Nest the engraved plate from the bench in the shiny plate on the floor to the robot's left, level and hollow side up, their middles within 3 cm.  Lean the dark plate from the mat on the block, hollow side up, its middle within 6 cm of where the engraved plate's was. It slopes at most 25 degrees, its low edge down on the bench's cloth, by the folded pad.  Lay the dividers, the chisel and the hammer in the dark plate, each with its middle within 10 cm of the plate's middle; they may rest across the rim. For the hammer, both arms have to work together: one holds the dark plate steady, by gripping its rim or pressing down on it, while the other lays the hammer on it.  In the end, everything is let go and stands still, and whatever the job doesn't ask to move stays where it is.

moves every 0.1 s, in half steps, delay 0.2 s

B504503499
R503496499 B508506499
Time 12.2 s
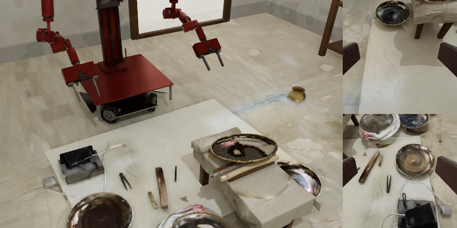C534 R393729618539566436413503451094e327690723 L563740726539566436413503451094e504692837 E500550

R503494499 B512509499
R503496499 B514511500
B515512500
B515512500
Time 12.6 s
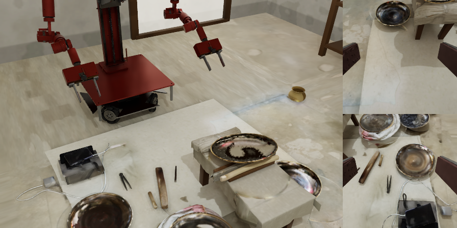C534 R395729617539566436413503451094e328690722 L565740725539566436413503451094e506692836 E500550

B515512500
B514512500
B514512500
B514512500
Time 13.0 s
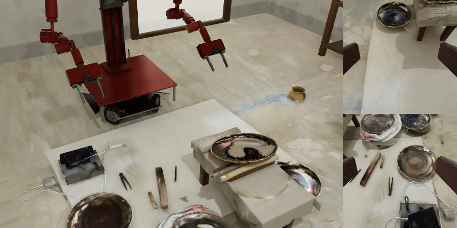C534 R400729615539566436413503451094e333690720 L570740723539566436413503451094e510692834 E500550

B515512500
B515512500
B515512500
B515512500
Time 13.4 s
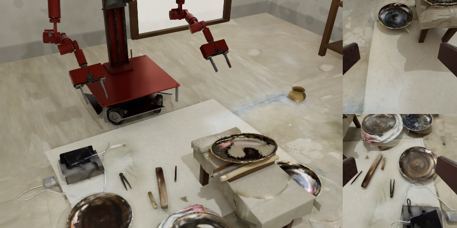C534 R405729613539566436413503451094e338690718 L575740721539566436413503451094e515692832 E500550

B514512500
B514512500
B514512500
B514512500
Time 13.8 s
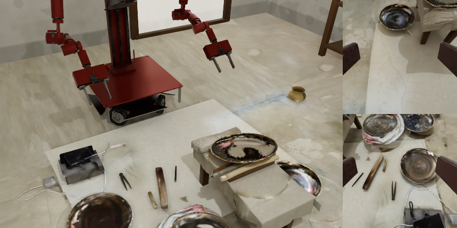C534 R409729611539566436413503451094e343690716 L580740719539566436413503451094e520692830 E500550

B515512500
B515512500
B515512500
B515512500
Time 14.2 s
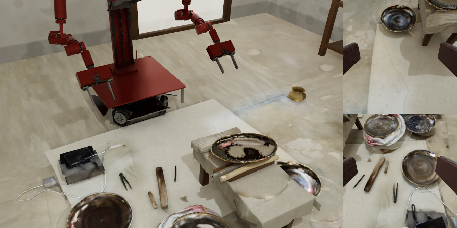C534 R414729609539566436413503451094e347690714 L584740717539566436413503451094e525692828 E500550

B515512499
B514512500
B514512500
B514512500
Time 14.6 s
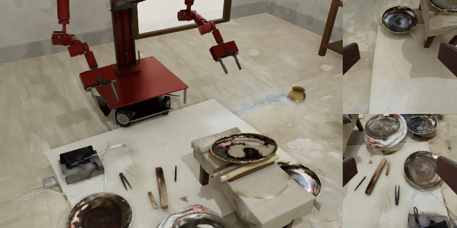C534 R419729607539566436413503451094e352690712 L589740715539566436413503451094e529692826 E500550

B515512500
B515512499
B515512500
B515512500
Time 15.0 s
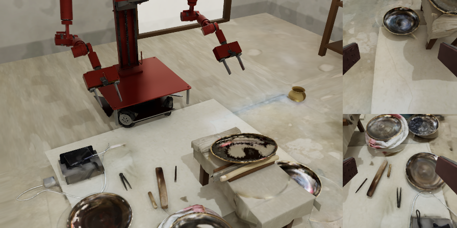C534 R424729605539566436413503451094e357690711 L594740713539566436413503451094e534692824 E500550

B514511500
B514511500
B514512500
B515512500
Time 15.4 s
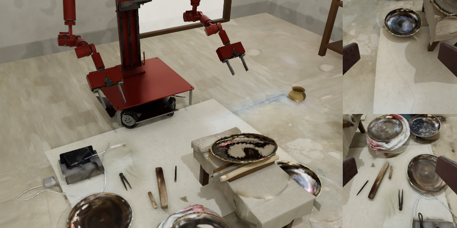C534 R428729603539566436413503451094e362690709 L598740711539566436413503451094e539692822 E500550

B515512500
B515512500
B515512500
B515512500
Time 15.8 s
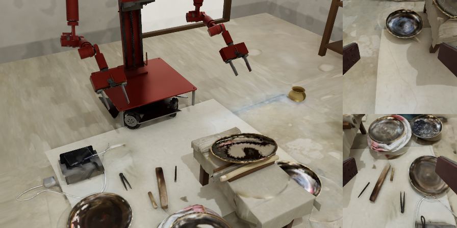C534 R433729601539566436413503451094e366690707 L603740709539566436413503451094e544692820 E500550

B515512500
B514512500
B514512500
B514512500
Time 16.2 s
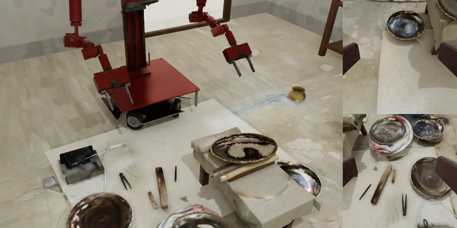C534 R438729599539566436413503451094e371690704 L608740707539566436413503451094e548692818 E500550

B515512500
B515512500
B515512500
B515512500
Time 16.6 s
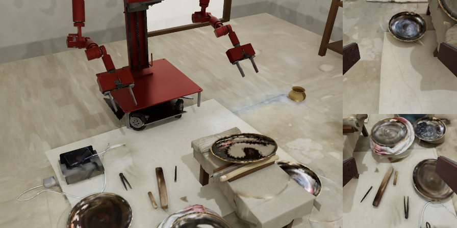C534 R442729598539566436413503451094e376690703 L613740705539566436413503451094e553692816 E500550

B514512499
B514512499
B514512500
B515512500
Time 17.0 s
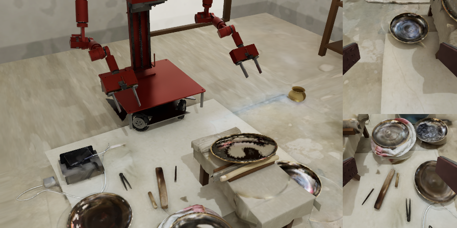C534 R447729596539566436413503451094e380690701 L617740703539566436413503451094e558692814 E500550

B515512500
B515512500
B515512500
B514512500
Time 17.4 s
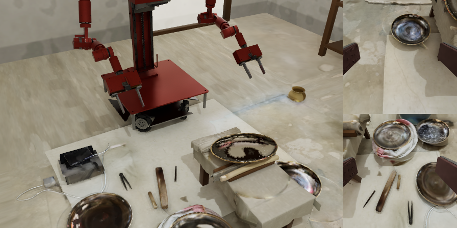C534 R452729594539566436413503451094e385690699 L622740701539566436413503451094e562692812 E500550

B514512500
B514511500
B515511500
B515511500
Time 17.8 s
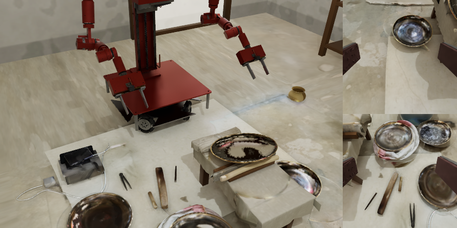C534 R457729592539566436413503451094e390690697 L627740699539566436413503451094e567692810 E500550

B515512500
B515512500
B514512500
B514512500
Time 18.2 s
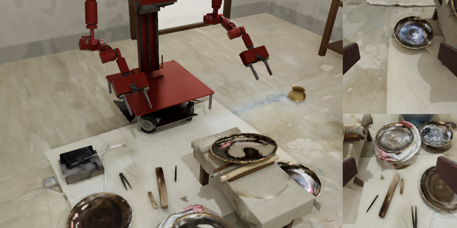C534 R461729590539566436413503451094e394690695 L631740697539566436413503451094e572692808 E500550

B514512500
B515512500
B515512500
B515512500
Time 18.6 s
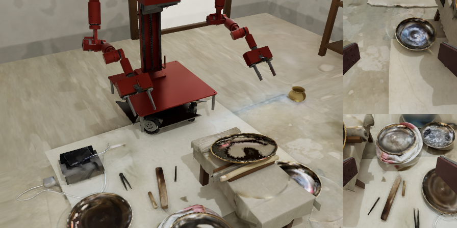C534 R466729588539566436413503451094e399690693 L636740695539566436413503451094e576692806 E500550

B515512499
B515512500
B515512500
B514512500
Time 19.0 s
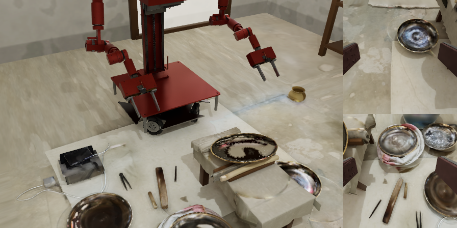C534 R471729586539566436413503451094e404690691 L641740693539566436413503451094e581692804 E500550

B514512500
B514512500
B515512500
B515512500
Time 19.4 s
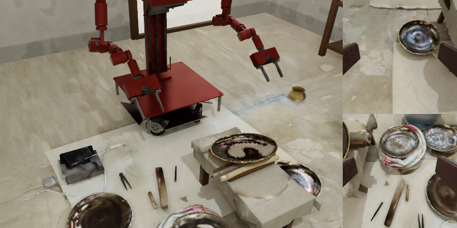C534 R475729584539566436413503451094e409690689 L646740691539566436413503451094e586692802 E500550

B515512500
B515512500
B514512500
B514512500
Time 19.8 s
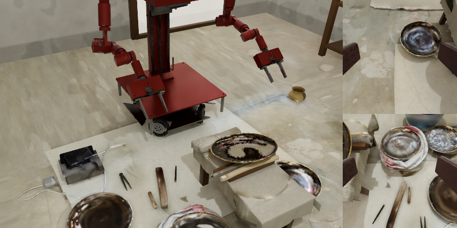C534 R480729582539566436413503451094e413690687 L650740689539566436413503451094e591692800 E500550

B514512500
B515512500
B515512500
B515512500
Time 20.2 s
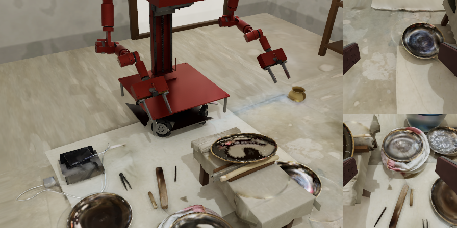C534 R485729580539566436413503451094e418690685 L655740687539566436413503451094e595692798 E500550

B515512500
B514512500
B514512500
B514512500
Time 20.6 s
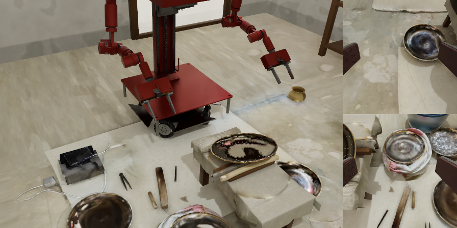C534 R490729578539566436413503451094e423690683 L660740685539566436413503451094e600692796 E500550

B515512500
B515512500
B515512500
B515512500
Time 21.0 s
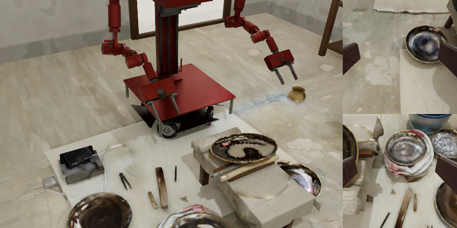C534 R494729576539566436413503451094e427690681 L664740683539566436413503451094e605692794 E500550

B515511499
B515511500
B514512500
B514512500
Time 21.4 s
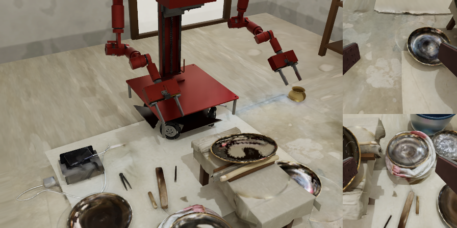C534 R499729574539566436413503451094e432690679 L669740681539566436413503451094e610692792 E500550

B514512500
B515512500
B515512500
B515512500
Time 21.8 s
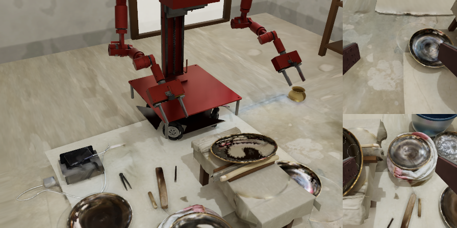C534 R504729572539566436413503451094e437690677 L674740679539566436413503451094e614692790 E500550

B515512499
B514512500
B514512500
B514512500
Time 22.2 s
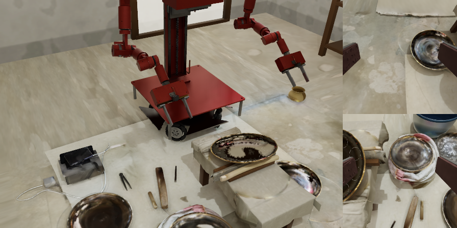C534 R508729570539566436413503451094e442690675 L679740677539566436413503451094e619692788 E500550

B515512500
B515512500
B515512500
B515512500
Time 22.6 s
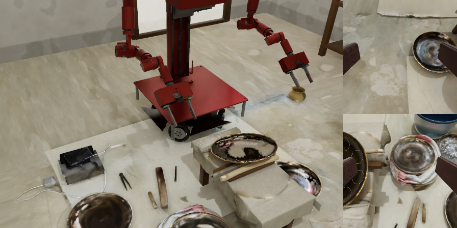C534 R513729568539566436413503451094e446690673 L683740675539566436413503451094e624692786 E500550

B515512500
B514512499
B514512500
B514512500
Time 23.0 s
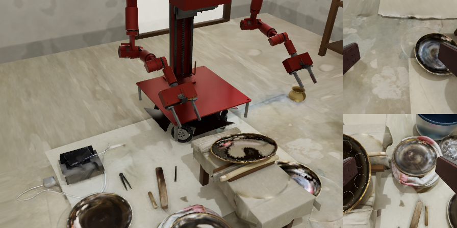C534 R518729566539566436413503451094e451690671 L688740673539566436413503451094e629692784 E500550

B515512500
B515512500
B515512500
B515512500
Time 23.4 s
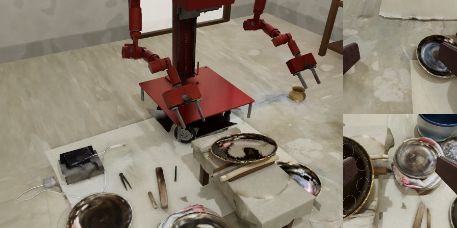C534 R522729564539566436413503451094e456690669 L693740671538566436413503451094e633692782 E500550

B515512500
B514512500
B514512500
B514511500
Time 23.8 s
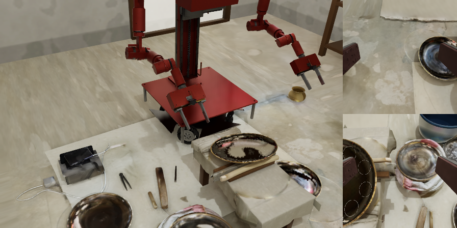C534 R527729562539566436413503451094e460690667 L697740669538566436413503451094e638692780 E500550

B515511500
B511508500
B507506500
hold
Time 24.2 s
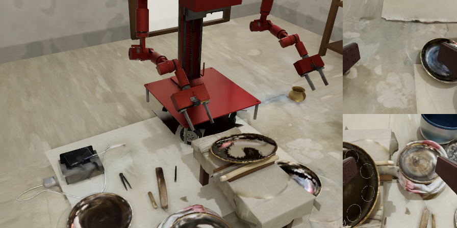C534 R532729560539566436413503451094e465690665 L702740667538566436413503451094e642692778 E500550

hold
hold
hold
L492504493498500504500e497500496
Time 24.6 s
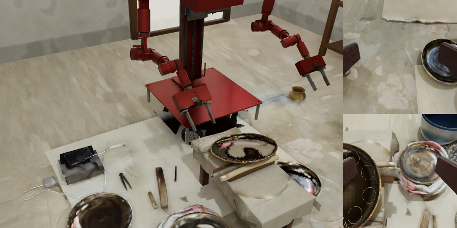C534 R533729559539566436413503451094e466690665 L703740667538566436413503451094e644692777 E500550

L472518476496498511500e494500485
L445536451490496522500e490502469
L417546427487494532500e483502456
L391550413486492538500e481500444
L370548401483492543500e478496436
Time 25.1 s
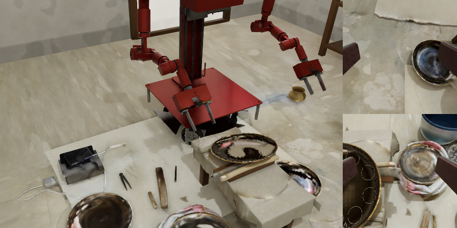C534 R533729559539566436413503451094e466690665 L695746660532567433415490449094e642692773 E500550

L350544395485494549500e473492428
L338534395485494551500e473488424
L333522401488494551500e472484426
L335514414490496547500e473480428
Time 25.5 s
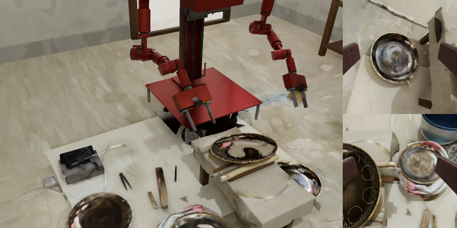C534 R533729559539566436413503451094e466690665 L666757639513567427427457447094e637691759 E500550

L345502424492498544500e473478433
L364496439496498537500e476478439
L387490452497498530500e481478451
L417490468499500522500e485484465
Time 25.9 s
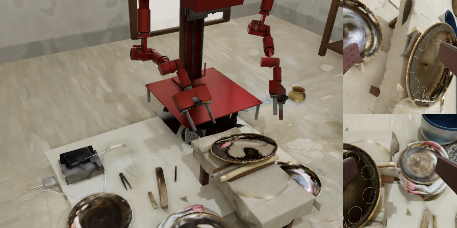C534 R533729559539566436413503451094e466690665 L632760622492564423449431448094e632687745 E500550

L452494483499500513500e491490479
L482496492e498496492
hold
hold
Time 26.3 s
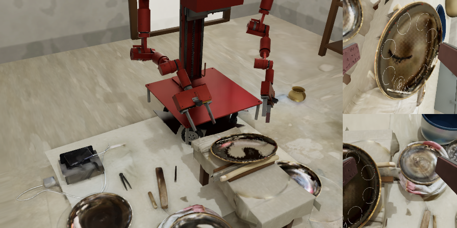C534 R533729559539566436413503451094e466690665 L617759616484561423459424449094e629684738 E500550

hold
hold
R496502498499504497500 L500510500495506502460
R492504498499506493500 L500520500490514506460
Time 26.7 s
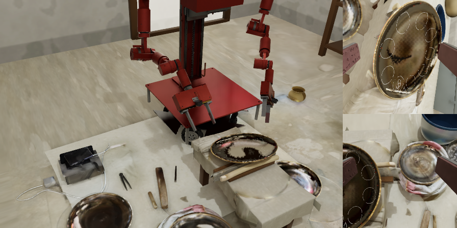C534 R533729559539566436413503451094e466690665 L616758616484561423459424449094e630684738 E500550

R492504498499508493500 L504522500488516505460
R492504498499508493500 L505520498488516505470
R494504499499508493500 L503520499488516505482
R491506500501506494500 L507516495486516504494
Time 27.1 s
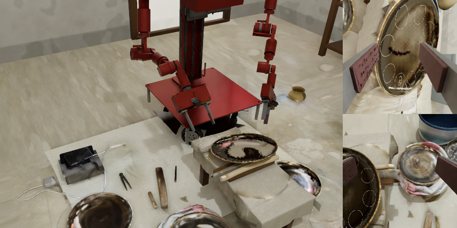C534 R532729559539564434411506454094e466690666 L615763616474555421458419459042e639681733 E500550

R496504500 L504506493492510502500e490490460
R496506498500504496500 L499512497493510501500e501520489
R496502498500506496500 L496514498491512504500
R496506500500504496500 L500518500494510503500
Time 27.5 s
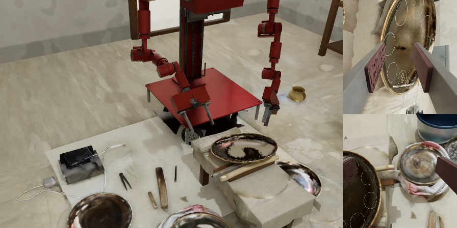C534 R531730558539563432410510458094e467694668 L616766616464548420456416469032e642677722 E500550

R496508500500504496500 L500518500494510503500
R496506498 L500516500492510502500
R496506498499504497500 L500516500493508501500
R496504498 L500514500495506502500
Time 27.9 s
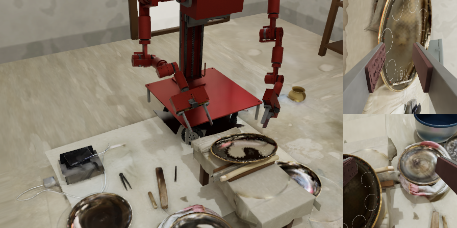C534 R530730558538562431409513461094e467701668 L615768616457543420457413476032e645683721 E500550

R498504499499502497500 L500510500495506504500
R498504499 L502512501496506503500
R497504501501502498500 L500512500496506500500
R498502499499504497500 L500508500495506502500
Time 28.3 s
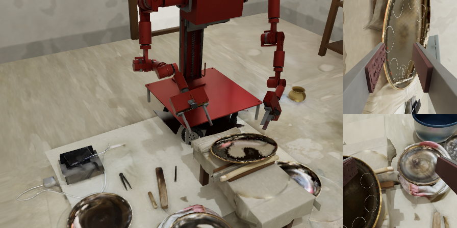C534 R529731558538561430408514463094e468707667 L615771616453539421458411482031e647690722 E500550

R498504499 L500508500496506503500
R498504499501502498500 L500510500497506501500
R498502499 L500510500497504501500
R498502499499502497500 L501510498496504503500e498526499
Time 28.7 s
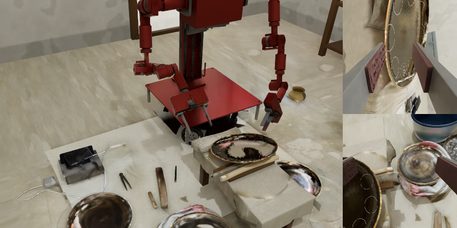C534 R529731558537560429408516464094e469712667 L615772616449536422458410487031e649694722 E500550

L500508500496506503500
R498504499 L500510500496506503500
R498504499501502498500 L500508500495506502500
L500510500496504500500
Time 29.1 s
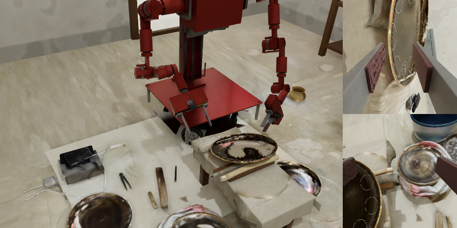C534 R528732558537560429408517465094e470717665 L616774616445533423459409490031e651698721 E500550

R498498499499502497500 L500508500497504501500
Le496506495
hold
R500496500
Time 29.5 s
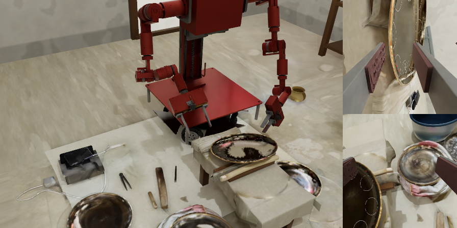C534 R528732558537559429408518466094e471720664 L616775616443531424459409494031e651701720 E500550

R500494500
R500496500
hold
hold
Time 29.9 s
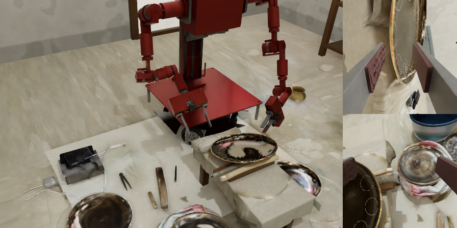C534 R528732558537559428408518466094e471721664 L616775616443531424459409494031e651702719 E500550

hold
L495508493
L492514486502500501500
L489516483
L489516483503500499500
R500496500 L488514484
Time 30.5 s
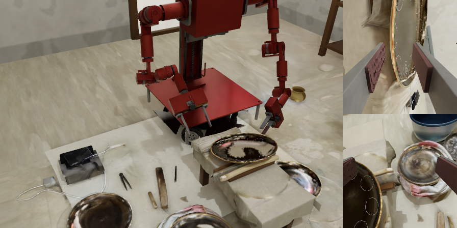C534 R528732558537559428408518467094e472724663 L615777614442531424460409494031e650703718 E500550

R499492502 L487510482
R500492500 L487510482
R500494500 L485510482
R499492502 L485510482
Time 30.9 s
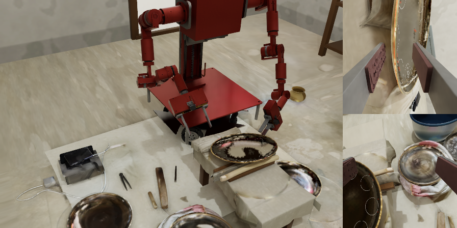C534 R528733558538559429408518466094e473728660 L612779610443532425459409493031e648706716 E500550

R500490500 L487510482
R500490500 L487510482
R500492500 L486510481
R500492500 L486510483
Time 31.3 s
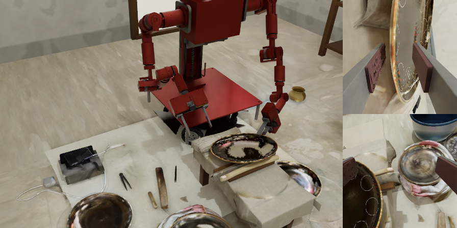C534 R529733558538559429408518466094e475732657 L609781606443532425459409493031e647709714 E500550

R499490502 L486508483
R499490502 L490506485
R500492500 L492506489
R500492500 L496506495500500500469
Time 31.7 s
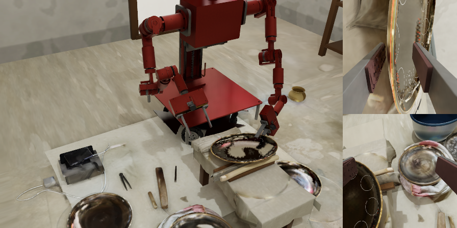C534 R529733558538559429408518466094e476735654 L607782603443532425459409493031e645712712 E500550

R500490500 L498502499500500500469
R500490500 L498500499500500500484
R499494502 L498500499500500500491
L500500500500500500491
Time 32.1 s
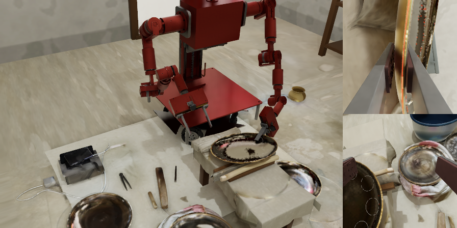C534 R529732558538559429408518466094e477736653 L606784602443533425459409491010e645713711 E500550

L498498499498500499491
L498488499
L499478502
L500470500
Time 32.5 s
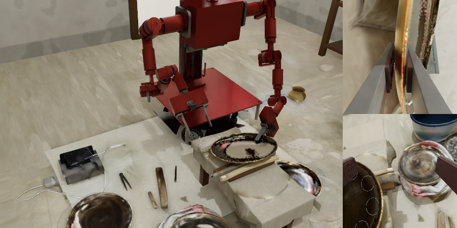C534 R528732558538559428408518466094e477736653 L606784602443533425459409491010e645713711 E500550

L501468498
L501468498
R500506500 L500468500
R500508500 L500470500
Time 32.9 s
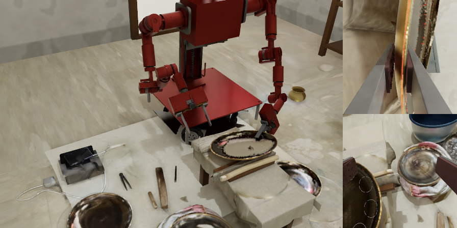C534 R528730557537559428407518467094e476732655 L606779602443533425457410492010e645708711 E500550

R500510500 L498470499
R500510500 L498480499
R500510500 L500490500
R500510500 L500498500
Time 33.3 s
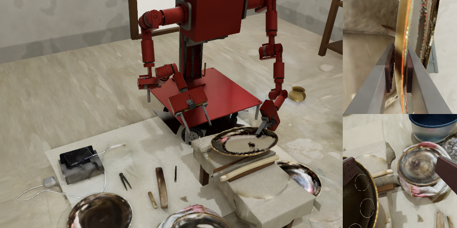C534 R528730557537559428407518467094e474728658 L606773602443533425458410492010e645703711 E500550

R500510500
R500508500
hold
hold
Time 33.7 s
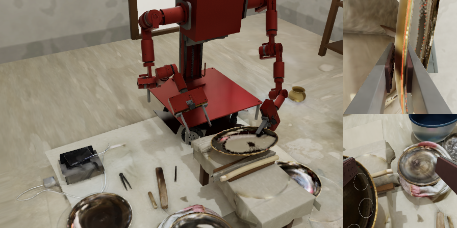C534 R528731557537559428407518467094e474728659 L606773602443533425458410492010e644702711 E500550

hold
hold
L507494492499496502491e502500501
L526482473496484507491e502506505
L555474457495468513491e502514513
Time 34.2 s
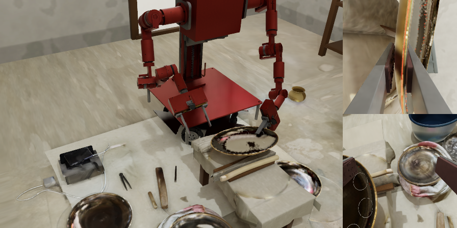C534 R528731557537559428407518467094e474728659 L606773602444533424458409492010e644703712 E500550

L588472448494454519491e503520520
L616478450497444521491e501522523
L637490463503442524491e501526528
L647508485505442528491e495522525
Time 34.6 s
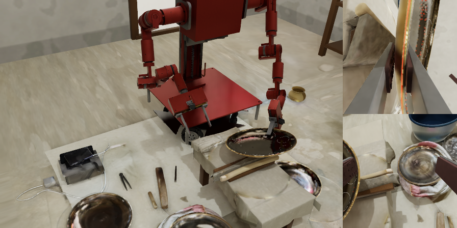C534 R528731557537559428407518467094e474728659 L620767592463524410471405486009e645705714 E500550

L644520504510446528492e497522526
L627526517511454526492e497526530
L605530525511464522492e497518521
L574524523508474518492e498512517
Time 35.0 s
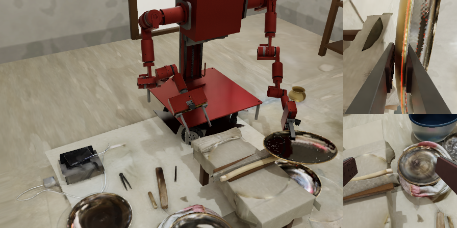C534 R528731557537559428407518467094e474728659 L650769590497525403499403475009e645711720 E500550

L541514516503486511492e500506509
L515504506501496503492e501502503
hold
hold
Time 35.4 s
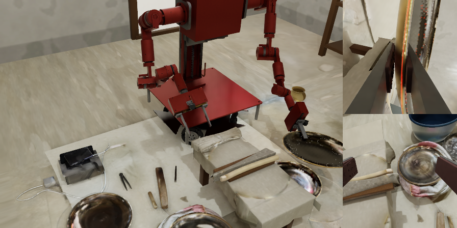C534 R528731557537559428407518467094e474728659 L664774594510530405515405472009e645714724 E500550

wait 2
L506508510e501504507
L524532536502500496492e507516524
L538562569505500491492e518530546
L544584599508504490492e524540568
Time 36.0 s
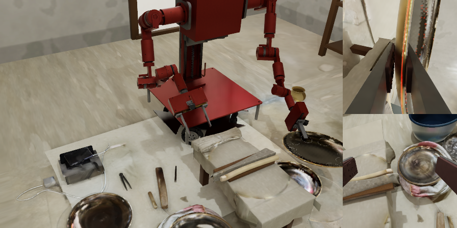C534 R528731557537559428407518467094e474728659 L665775596510530405514405472009e645715726 E500550

L538596619509508491492e527542583
L524600632510512490492e529540589
L507594634513516493492e525534591
L494582624514518496492e522526585
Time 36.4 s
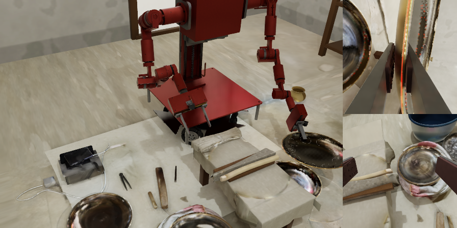C534 R527731557537559428407518467094e473728660 L673793617509534406507406466009e650722739 E500550

L488566601511516497492e517516564
L491540563507510499492e511508538
L496514525e505502516
L500500504
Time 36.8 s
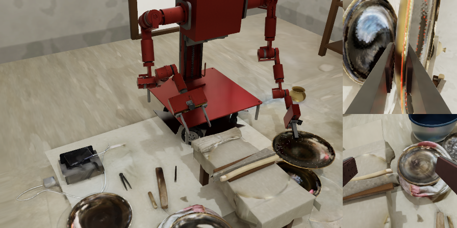C534 R527731557537559428407518467094e474728660 L673808640499542409501409458009e655727754 E500550

hold
hold
hold
hold
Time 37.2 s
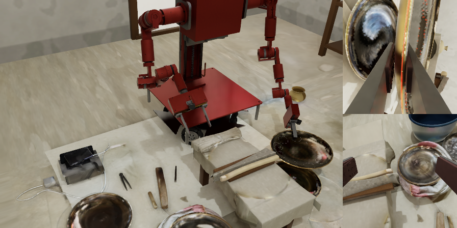C534 R527731557537559428407518467094e473728660 L672809641498542409500409458009e655727755 E500550

R494502499499504497500 L498508495
R488506498500506496500 L498518487
R488508498501506494500 L498518483503500499492
R487506495499506493500 L500514479
R486506497499506493500 L499514481
R488506498499508493500 L501512478500500500492
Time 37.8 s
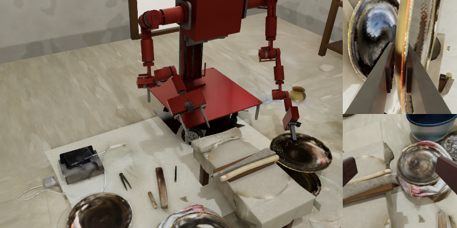C534 R526733557536558427407521470094e473729662 L672813640498544410500410456009e655725746 E500550

R489508496499508493500 L497520480
R489510496500506496500 L497524485504500502492
R488510498500506496500 L498522483
R489508499499506493500 L500522484503500499492
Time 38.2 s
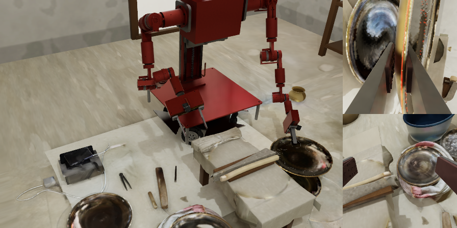C534 R523734556535555425407526475094e473733663 L672816636498545411500411455009e655725738 E500550

R489510496499506493500 L497522485
R489508496500506496500 L497522485
R490508497500506496500 L495522484502500501492
R490508497500504496500 L496522486
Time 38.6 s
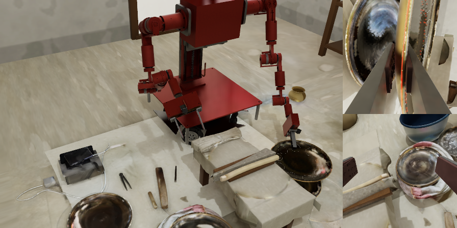C534 R520736555534554423407530479094e474738662 L671821633498546411500411454009e655729735 E500550

R490508497500504496500 L494522485
R490506497498506495500 L492524486
R490508497498506495500 L491524488503500499492
R490508497500504496500 L490522490
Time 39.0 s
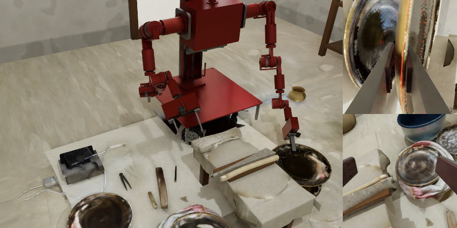C534 R518737555533553422407533483094e475742661 L670825630498547412501412453009e654733733 E500550

R490506497500504496500 L488520489
R492506498500506496500 L487522491
R492506498500506496500 L486522492e494530503
R492506498500504496500e494522490 L486522492e494530506
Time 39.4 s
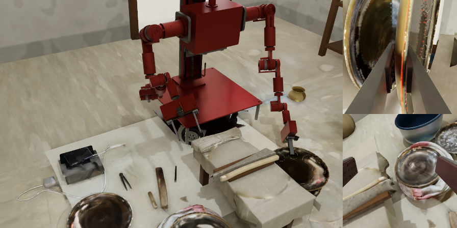C534 R516738554532551420408536486094e476747660 L668829628498548412500412452009e653737732 E500550

R490506497500504496500e492522489 L486524492
R490506497499504497500 L486524492
R492506498500504496500 L486520492
R492506498500504496500 L486520492
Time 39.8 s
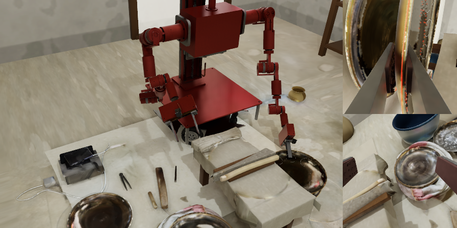C534 R515739554531550419409539489094e476751658 L665834626498548412501412452009e651742732 E500550

R492506498499504497500 L486522492
R492506498499504497500 L486524492
R494506499500504496500 L489524494
R494506499500504496500 L493526496
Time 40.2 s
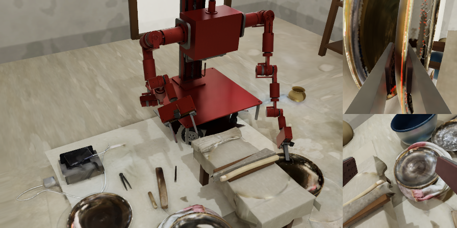C534 R513740553530550418409541492094e477755656 L662838624498548412500412452009e649747731 E500550

R493506496 L496526498
R493506496499504497500 L498528499
R494504499498504495500 L501524498e502530508
R494504499e492518486 L501522498e504528509
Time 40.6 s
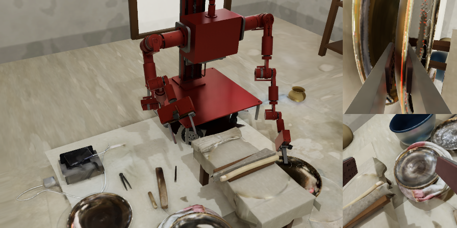C534 R512741553529549418410544494094e478758654 L661843624498548412500412452009e649752730 E500550

R494504499499504497500e489510492 L499514502500500500514
R492504498 L498510504500500500512
R494504499501502498500 L500500512e503524540
R495504497500502496500 L502492517
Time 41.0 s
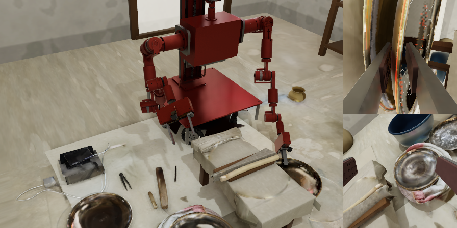C534 R510741553528548417411546496094e478761652 L661846623498547412501412453019e649757733 E500550

R495504497500504496500 L501502535
R496504500 L502500530
R496504500499502497500 L499494527
R494504499 L500494525
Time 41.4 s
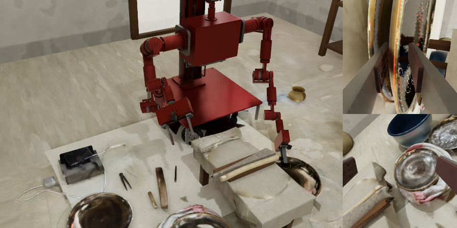C534 R509742552527547416412548498094e478762653 L660844626498547412501412453021e649762744 E500550

R494504499501504498500 L500494525
R495504497 L500494525
R498502499e487502502 L500500516e502506522
Re487502499 L501504507e503500506
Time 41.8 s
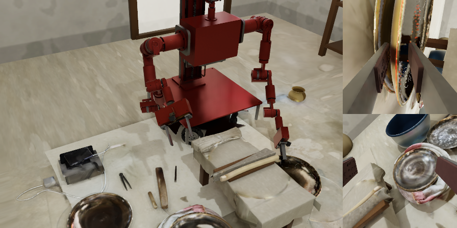C534 R508743552526547416413549500094e477762654 L660841631498547412501412453021e649765752 E500550

Re494502503 L501502503e504500502
Re498502504 L501504503e504500500
R498502499499502497500 L500500512
Re497502505 L500498512e503502515
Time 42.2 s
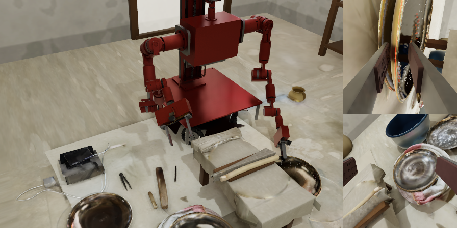C534 R507742552526546415413549500094e476762653 L661841632498547412501412453021e650766755 E500550

Re496500503 L500502504e503500506
Re497500501 Le504498500
Re499500502 Le504498500
R498502499 L500496509
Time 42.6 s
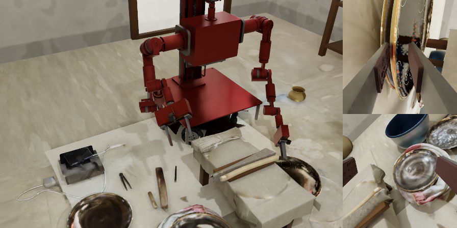C534 R507743552526546415413550501094e476763654 L661841633498547412501412453021e651766757 E500550

L499496511
Re496500503 L499500506e503500506
Re497500501 Le504498500
Re499500502 Le504498500
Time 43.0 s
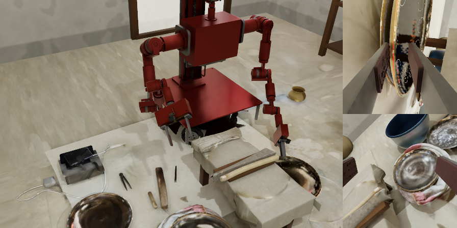C534 R507743552526546415413550501094e476763654 L660840634498547412501412453021e651767759 E500550

R497502501501502498500 L500498509
Re498502504 L500498509e501502510
Re496502503 L498502504e501500503
Re498500504 Le504498497
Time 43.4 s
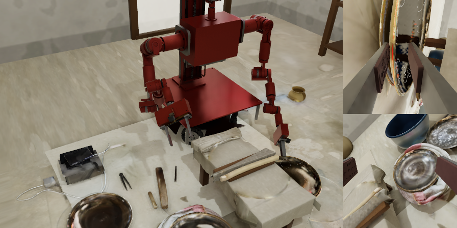C534 R507743552526546415414551501094e476763654 L660839635498547412501412453021e651767760 E500550

R498502499 L499498506
Re497502505 L499498506e501500510
R498500499 L498498508
Re495502504 L497498505e501500507
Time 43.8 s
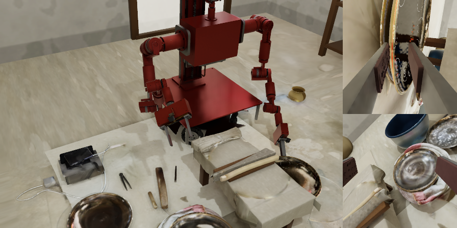C534 R507743552526546415414551502094e475763654 L660839636498547412501412453021e651767761 E500550

Re497502505 Le502500501
R497502501499502497500 L499498506
Re496502507 L499498506e501500507
Re495500502 L498502504e501500503
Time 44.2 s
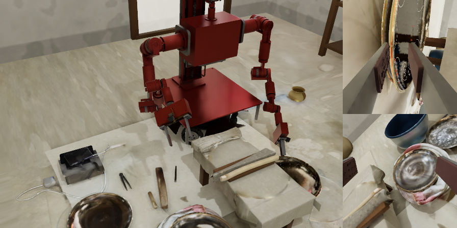C534 R506743552525546415414551502094e475763654 L660838637498547412501412453021e651767762 E500550

L497500505
Re498500504 L497500505e497500505
R498502499 L496500507
Re496500503 L496500507e497500505
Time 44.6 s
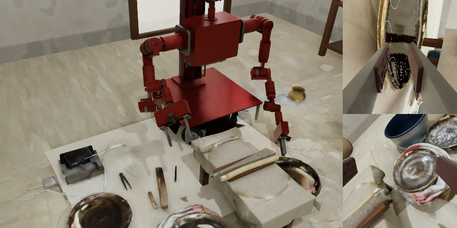C534 R506744552525546415414551502094e475763655 L661837637498546411501411454021e651767764 E500550

L496502507
R498502499 L495500509
Re496500503 L496500507e494502506
L496500507
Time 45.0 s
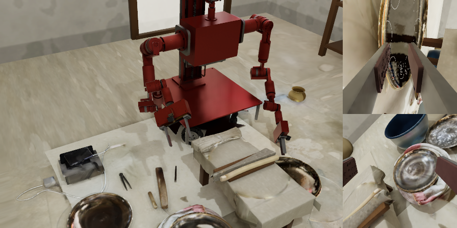C534 R506743552525546415414552502094e475763655 L661836638498546411501411454021e650768765 E500550

R498502499500502500500 L496500507
Re496502503 L495502504e494502503
L497500505
R497500501 L496498507
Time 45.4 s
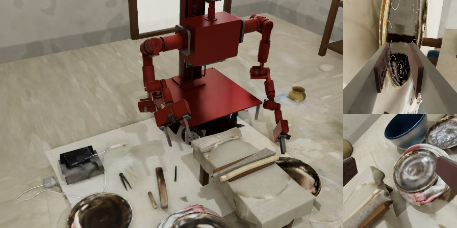C534 R506743551525546414415552503094e474763655 L661836639498546411501411454021e650768767 E500550

R497502501499502497500 L495500509
L494502506
L495502504
Re492500498 L494500503e490502501
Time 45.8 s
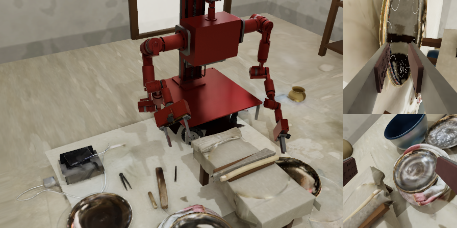C534 R506744551525545414415552503094e474763655 L661835640498546411501411454021e649768768 E500550

L494500503
R498500499 L494498506
R498502499 L493498508
L492500507
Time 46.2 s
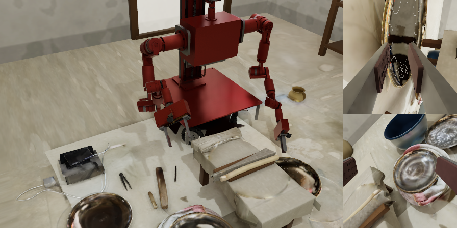C534 R505744551524545414415553503094e473763655 L662835641499547411501411453021e649768769 E500550

L493498508
R498500499 L494498506
L494500503
L493502501
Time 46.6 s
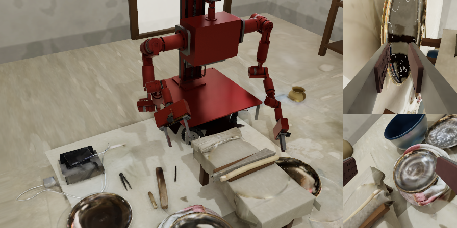C534 R505744551525545414415553503094e473763655 L661834642499546411501411454021e648768770 E500550

L493502501
L493502501
L493502501
L496500500
hold
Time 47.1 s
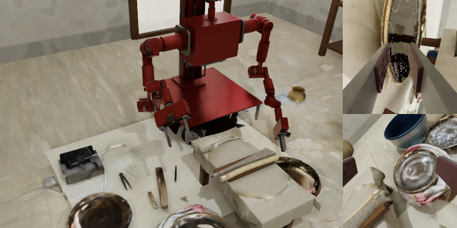C534 R505744551525545414415553503094e473763655 L661834642498546411501411454021e648768771 E500550

hold
Re502500501 L500502500500500500479e496502500
Re502500501 L500502500500500500479e494502499
L497510501499500502494
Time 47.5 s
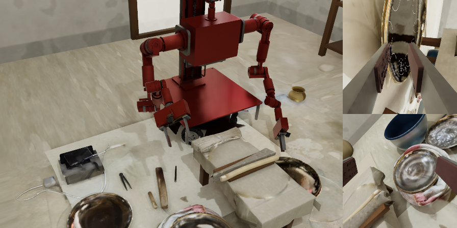C534 R505744551525545414415553503094e473763655 L661834643498547412500412453014e648768771 E500550

Re500500500 L497510501e504500497
L501516503
Re500500500 L502510501e504500497
L498512499
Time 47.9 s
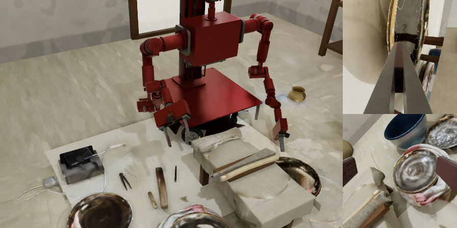C534 R505744551525545414415553503094e473763655 L660836643498547412501412453000e648768770 E500550

Re500500500 L498510499e505500496
L498512499
L499514493
L501516487
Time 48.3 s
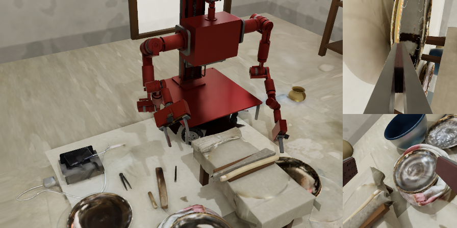C534 R505744551525545414415553503094e473763655 L660838643497546412501411453000e650768769 E500550

L501510482e506496476
L502510483e501498478
L499510481
L501510482
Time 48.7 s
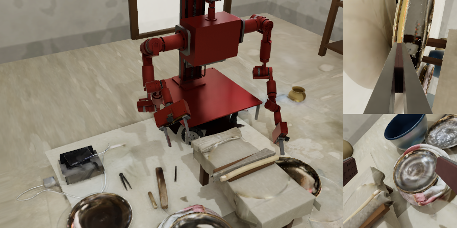C534 R505744551525545414415553503094e473763655 L661841641498547412502412453000e655767765 E500550

L501508482
L502510483
L502508480
L503506479
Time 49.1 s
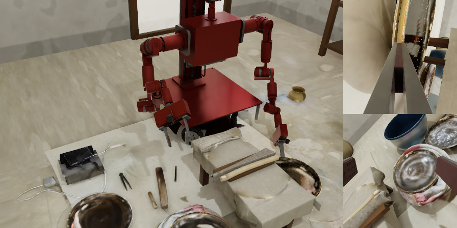C534 R505744551525545414415553503094e473763655 L660843638497547412501412453000e656765760 E500550

L503494495e505498498
L503484511e493508530
L499484518502498501530
L501486519503498499530
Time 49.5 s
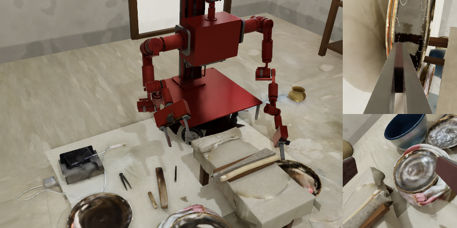C534 R505744551525545414415553503094e473763655 L660842635497546411501411454000e657765757 E500550

L499482513500498500518
L499482513
L500480509
L500478509
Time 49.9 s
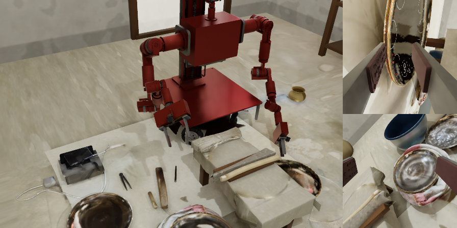C534 R505744551525545414415553503094e473763655 L660838638498546411501411454030e651767764 E500550

L498478508
L498480508
L500488504
Le486502497
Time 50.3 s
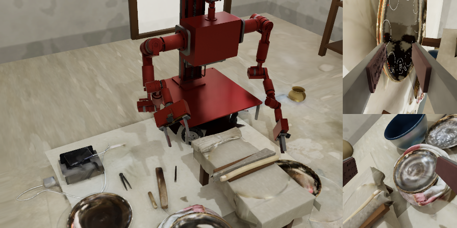C534 R505744551525545414415553503094e473763655 L660833640498546411501411454030e646768768 E500550

Le489502496
hold
hold
hold
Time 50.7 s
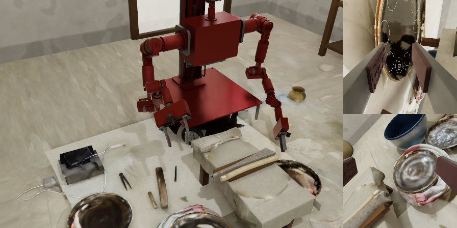C534 R505744551525545414415553503094e473763655 L661832640499547411501411453030e643769768 E500550

R499504497501500498500e502500501
R498512492503498495500e505502503
R493524483505496491500e508502507
R489532474505494487500e509502509
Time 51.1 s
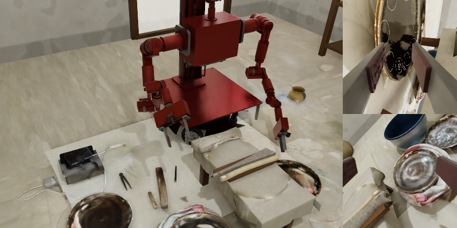C534 R505744551525545414416554503094e473763655 L660832640499546411501411454030e643769768 E500550

R482540467506492481500e510502510
R471546466505494475500e514502512
R458548464501498469500e514502517
R437556461500506463500e514502517
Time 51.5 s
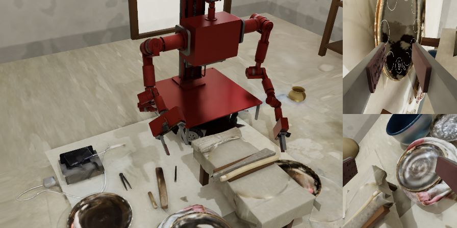C534 R502751545535545418422563502094e475764657 L660832640498546411501411454030e643769768 E500550

R417564464497514460500e514502519
R395574472496522457500e514502519
R370590483496532457500e513502518
R350608500497540460500e512504520
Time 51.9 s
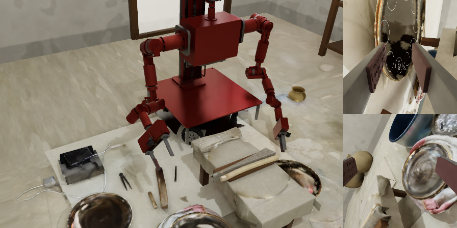C534 R486764537540533414442582504094e478764661 L660832640498546411501411454030e643769768 E500550

R342622523500546463500e509504521
R335642546506554464500e509504521
R344658572511556467500e509504521
R362662593514554474500e507504520
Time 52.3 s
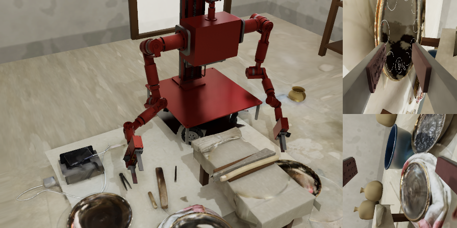C534 R453788538519523404471594517094e480765665 L660832640498546411501411454030e643769768 E500550

R384658607517550477500e506504519
R410646610518542480500e503502515
R435622601516536484500e502502513
R461588579513526489500e503502511
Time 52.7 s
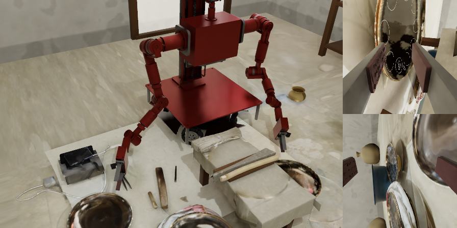C534 R426821558487532406498595533094e482765669 L660832640498546411501411454030e643769768 E500550

R478550548507516492500e503502506
R492520518502506496500e501500503
R498504504
hold
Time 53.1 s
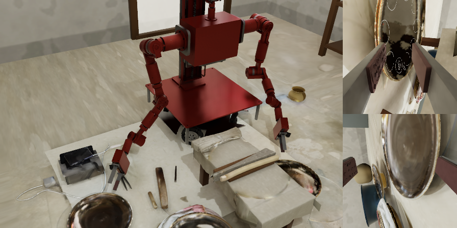C534 R418837572475540412511591539094e482766671 L660832640498546411501411454030e643769768 E500550

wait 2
R496510498500496500500
R489520499500492500500
R485522499500492500500
R485520499500494500500
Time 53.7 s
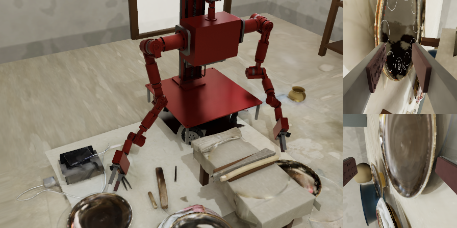C534 R418839572477541412511591539094e480766671 L661832640498546411501411454030e643769768 E500550

R486518492500494500500
R486518488499494502500
R489514483
R489510478
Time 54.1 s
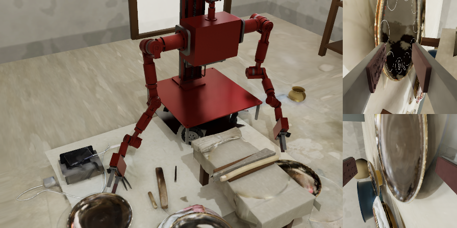C534 R415843571481541411509591540094e471766669 L661832640498546411501411454030e643769768 E500550

R492508477
R493506476
R494506474
R493502476
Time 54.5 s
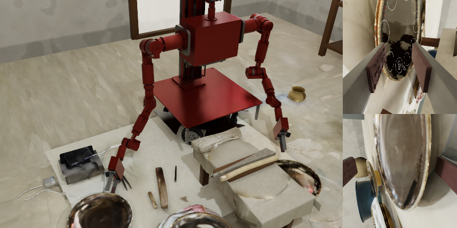C534 R414846568482540410508591540094e465766665 L661832640498546411501411454030e643769768 E500550

R493502476
R494502474
R493500476
R494502481
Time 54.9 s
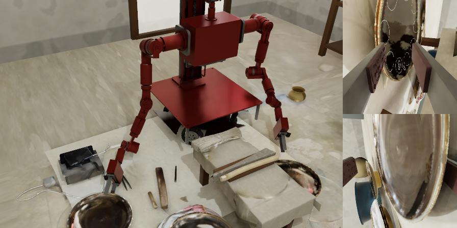C534 R413847562482541410508591540094e460764660 L661832640498546411501411454030e643769768 E500550

R496500491500500500460
R496498498501500498460
R500502500505500498460
R501506503510500499460
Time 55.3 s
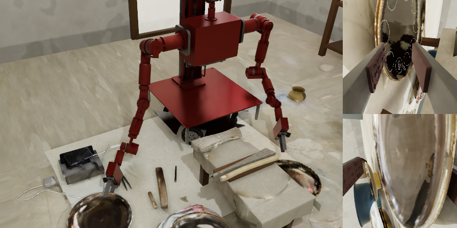C534 R412848559482541411508591541070e456763658 L661832640498546411501411454030e643769768 E500550

R503508504510498499460
R504508505510498499469
R503508504510500499484
R503506504509500500490
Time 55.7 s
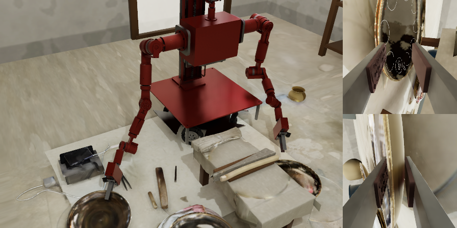C534 R412849560483548414510588547014e459764659 L660832640498546411501411454030e643769768 E500550

R501506503510500499491
R503506504510500499491
R501502503504498500492
R500502500501500498492
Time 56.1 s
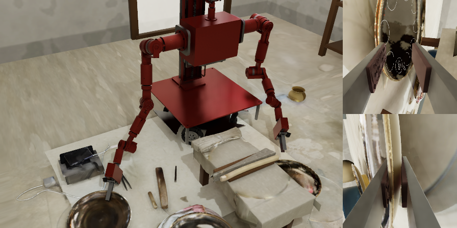C534 R412851561483554418511584553009e462764660 L660832640498546411501411454030e643769768 E500550

R500490500496500500493
R500478500492500502493
R501476498490500501492
R501476498490500501492
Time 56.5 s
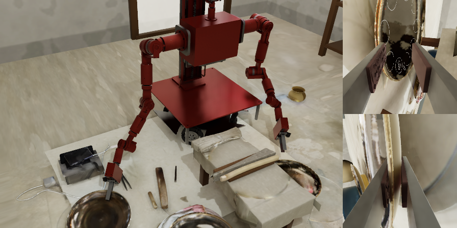C534 R412850562483554417511584553009e463765661 L660832640498546411501411454030e643769768 E500550

R499474497490500501492
R501474498490500501492
R501474498490500501492
R501476498490500501492
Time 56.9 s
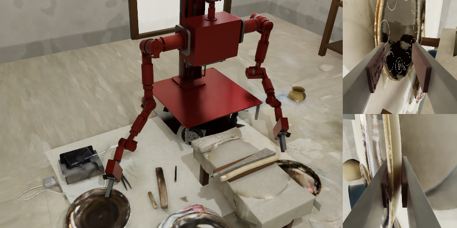C534 R412845562482548414510588547009e465765662 L660832640498546411501411454030e643769768 E500550

R498484499
R500494500
hold
hold
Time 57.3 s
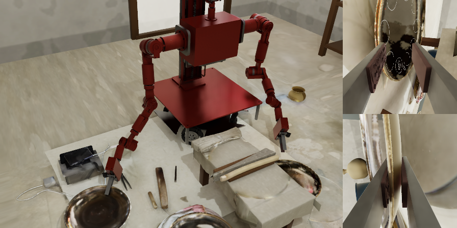C534 R412841562482543412509590543009e467765663 L660832640498546411501411454030e643769768 E500550

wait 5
R501496498e501500503
R504482497497496501492e507502508
R509462496495494502492e513504514
R520444493492490502492e522504521
R535428490492488502492e528506527
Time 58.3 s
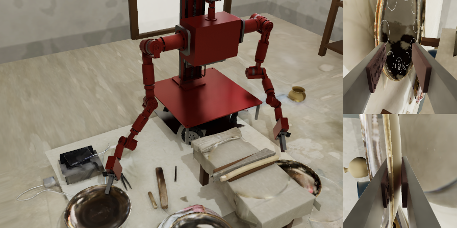C534 R412838561483542411508591541009e468766665 L660832640498546411501411454030e643769768 E500550

R550416488491484500492e532504533
R566410488490482497492e534504534
R578400490491480500492e536502538
R588398494492480498492e537500541
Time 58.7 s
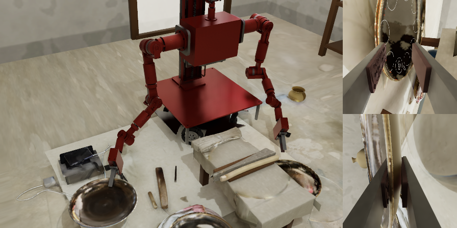C534 R421821558492535407505594535009e474767671 L660832640498546411501411454030e643769768 E500550

R595400497493482496492e535500540
R595404502494484494492e533498536
R589414508494484494492e527496533
R574430511497488494492e521496528
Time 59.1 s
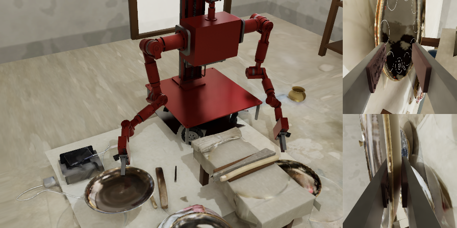C534 R439799557506530405503595530009e481767678 L660832640498546411501411454030e643769768 E500550

R554450509498492495492e516496520
R531472506e510498510
R511488501e504500505
hold
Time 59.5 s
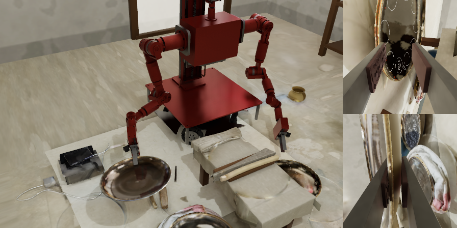C534 R454786559516527405504596528009e485766684 L660832640498546411501411454030e643769768 E500550

hold
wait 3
R523496492497492501492e498500495
R583484473495474502492e497502480
R663466457491452504492e496500461
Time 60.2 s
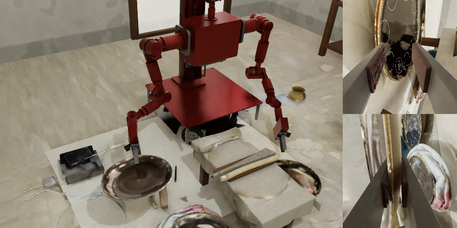C534 R455785558516527405504596528009e486766683 L660832640498546411501411454030e643769768 E500550

R727450460485432506492e496498445
R762440483481418510492e493496433
R768442518478412515492e492492427
R751454557477408522492e491488425
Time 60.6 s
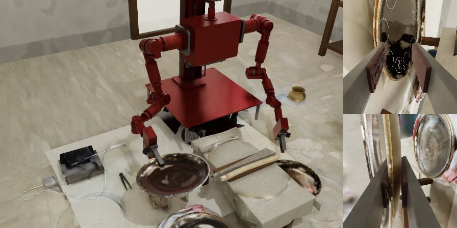C534 R492777552552520417492598519009e484766675 L660832640498546411501411454030e643769768 E500550

R711472585479412523492e490486426
R659492600482422524492e490484435
R609508596486434522492e489484444
R566514575490450518492e491486454
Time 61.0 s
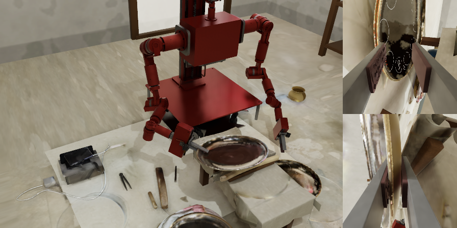C534 R542770566590522463472596491009e482763660 L660832640498546411501411454030e643769768 E500550

R532510545494470511492e495490472
R510502515498490504492e499496490
hold
hold
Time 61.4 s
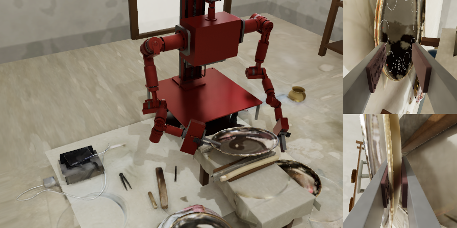C534 R555772579595531491468591475009e481761652 L660832640498546411501411454030e643769768 E500550

hold
hold
R503512499
R503522499
R500526500
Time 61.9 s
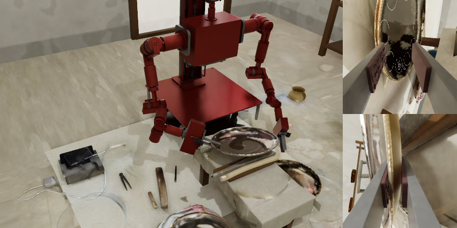C534 R555772579595531491468591475009e481761652 L660832640498546411501411454030e643769768 E500550

R500526500501500498492
R502526501
R503524499
R501524498501500498492
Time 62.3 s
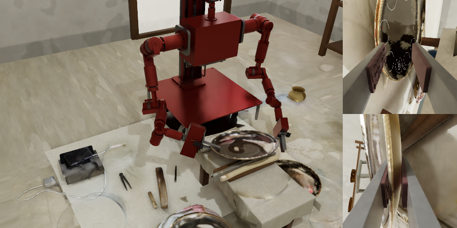C534 R555778579595531491468591475009e480761653 L660832640498546411501411454030e643769768 E500550

R500524500
R500522500
R500518500
R500514500
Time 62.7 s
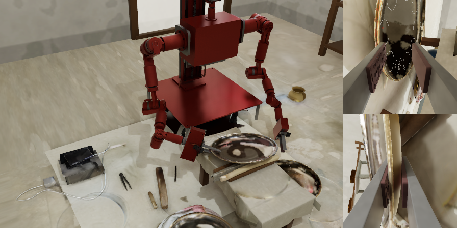C534 R556783578595530491469592475009e480761653 L660832640498546411501411454030e643769768 E500550

R500514500
R500510500501500498522
R499506502501500498523
R499504502500500500513
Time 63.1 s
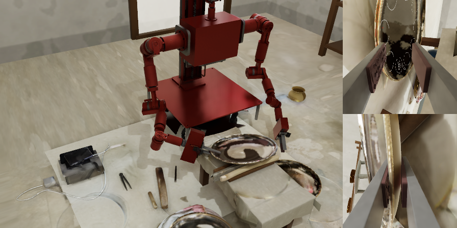C534 R556785578595529490470592475013e480761653 L660832640498546411501411454030e643769768 E500550

R499504502
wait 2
R490500501
R480496503
R477494504
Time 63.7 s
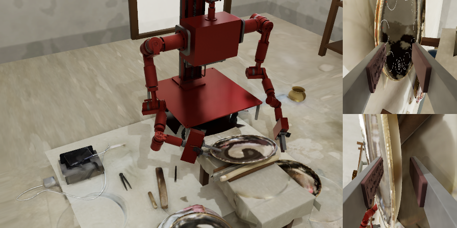C534 R556784578596528490471592475031e480761653 L660832640498546411501411454030e643769768 E500550

R477494501
R477496501
R476496503
R477494504
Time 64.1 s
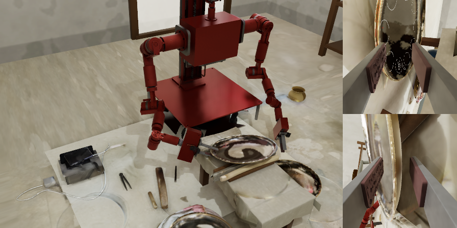C534 R551783579596528491471592475031e478762653 L660832640498546411501411454030e643769768 E500550

R478494502
R486498501
R487498502501500503516
R486494501502500501516
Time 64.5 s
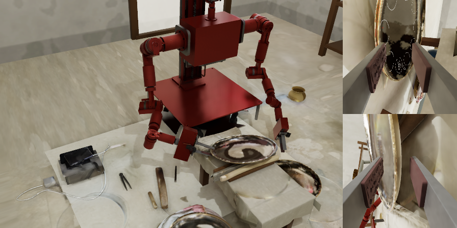C534 R547782579596528491471592475031e475762653 L660832640498546411501411454030e643769768 E500550

R486494501500500500505
R485492503
R483490502
R481488501
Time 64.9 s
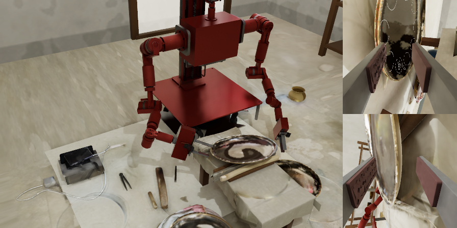C534 R544780579595528491470592475047e474762653 L660832640498546411501411454030e643769768 E500550

R481486501
R481486501
R480486503
R490492501
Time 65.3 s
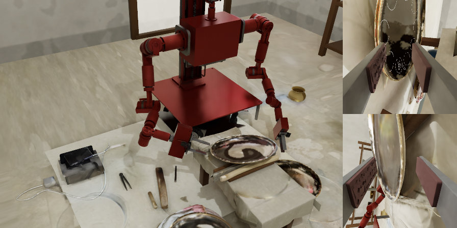C534 R540777580595528491470592475047e472762653 L660832640498546411501411454030e643769768 E500550

hold
hold
hold
R484528500500502509500e484502505
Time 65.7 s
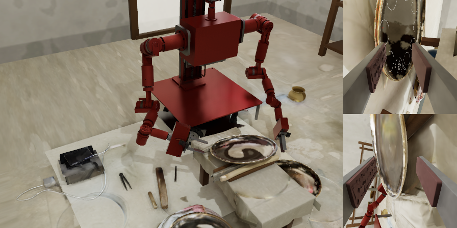C534 R538776580595528490470592475047e469763654 L660832640498546411501411454030e643769768 E500550

R436596499500506530500e444508519
R364680507498510558500e394510540
R290734526494508581500e352502558
R226746554494502595500e330480568
R323638540498500558500e397482542
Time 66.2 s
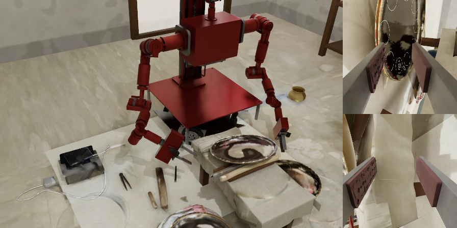C534 R518802581582555486443579476047e456763659 L661832640499546411501411454030e643769768 E500550

R304616554497492560500e398466540
R220636585495480581500e362438553
R313580562499484552500e412456532
R333546554499484543500e427452524
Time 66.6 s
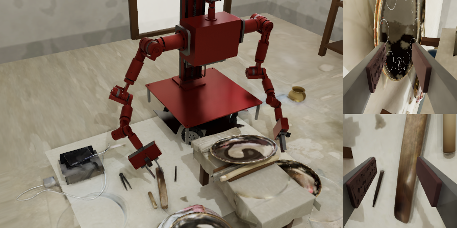C534 R470837593542589485412537470047e430758670 L660832640498546411501411454030e643769768 E500550

R306542563499478552500e419440527
R347526551501482539500e440450518
R441508520501492514500e478480506
R489500503
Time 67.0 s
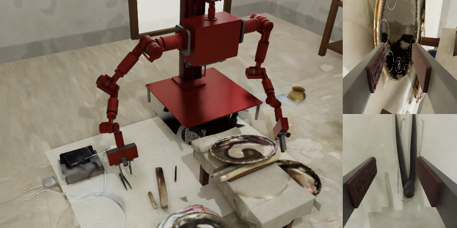C534 R430848606509599488409503458047e411747676 L660832640498546411501411454030e643769768 E500550

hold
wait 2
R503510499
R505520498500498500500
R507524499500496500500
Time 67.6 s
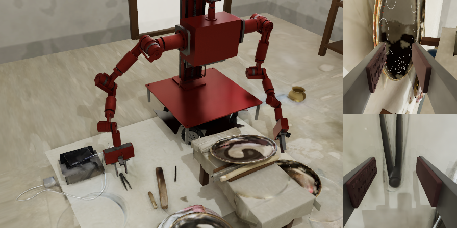C534 R426849607506599488410500456047e409745677 L660832639498546411501411454030e643769768 E500550

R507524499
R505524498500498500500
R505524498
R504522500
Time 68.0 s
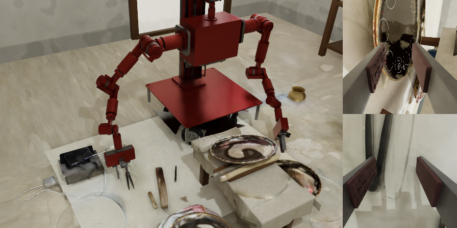C534 R427854607506599488411500455047e412747676 L660832639498546411501411454030e643769768 E500550

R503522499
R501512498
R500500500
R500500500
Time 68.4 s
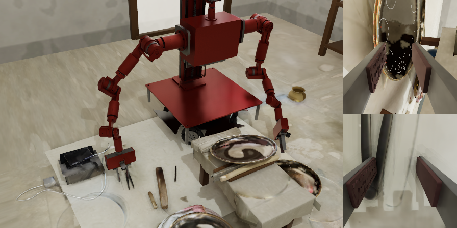C534 R427858607506599488411500454047e414749675 L660832639498546411501411454030e643769768 E500550

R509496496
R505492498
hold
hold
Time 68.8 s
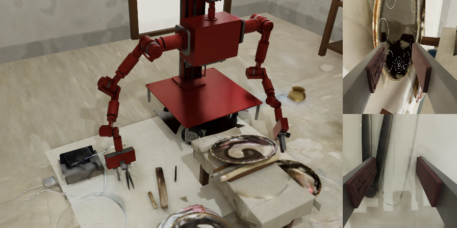C534 R427857607506599488411500454047e413749675 L660832639498546411501411454030e643769768 E500550

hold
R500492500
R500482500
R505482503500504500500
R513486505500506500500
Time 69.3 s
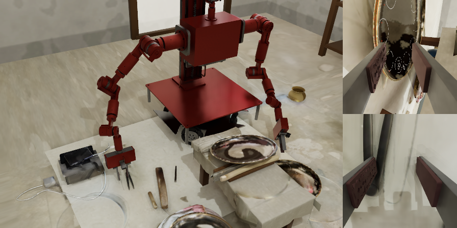C534 R427855607506599488411500454047e413748676 L660832639498546411501411454030e643769768 E500550

R513492505500504500500
R507496504500504500500
R507498504
R507500504500502500500
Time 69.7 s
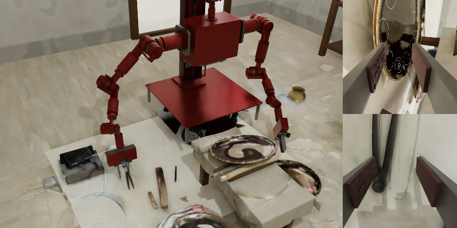C534 R429852608506599488410500457047e412747677 L660832639498546411501411454030e643769768 E500550

R507500504500504500500
R505500503
R506500501500502500500
R508498502
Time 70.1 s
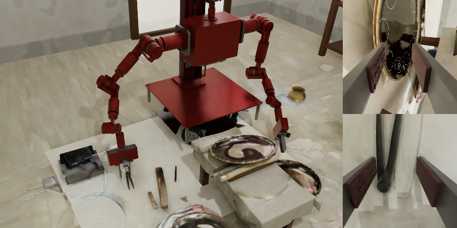C534 R430852608505599487409500460047e412747678 L660832639498546411501411454030e643769768 E500550

R507498504500504500500
R507500504
R507500504500502500500
R505498503500504500500
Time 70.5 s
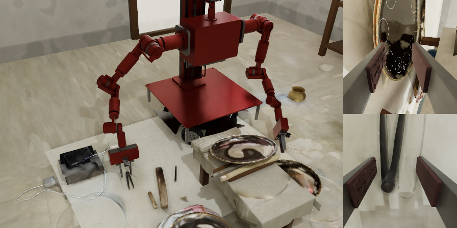C534 R432852609505599487408500462047e412748678 L660832639498546411501411454030e643769768 E500550

hold
hold
hold
hold
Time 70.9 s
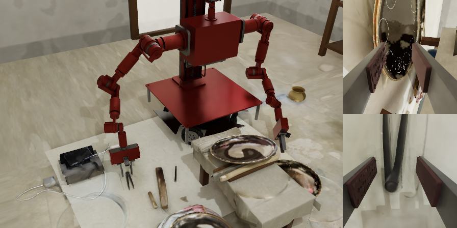C534 R433852609505599487407500463047e412748679 L660832639498546411501411454030e643769768 E500550

R506510501500506500500
R511518501500514500500
R509522500500514500500
R507522499500510500500
R504522500
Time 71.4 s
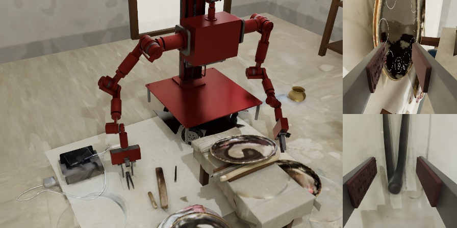C534 R434854610504599487405500469047e414749679 L660832639498546411501411454030e643769768 E500550

R502520501
R500516500
R501512498
R503506499500500500460
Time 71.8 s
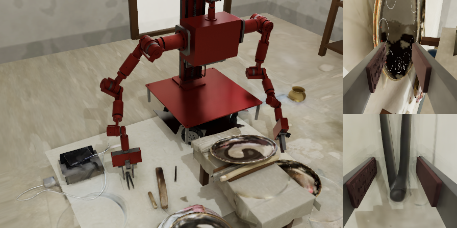C534 R434858610503599487404500473047e417752678 L660832639498546411501411454030e643769768 E500550

R502502501500500500460
R500500500500500500469
R500500500500500500479
R500500500500500500479
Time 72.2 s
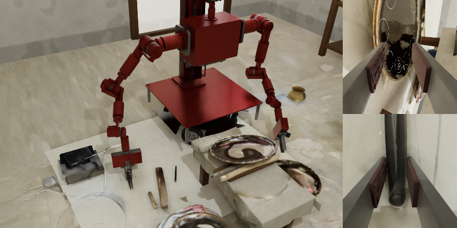C534 R435859609504599487404500473022e418752678 L660832639498546411501411454030e643769768 E500550

R500500500500500500479
R500490500
R500478500
R499474502
R498472499
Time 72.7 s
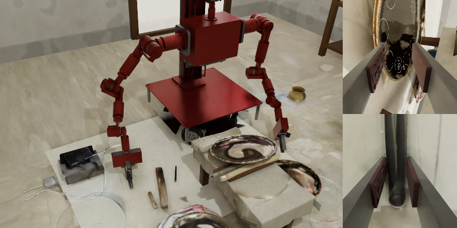C534 R435858610503599487404500472022e417752678 L660832639498546411501411454030e643769768 E500550

R498474499
R500474500
R500484500
hold
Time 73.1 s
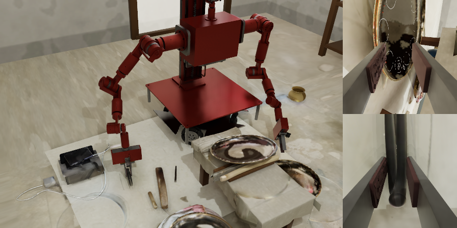C534 R435853610503599487404500472022e414750679 L660832639498546411501411454030e643769768 E500550

hold
hold
R520498493499500497490e508508498
R574488472497500494490e535528490
R642468443492500486490e570550476
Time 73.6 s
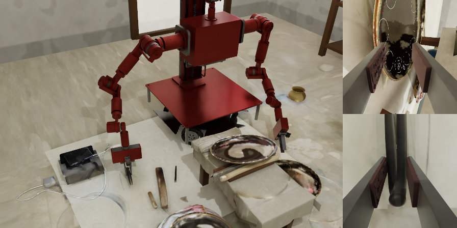C534 R435851610503599487404500472022e415750679 L660832639498546411501411454030e643769768 E500550

R699436414488500480490e605562461
R731398398486502476490e637564445
R735360393481508476490e661550435
R729324397479512475490e675530429
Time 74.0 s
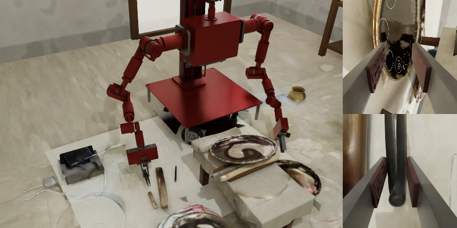C534 R467841596514597481404508473022e431759673 L660832639498546411501411454030e643769768 E500550

R711296409480516473490e682506424
R679286431483520473490e677482430
R644296457485520474490e661464442
R609322480490518476490e635456457
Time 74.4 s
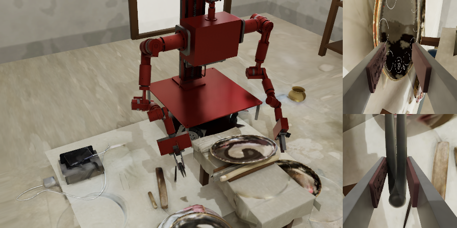C534 R513803576528589465405523481022e467764658 L660832640498546411501411454030e643769768 E500550

R575364493494514481490e600458468
R544418499497508489490e557472483
R518470501e521490495
R502494501
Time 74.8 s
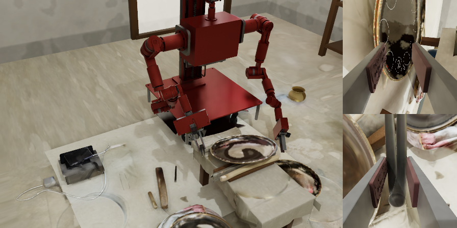C534 R534770571537582456407536490022e492757649 L660832640498546411501411454030e643769768 E500550

hold
hold
hold
R518500501499494502490e504498497
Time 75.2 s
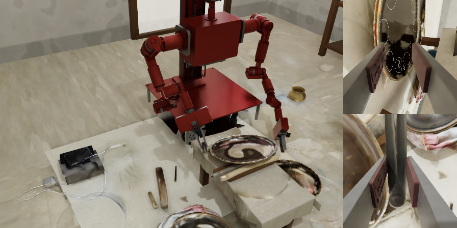C534 R535768571537582456407537490022e495755648 L660832640498546411501411454030e643769768 E500550

R562498507496478507490e515488485
R608496515493460517490e527474471
R632498521491446529490e538460459
R631504523487442536490e541450454
R608510520485448540490e540448456
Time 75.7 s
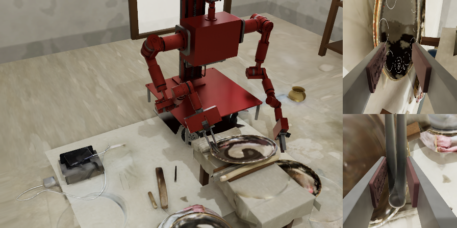C534 R550768574537584461408527470022e498752644 L660832639498546411501411454030e643769768 E500550

R576514511485456540490e534450462
R546514502488468535490e526456469
R522508496491482520490e515472481
R506500497496492507490e506490494
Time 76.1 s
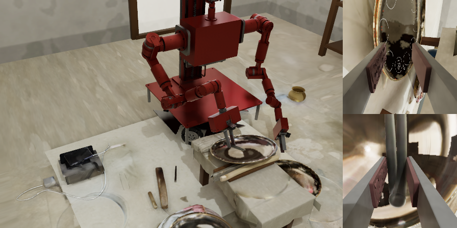C534 R570772577525590465422498438022e506742636 L660832640498546411501411454030e643769768 E500550

hold
hold
hold
hold
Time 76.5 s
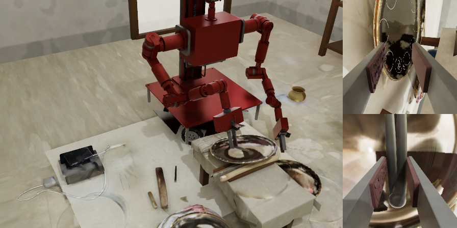C534 R572772577522591464426492433022e507739634 L660832640498546411501411454030e643769768 E500550

R501510498
R501522498
R500526500
R500526500
R500526500
R500526500499502502490
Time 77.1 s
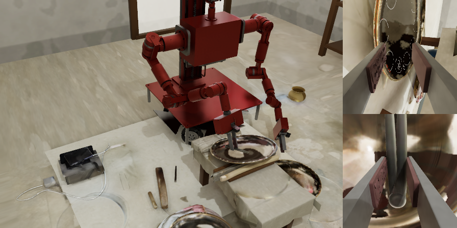C534 R573776577523591464426492433022e507741635 L660832640498546411501411454030e643769768 E500550

R500524500
R500520500
R499516502
R499514502
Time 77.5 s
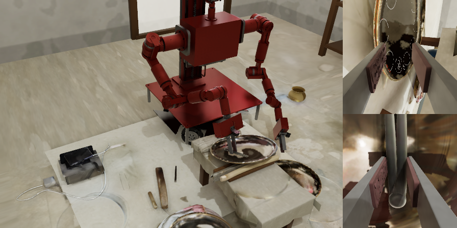C534 R572781577521591464426491434022e506742637 L660832640498546411501411454030e643769768 E500550

R500510500500500500518
R498504499500500500518
R500500500500500500512
hold
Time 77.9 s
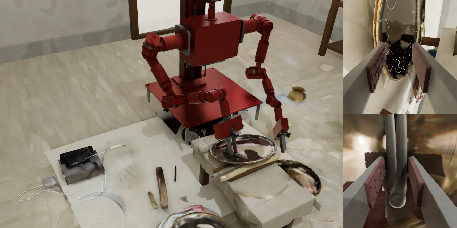C534 R573783577522591464426491434033e505743637 L660832640498546411501411454030e643769768 E500550

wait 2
R499490502
R498480504
R497474505
R497474505
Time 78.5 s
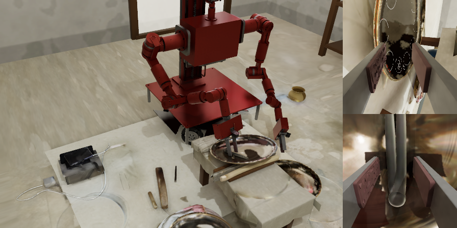C534 R572782577521591464426491434039e505743637 L660832640498546411501411454030e643769768 E500550

R499474502
R500474500
R500474500
R500474500
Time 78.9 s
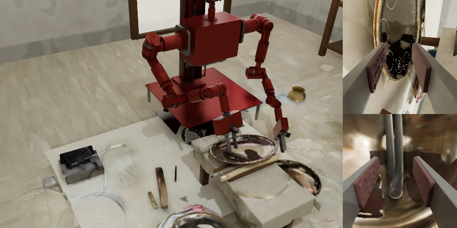C534 R572777578521591464426491434039e506742636 L660832640498546411501411454030e643769768 E500550

R500474500
R500474500e513490500
R501484498e511496504
R502496501
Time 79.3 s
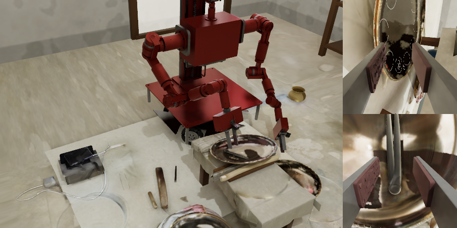C534 R572771578521591464426491434039e507739635 L660832640498546411501411454030e643769768 E500550

hold
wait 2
R496500500502498496500e495506502
R482502499505496491500e481518506
R459504496506494485500e463534509
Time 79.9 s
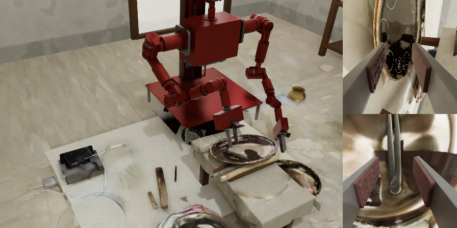C534 R572770578522590464426491434039e508740635 L660832640498546411501411454030e643769768 E500550

R431502490504494480500e446548516
R400498479499494477500e432556524
R369496472492498477500e422558530
R342492468485502482500e415556535
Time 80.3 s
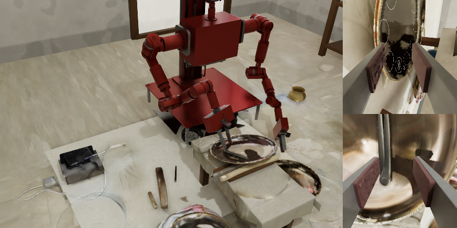C534 R562769576535588467429502429039e500746638 L660832640498546411501411454030e643769768 E500550

R327488471480504491500e414548537
R324486479476506498500e417540535
R344484490477506505500e429530534
R378486497482506508500e444520527
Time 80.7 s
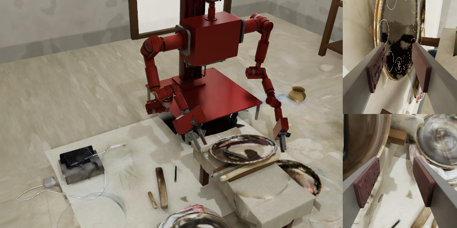C534 R528766570544578456429500429039e483757644 L660832640498546411501411454030e643769768 E500550

R425490500488504505500e465512518
R471498503e486506508
R495500502
hold
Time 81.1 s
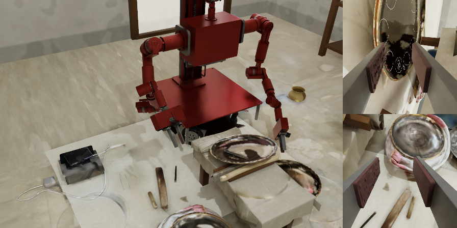C534 R506763569539574446427489433039e473761649 L660832640498546411501411454030e643769768 E500550

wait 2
R503522504506504497500e501506514
R505584516520514488500e507520549
R504660543538530480500e511534597
R498728588556542476500e513534635
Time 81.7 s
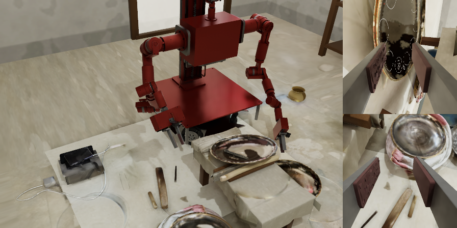C534 R506767570540575447425493434039e473762654 L660832640498546411501411454030e643769768 E500550

R487768636566552479500e513524655
R475772680568556484500e512510662
R468742706561554492500e512494650
R467686694549544497500e509484621
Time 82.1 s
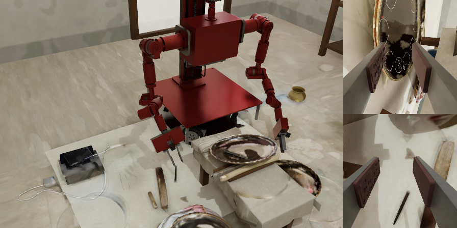C534 R504816591538587468410528467039e475767680 L660832640498546411501411454030e643769768 E500550

R478610632531526501500e506486574
R490540552511510501500e502494526
R500506509
hold
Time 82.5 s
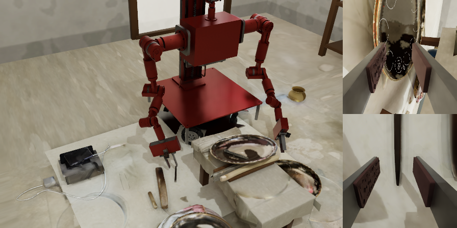C534 R498849624533593486406534502039e477766701 L660832639498546411501411454030e643769768 E500550

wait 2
R504510500501500514500
R511520501503500529500
R518520501501500532500
R516520500501500532500e516500491
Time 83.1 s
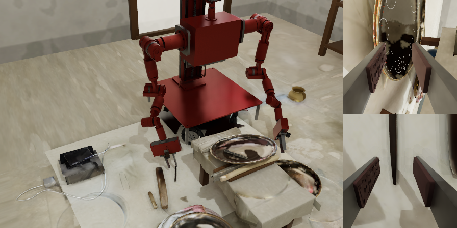C534 R498851625526596486404526503039e479765702 L660832639498546411501411454030e643769768 E500550

R513520500500500530500e501504485
R509522500499498527500
R505522498501498514500
R505522498
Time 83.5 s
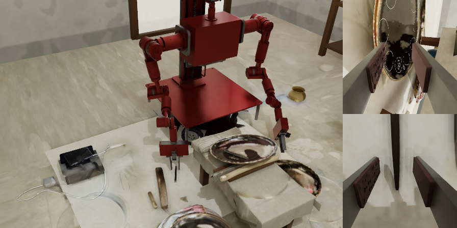C534 R501855625503599487400504504039e484765700 L660832639498546411501411454030e643769768 E500550

R499518497e470510488
R500512500e465510490
R496506500499500502461
R498502499499500502461
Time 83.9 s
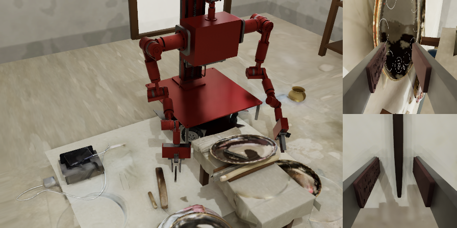C534 R503859624500599487400500503039e483766697 L660832640498546411501411454030e643769768 E500550

R500502500500500500477
R500500500500500500492
R499500502500500500492
R499500502500500500492
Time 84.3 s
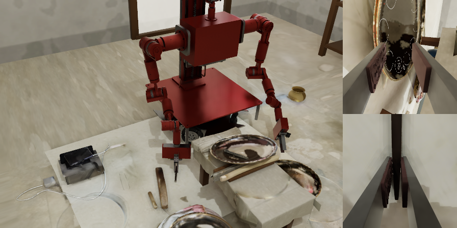C534 R503859624500599486400500503009e481766697 L660832640498546411501411454030e643769768 E500550

R500490500
R500482500500500496492
R497478501500500487492
R495478502500500479492e450506512
R490480501498500474492e436506513
R488480500498500470492
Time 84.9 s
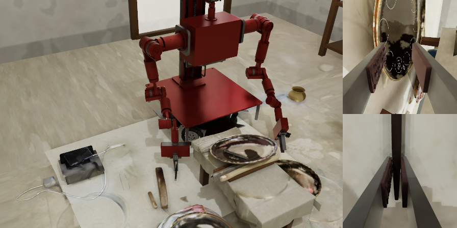C534 R503856625506599487400507503009e478766699 L660832640498546411501411454030e643769768 E500550

R487480500499502468492
R486482501499500468492
R491488500499500481492
R496498500
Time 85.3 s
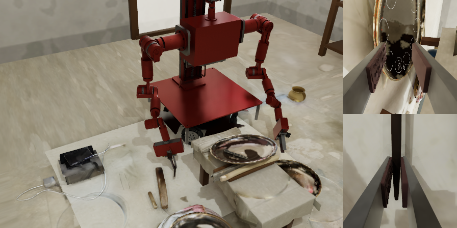C534 R501851625529595486405530503009e467767701 L660832640498546411501411454030e643769768 E500550

hold
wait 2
R505478473494498499492e500504487
R518418403480488496492e497510451
R533338329459476491492e492514405
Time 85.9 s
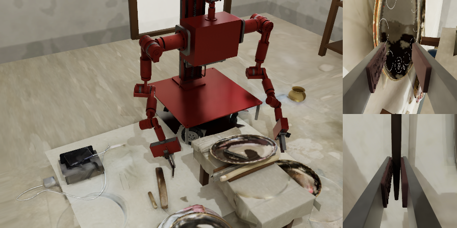C534 R499850624533593485406534502009e463767700 L660832639498546411501411454030e643769768 E500550

R538266295442466489492e487508372
R537228318437460495492e487498356
R532212353431458501492e485484351
R522238405437460507492e486474367
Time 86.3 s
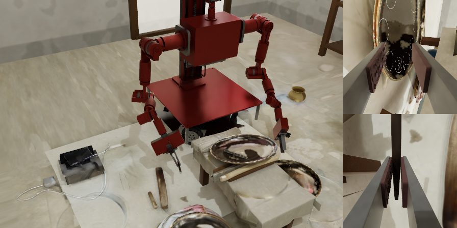C534 R507812590544582464411535472009e462768681 L660832639498546411501411454030e643769768 E500550

R510296448449470511492e488470396
R503378479468482508492e492480439
R499456493487494502492e496492477
R499492497
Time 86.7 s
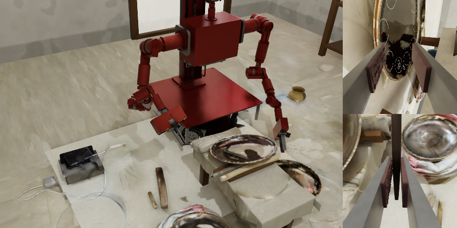C534 R511763572552566446421513440009e460764657 L660832640498546411501411454030e643769768 E500550

hold
hold
hold
R513506500503500499492e509500496
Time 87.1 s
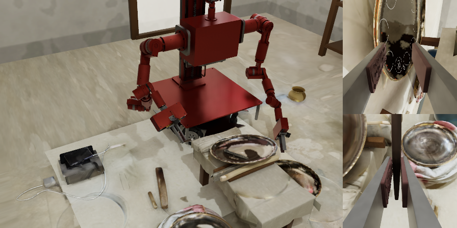C534 R511760572553565445422511438009e460763654 L660832640498546411501411454030e643769768 E500550

R552520505513498498492e533498486
R605536512523494495492e564492474
R651542523530490498492e593486466
R683540540532486504492e615474460
R698532555529484513492e626460461
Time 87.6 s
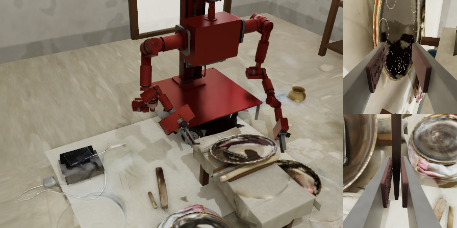C534 R526766573555570454424519438009e469761651 L660832639498546411501411454030e643769768 E500550

R691522567522486523492e629446463
R670508569508488532492e625436470
R635494557496490537492e614428478
R602484542487494536492e601428486
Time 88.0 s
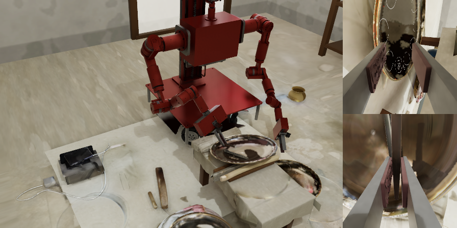C534 R566773585548584474427522436009e494753643 L660832640498546411501411454030e643769768 E500550

R571478525482498533492e582434492
R545478513481502526492e558448498
R523482503485502515492e534470500
R509492500494500506492e511490501
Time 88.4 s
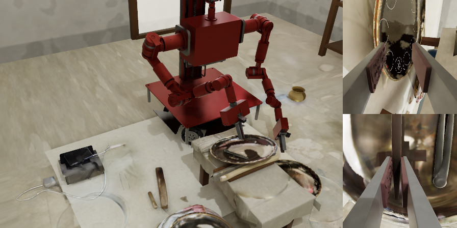C534 R585771594526591468426498433009e513739640 L660832640498546411501411454030e643769768 E500550

hold
hold
hold
hold
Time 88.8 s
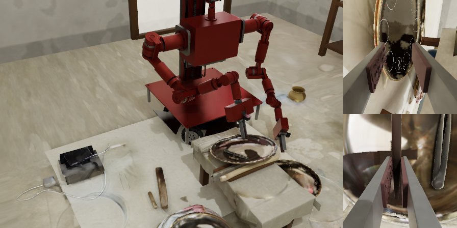C534 R588770594522591464426491433009e517736640 L660832640498546411501411454030e643769768 E500550

R500510500
R500520500
R500526500
R500524500
R499526502
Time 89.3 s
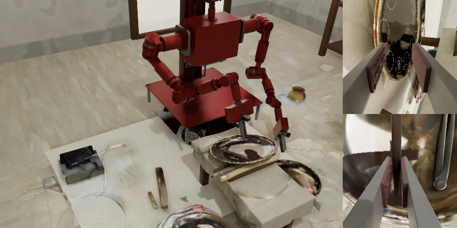C534 R588772594522591464426492433009e517737641 L660832640498546411501411454030e643769768 E500550

R498526499
R498524499501500498492
R500524500
R500526500
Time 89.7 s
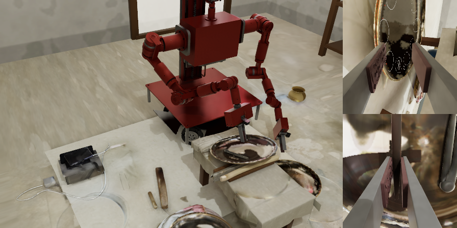C534 R587777594522591464426492433009e515740642 L660832640498546411501411454030e643769768 E500550

R500526500
R499524502
R499520502
R500518500e488506493
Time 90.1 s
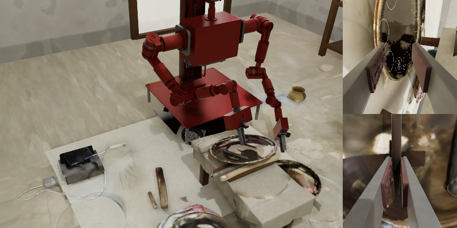C534 R587782594523591464426492433009e514742643 L660832640498546411501411454030e643769768 E500550

R498514499e489504492
R499508497498500499518
R501502498498500499518
R500500500500500500509
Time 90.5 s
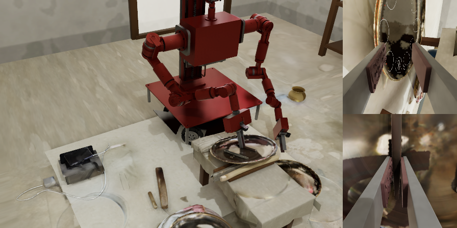C534 R587786594522591465426492433013e512743643 L660832640498546411501411454030e643769768 E500550

hold
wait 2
R499490502
R497480505
R497474505
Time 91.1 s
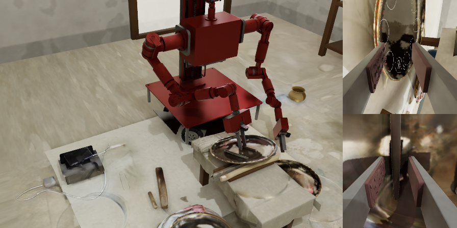C534 R587786594523590464426492433027e512743643 L660832640498546411501411454030e643769768 E500550

R497474505
R499474502500500500540
R500476500500500500540
R500474500500500500532
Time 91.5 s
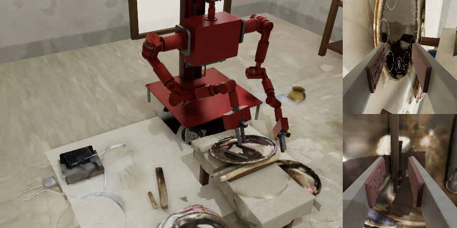C534 R586781595522590464426492433034e513742642 L660832640498546411501411454030e643769768 E500550

R500474500500500500512
R500474500
R500474500
R500484500
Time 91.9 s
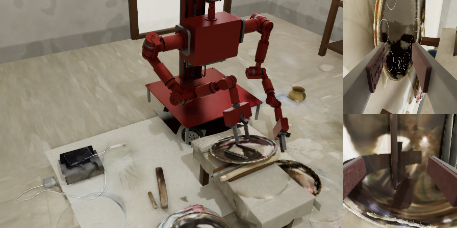C534 R586775595522590464426492434074e514740641 L660832640498546411501411454030e643769768 E500550

R500496500
hold
hold
R490498492501504498500e494504499
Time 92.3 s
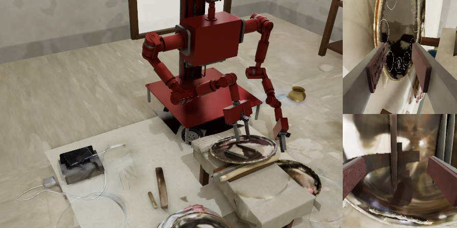C534 R586772594523590463426492434074e514739640 L660832640498546411501411454030e643769768 E500550

R462498474505510491500e475518496
R418496451508520486500e450536496
R373496428507530483500e429548496
R339494419503538481500e416552500
R313498420500542484500e409552505
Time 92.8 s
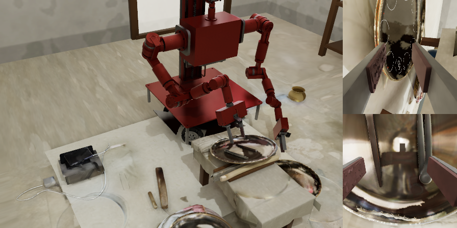C534 R575771587526590464419500441074e508743639 L660832640498546411501411454030e643769768 E500550

R311496433496540491500e414542507
R335494451494532494500e428532506
R396496473495520497500e453518506
R460500490498508499500e483506502
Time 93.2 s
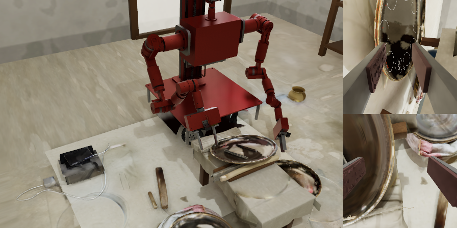C534 R538769572524586456406508466074e491752640 L660832640498546411501411454030e643769768 E500550

R494500499
hold
hold
hold
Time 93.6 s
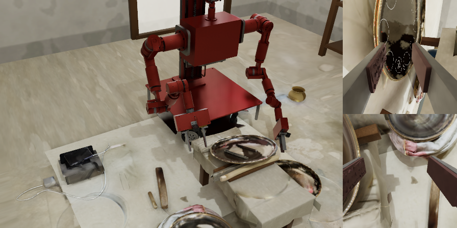C534 R528769570521586453404508472074e485755641 L660832640498546411501411454030e643769768 E500550

R491522500504500502500e493506508
R468578501511502504500e477522526
R436648508519506508500e455540553
R401702528526508512500e438548576
R371730553532510513500e429546589
R350732578531512515500e424538593
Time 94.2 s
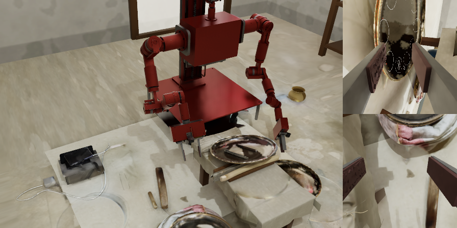C534 R519791571517591461404508475074e480760649 L660832640498546411501411454030e643769768 E500550

R348708595526512514500e428528590
R371654587518508512500e442516573
R414592562511506508500e463508546
R465536526505502503500e486502517
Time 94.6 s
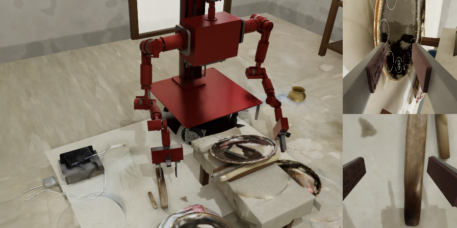C534 R489836588505598480401502483074e466767666 L660832640498546411501411454030e643769768 E500550

R494508506
hold
hold
hold
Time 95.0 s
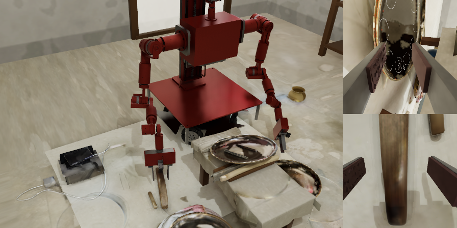C534 R481844594503599484401500485074e462768671 L660832640498546411501411454030e644769767 E500550

L475474475498510499500e506498489
L411406425492532493500e515496465
L343330387484554484500e524490438
L309298398481564476500e529484422
L315296431482560470500e529478418
L353332468487544470500e522478430
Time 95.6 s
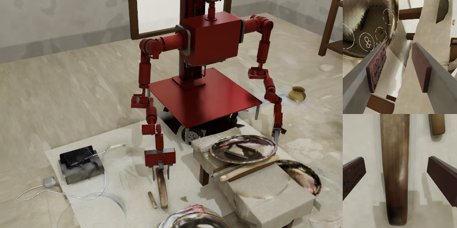C534 R482844593503599484401500485074e462768671 L637808624476541412482409463030e647767759 E500550

L416396491491526479500e515484456
L469460499496510491500e507494483
L496494500
hold
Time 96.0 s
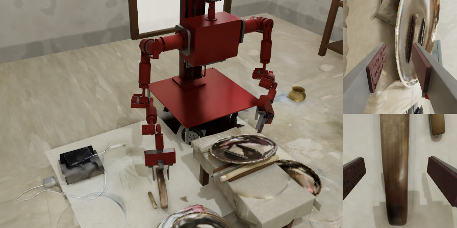C534 R482844593503599484401500485074e462768671 L610778617459539418458412479030e651763747 E500550

hold
hold
R500510500 L497508494
R504522500 L493516485
R504526500 L492518482
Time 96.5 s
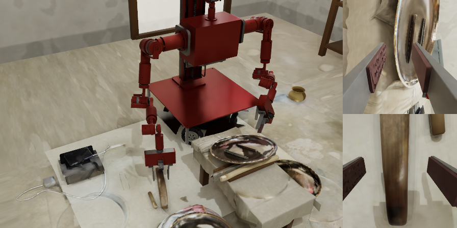C534 R482844593503599484401500485074e462768671 L610778617459539418457412479030e651763746 E500550

R504526502499500502500 L490514481
R502526501 L491512479
R500526500 L491510479
R500526500 L489510478
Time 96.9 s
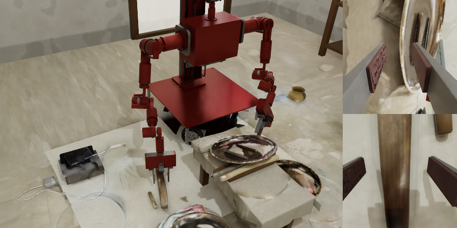C534 R482850593502599483401499485074e463768671 L609782614460540418457412478030e649763743 E500550

R500526500 L489510478
R500524500 L492506482e508490481
R500524500 L493504487e510490485
R500518500 L498502492500500500476
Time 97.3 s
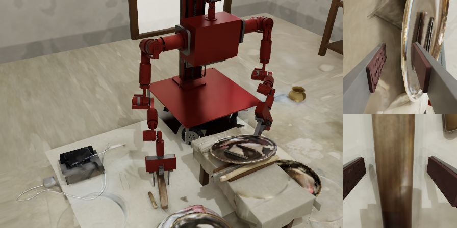C534 R482855593502599483401499485074e463768671 L606784609459540418458412479030e648761740 E500550

R500512500 L499500497500500500476
R500506500500500500460 L500500500500500500490
R500502500500500500460
R500500500500500500460
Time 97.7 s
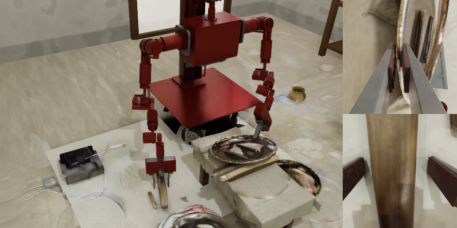C534 R482859593502599483401499485066e463768670 L605784608459540418457412479007e649760738 E500550

R500500500500500500460
R500500500500500500460
R500500500500500500460
hold
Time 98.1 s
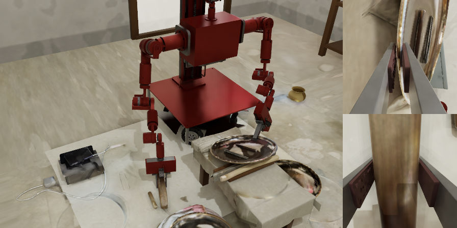C534 R482859593502599483401500485043e463768670 L605784608459540418457412479007e649760738 E500550

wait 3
R500492500
R501482503
R500486500
R499490502496500500490
R500486504492500498490 Le514496496
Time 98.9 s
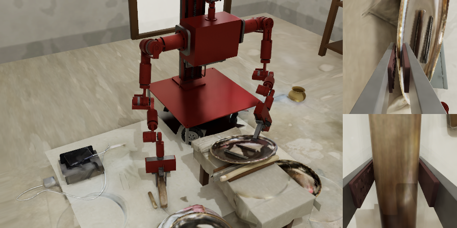C534 R482857594502599484401499485043e463768671 L605784608459540418457412479007e649760738 E500550

R501488507494500499490 Le515496497
R501490507496500500490
R499490506494500499490
R499490506494500499490
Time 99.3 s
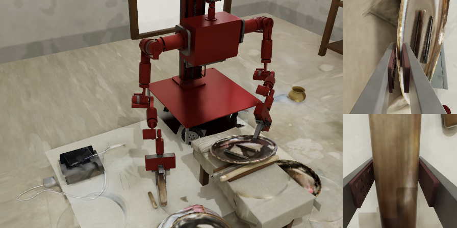C534 R481854595502598479401499485043e462768675 L605784608459540418457412479007e650760738 E500550

R499492506494500499490
R499494506
R500494504496500498490
R501492503494500499490
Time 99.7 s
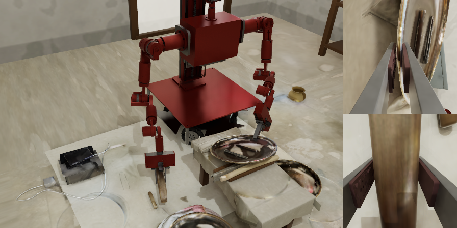C534 R481852596503597475401499485043e461768680 L605784608459540418457412479007e650760738 E500550

R500494504
R500494504496500498490 Le511496497
R500494504 Le513496498
R500494504496500500490
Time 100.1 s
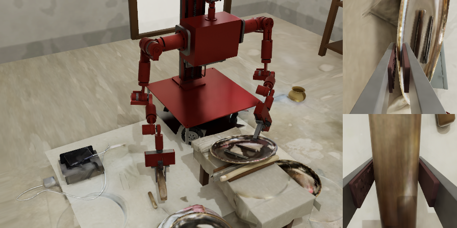C534 R481851597503596472401499485043e460768683 L605784608459540418457412479007e651760738 E500550

R501494503
R501494503496500500490
R500494504
R500494504496500498490
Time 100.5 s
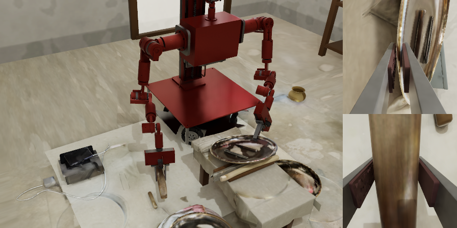C534 R481850597504595470401499485043e459768685 L605784608459540418457412479007e652759737 E500550

R500494504
R501496503496500500490
hold
hold
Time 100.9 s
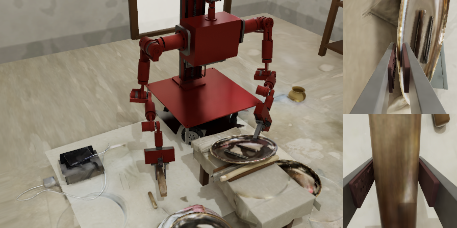C534 R481849599504594467401499485043e458768688 L605784608459540418457412479006e652759737 E500550

hold
hold
R502490488500504500490e505502491
R508460456497514496490e524504472
R515418419492528493490e550504450
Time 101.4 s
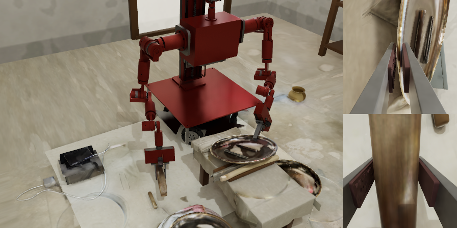C534 R481848598504594467401499485043e459768688 L605784608459540418457412479006e652759737 E500550

R513384398489544492490e570500431
R509354391489556487490e585490412
R503336403490566481490e594478403
R496338432493570476490e596466404
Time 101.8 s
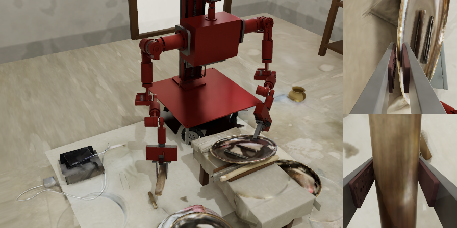C534 R483829581500592461401504511043e470768676 L605784608459540418457412479006e652759737 E500550

R500350459497570471490e590454410
R503362479499570468490e584446416
R504392500504560468490e569448433
R508418507504546472490e553454449
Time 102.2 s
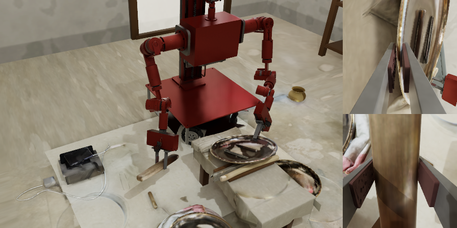C534 R483796568495591459423522559043e489761657 L605784608459540418457412479006e652759737 E500550

R509452505502526483490e530472473
R504484502501510494490e511490492
hold
L500500500500500500506
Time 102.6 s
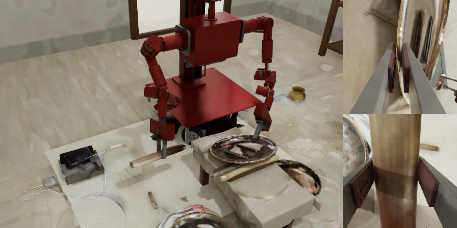C534 R484781569498593462447531579043e498753648 L605784608459540418457412479006e652759737 E500550

hold
hold
R516496495499492502490e504500502
R563488484495472504490e512494500
R622476473492448507490e522488498
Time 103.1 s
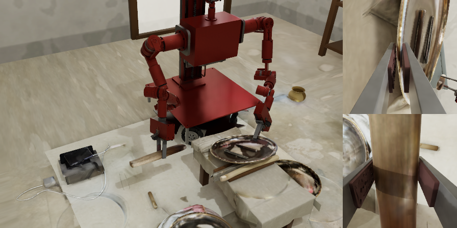C534 R484781569498593462447531579043e499752647 L605784608459540418457412479006e652759737 E500550

R675466472489426512490e532480492
R710458482486410517490e537474491
R724460506486404522490e540472490
R728462529482400524490e541468491
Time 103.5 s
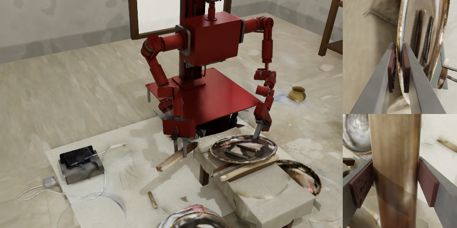C534 R513776564509590458416530546043e504750647 L605784608459540418457412479006e652759737 E500550

R714470550480402528490e541468492
R686484565481410531490e536468492
R651494566484420530490e532470492
R613502559487434527490e526474494
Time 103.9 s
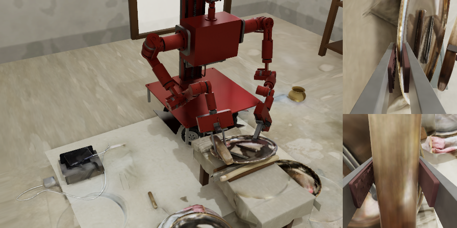C534 R560770571523589459404512474043e512744645 L605784608459540418457412479006e652759737 E500550

R576504544489454521490e521480495
R540504526493474512490e512490500
R513502509497490505490e504496500
hold
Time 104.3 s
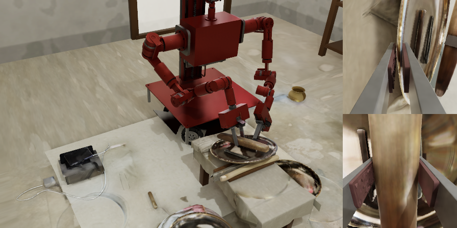C534 R581770583524589462424493435043e517739644 L605784608459540418457412479006e652759737 E500550

hold
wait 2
R501510498
R500518500
R498522499
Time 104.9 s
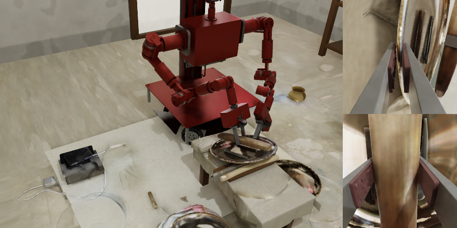C534 R582771583524589462426492433043e517739644 L605784608459540418457412479006e652759737 E500550

R498522499
R498520499e482510490
R500518500e483508486
R498514499
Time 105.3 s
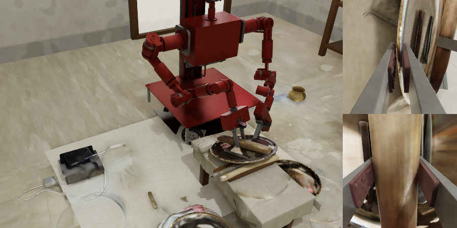C534 R582775583524589462426492433043e516740645 L605784608459540418457412479006e652759737 E500550

R498512499
R500508500501500498518
R500502500501500498518
R500500500500500500514
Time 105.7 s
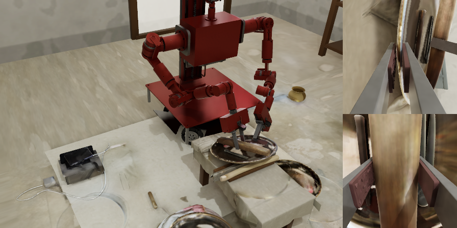C534 R582778583524589462426491433045e514742644 L605784608459540418457412479006e652759737 E500550

hold
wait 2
R496490503
R495480504
R497476505
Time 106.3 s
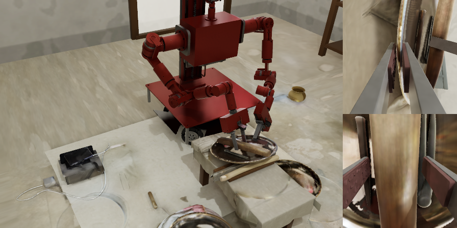C534 R582777583525589462426492433061e514742643 L605784608459540418457412479006e652759737 E500550

R497474505e498490483
R499476502e497488480
R498474499
R500474500
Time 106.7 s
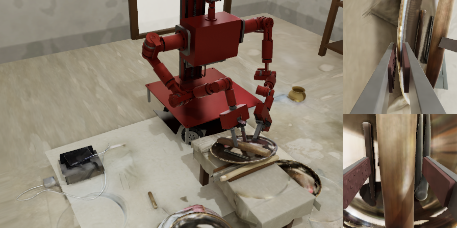C534 R582772584525589462426492433061e514740642 L605784608459540418457412479006e652759737 E500550

R500474500
R500474500
R500474500
R500474500
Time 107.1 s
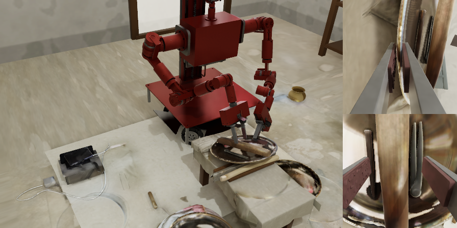C534 R581767584524589462426491433061e515737639 L605784608459540418457412479006e652759737 E500550

R500474500
R500474500
R502474501
R502484501
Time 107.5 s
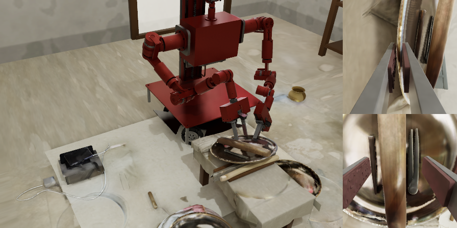C534 R581761584524589462426492434061e516735638 L605784608459540418457412479006e652759737 E500550

R500496500
hold
hold
hold
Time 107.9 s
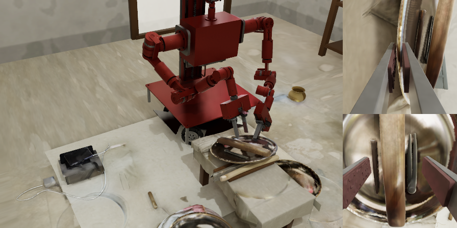C534 R581758583525589461426492434061e517733637 L605784608459540418457412479006e652759737 E500550

L500500500500500500524
L500500500500500500524
L500500500500500500511
hold
hold
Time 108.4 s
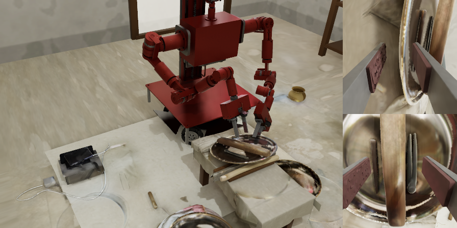C534 R581758583525589461426492433061e517733637 L605784608459540418458412479030e652759738 E500550

hold
L505496507
L508490515
L510490519
L510490519
L510490519
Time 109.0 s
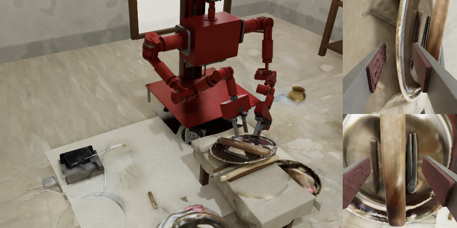C534 R581758583525589461426492433061e517733637 L606782610459539418458412479030e653760739 E500550

L509488516
L509488516
L509486516
L509486516
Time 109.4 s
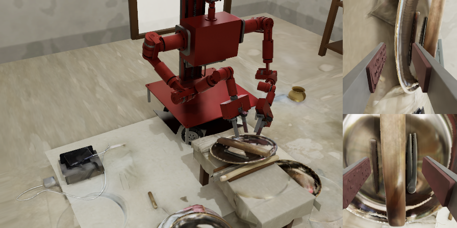C534 R581758583525589461426492433061e517733637 L608780613459539418458412479030e655761742 E500550

L508484515
L508484515
L508484515
L508486515
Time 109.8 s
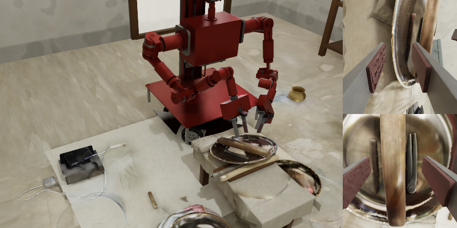C534 R581758583525589461426492433061e517733637 L610776617459539418458412479030e657761745 E500550

L508486515
L505492507
hold
hold
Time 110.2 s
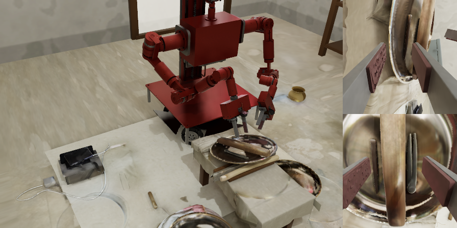C534 R581758583525589461426492433061e517733637 L611773620459539418458412479030e659761747 E500550

hold
hold
hold
hold
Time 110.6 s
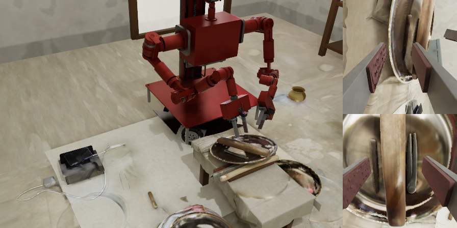C534 R581758583525589461426492433061e517733637 L611773620459539418458412479030e659761747 E500550

hold
hold
hold
hold
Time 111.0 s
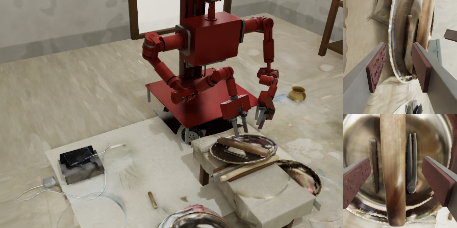C534 R581758583525589461426492433061e517733637 L611773620459539418458412479030e659761747 E500550

hold
hold
hold
hold
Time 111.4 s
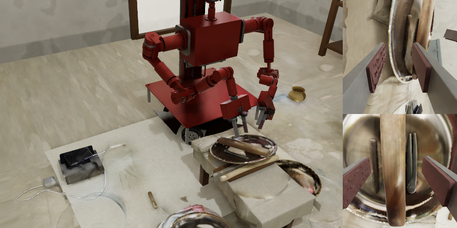C534 R581758583525589461426492433061e517733637 L611773620459539418458412479030e659761747 E500550

done
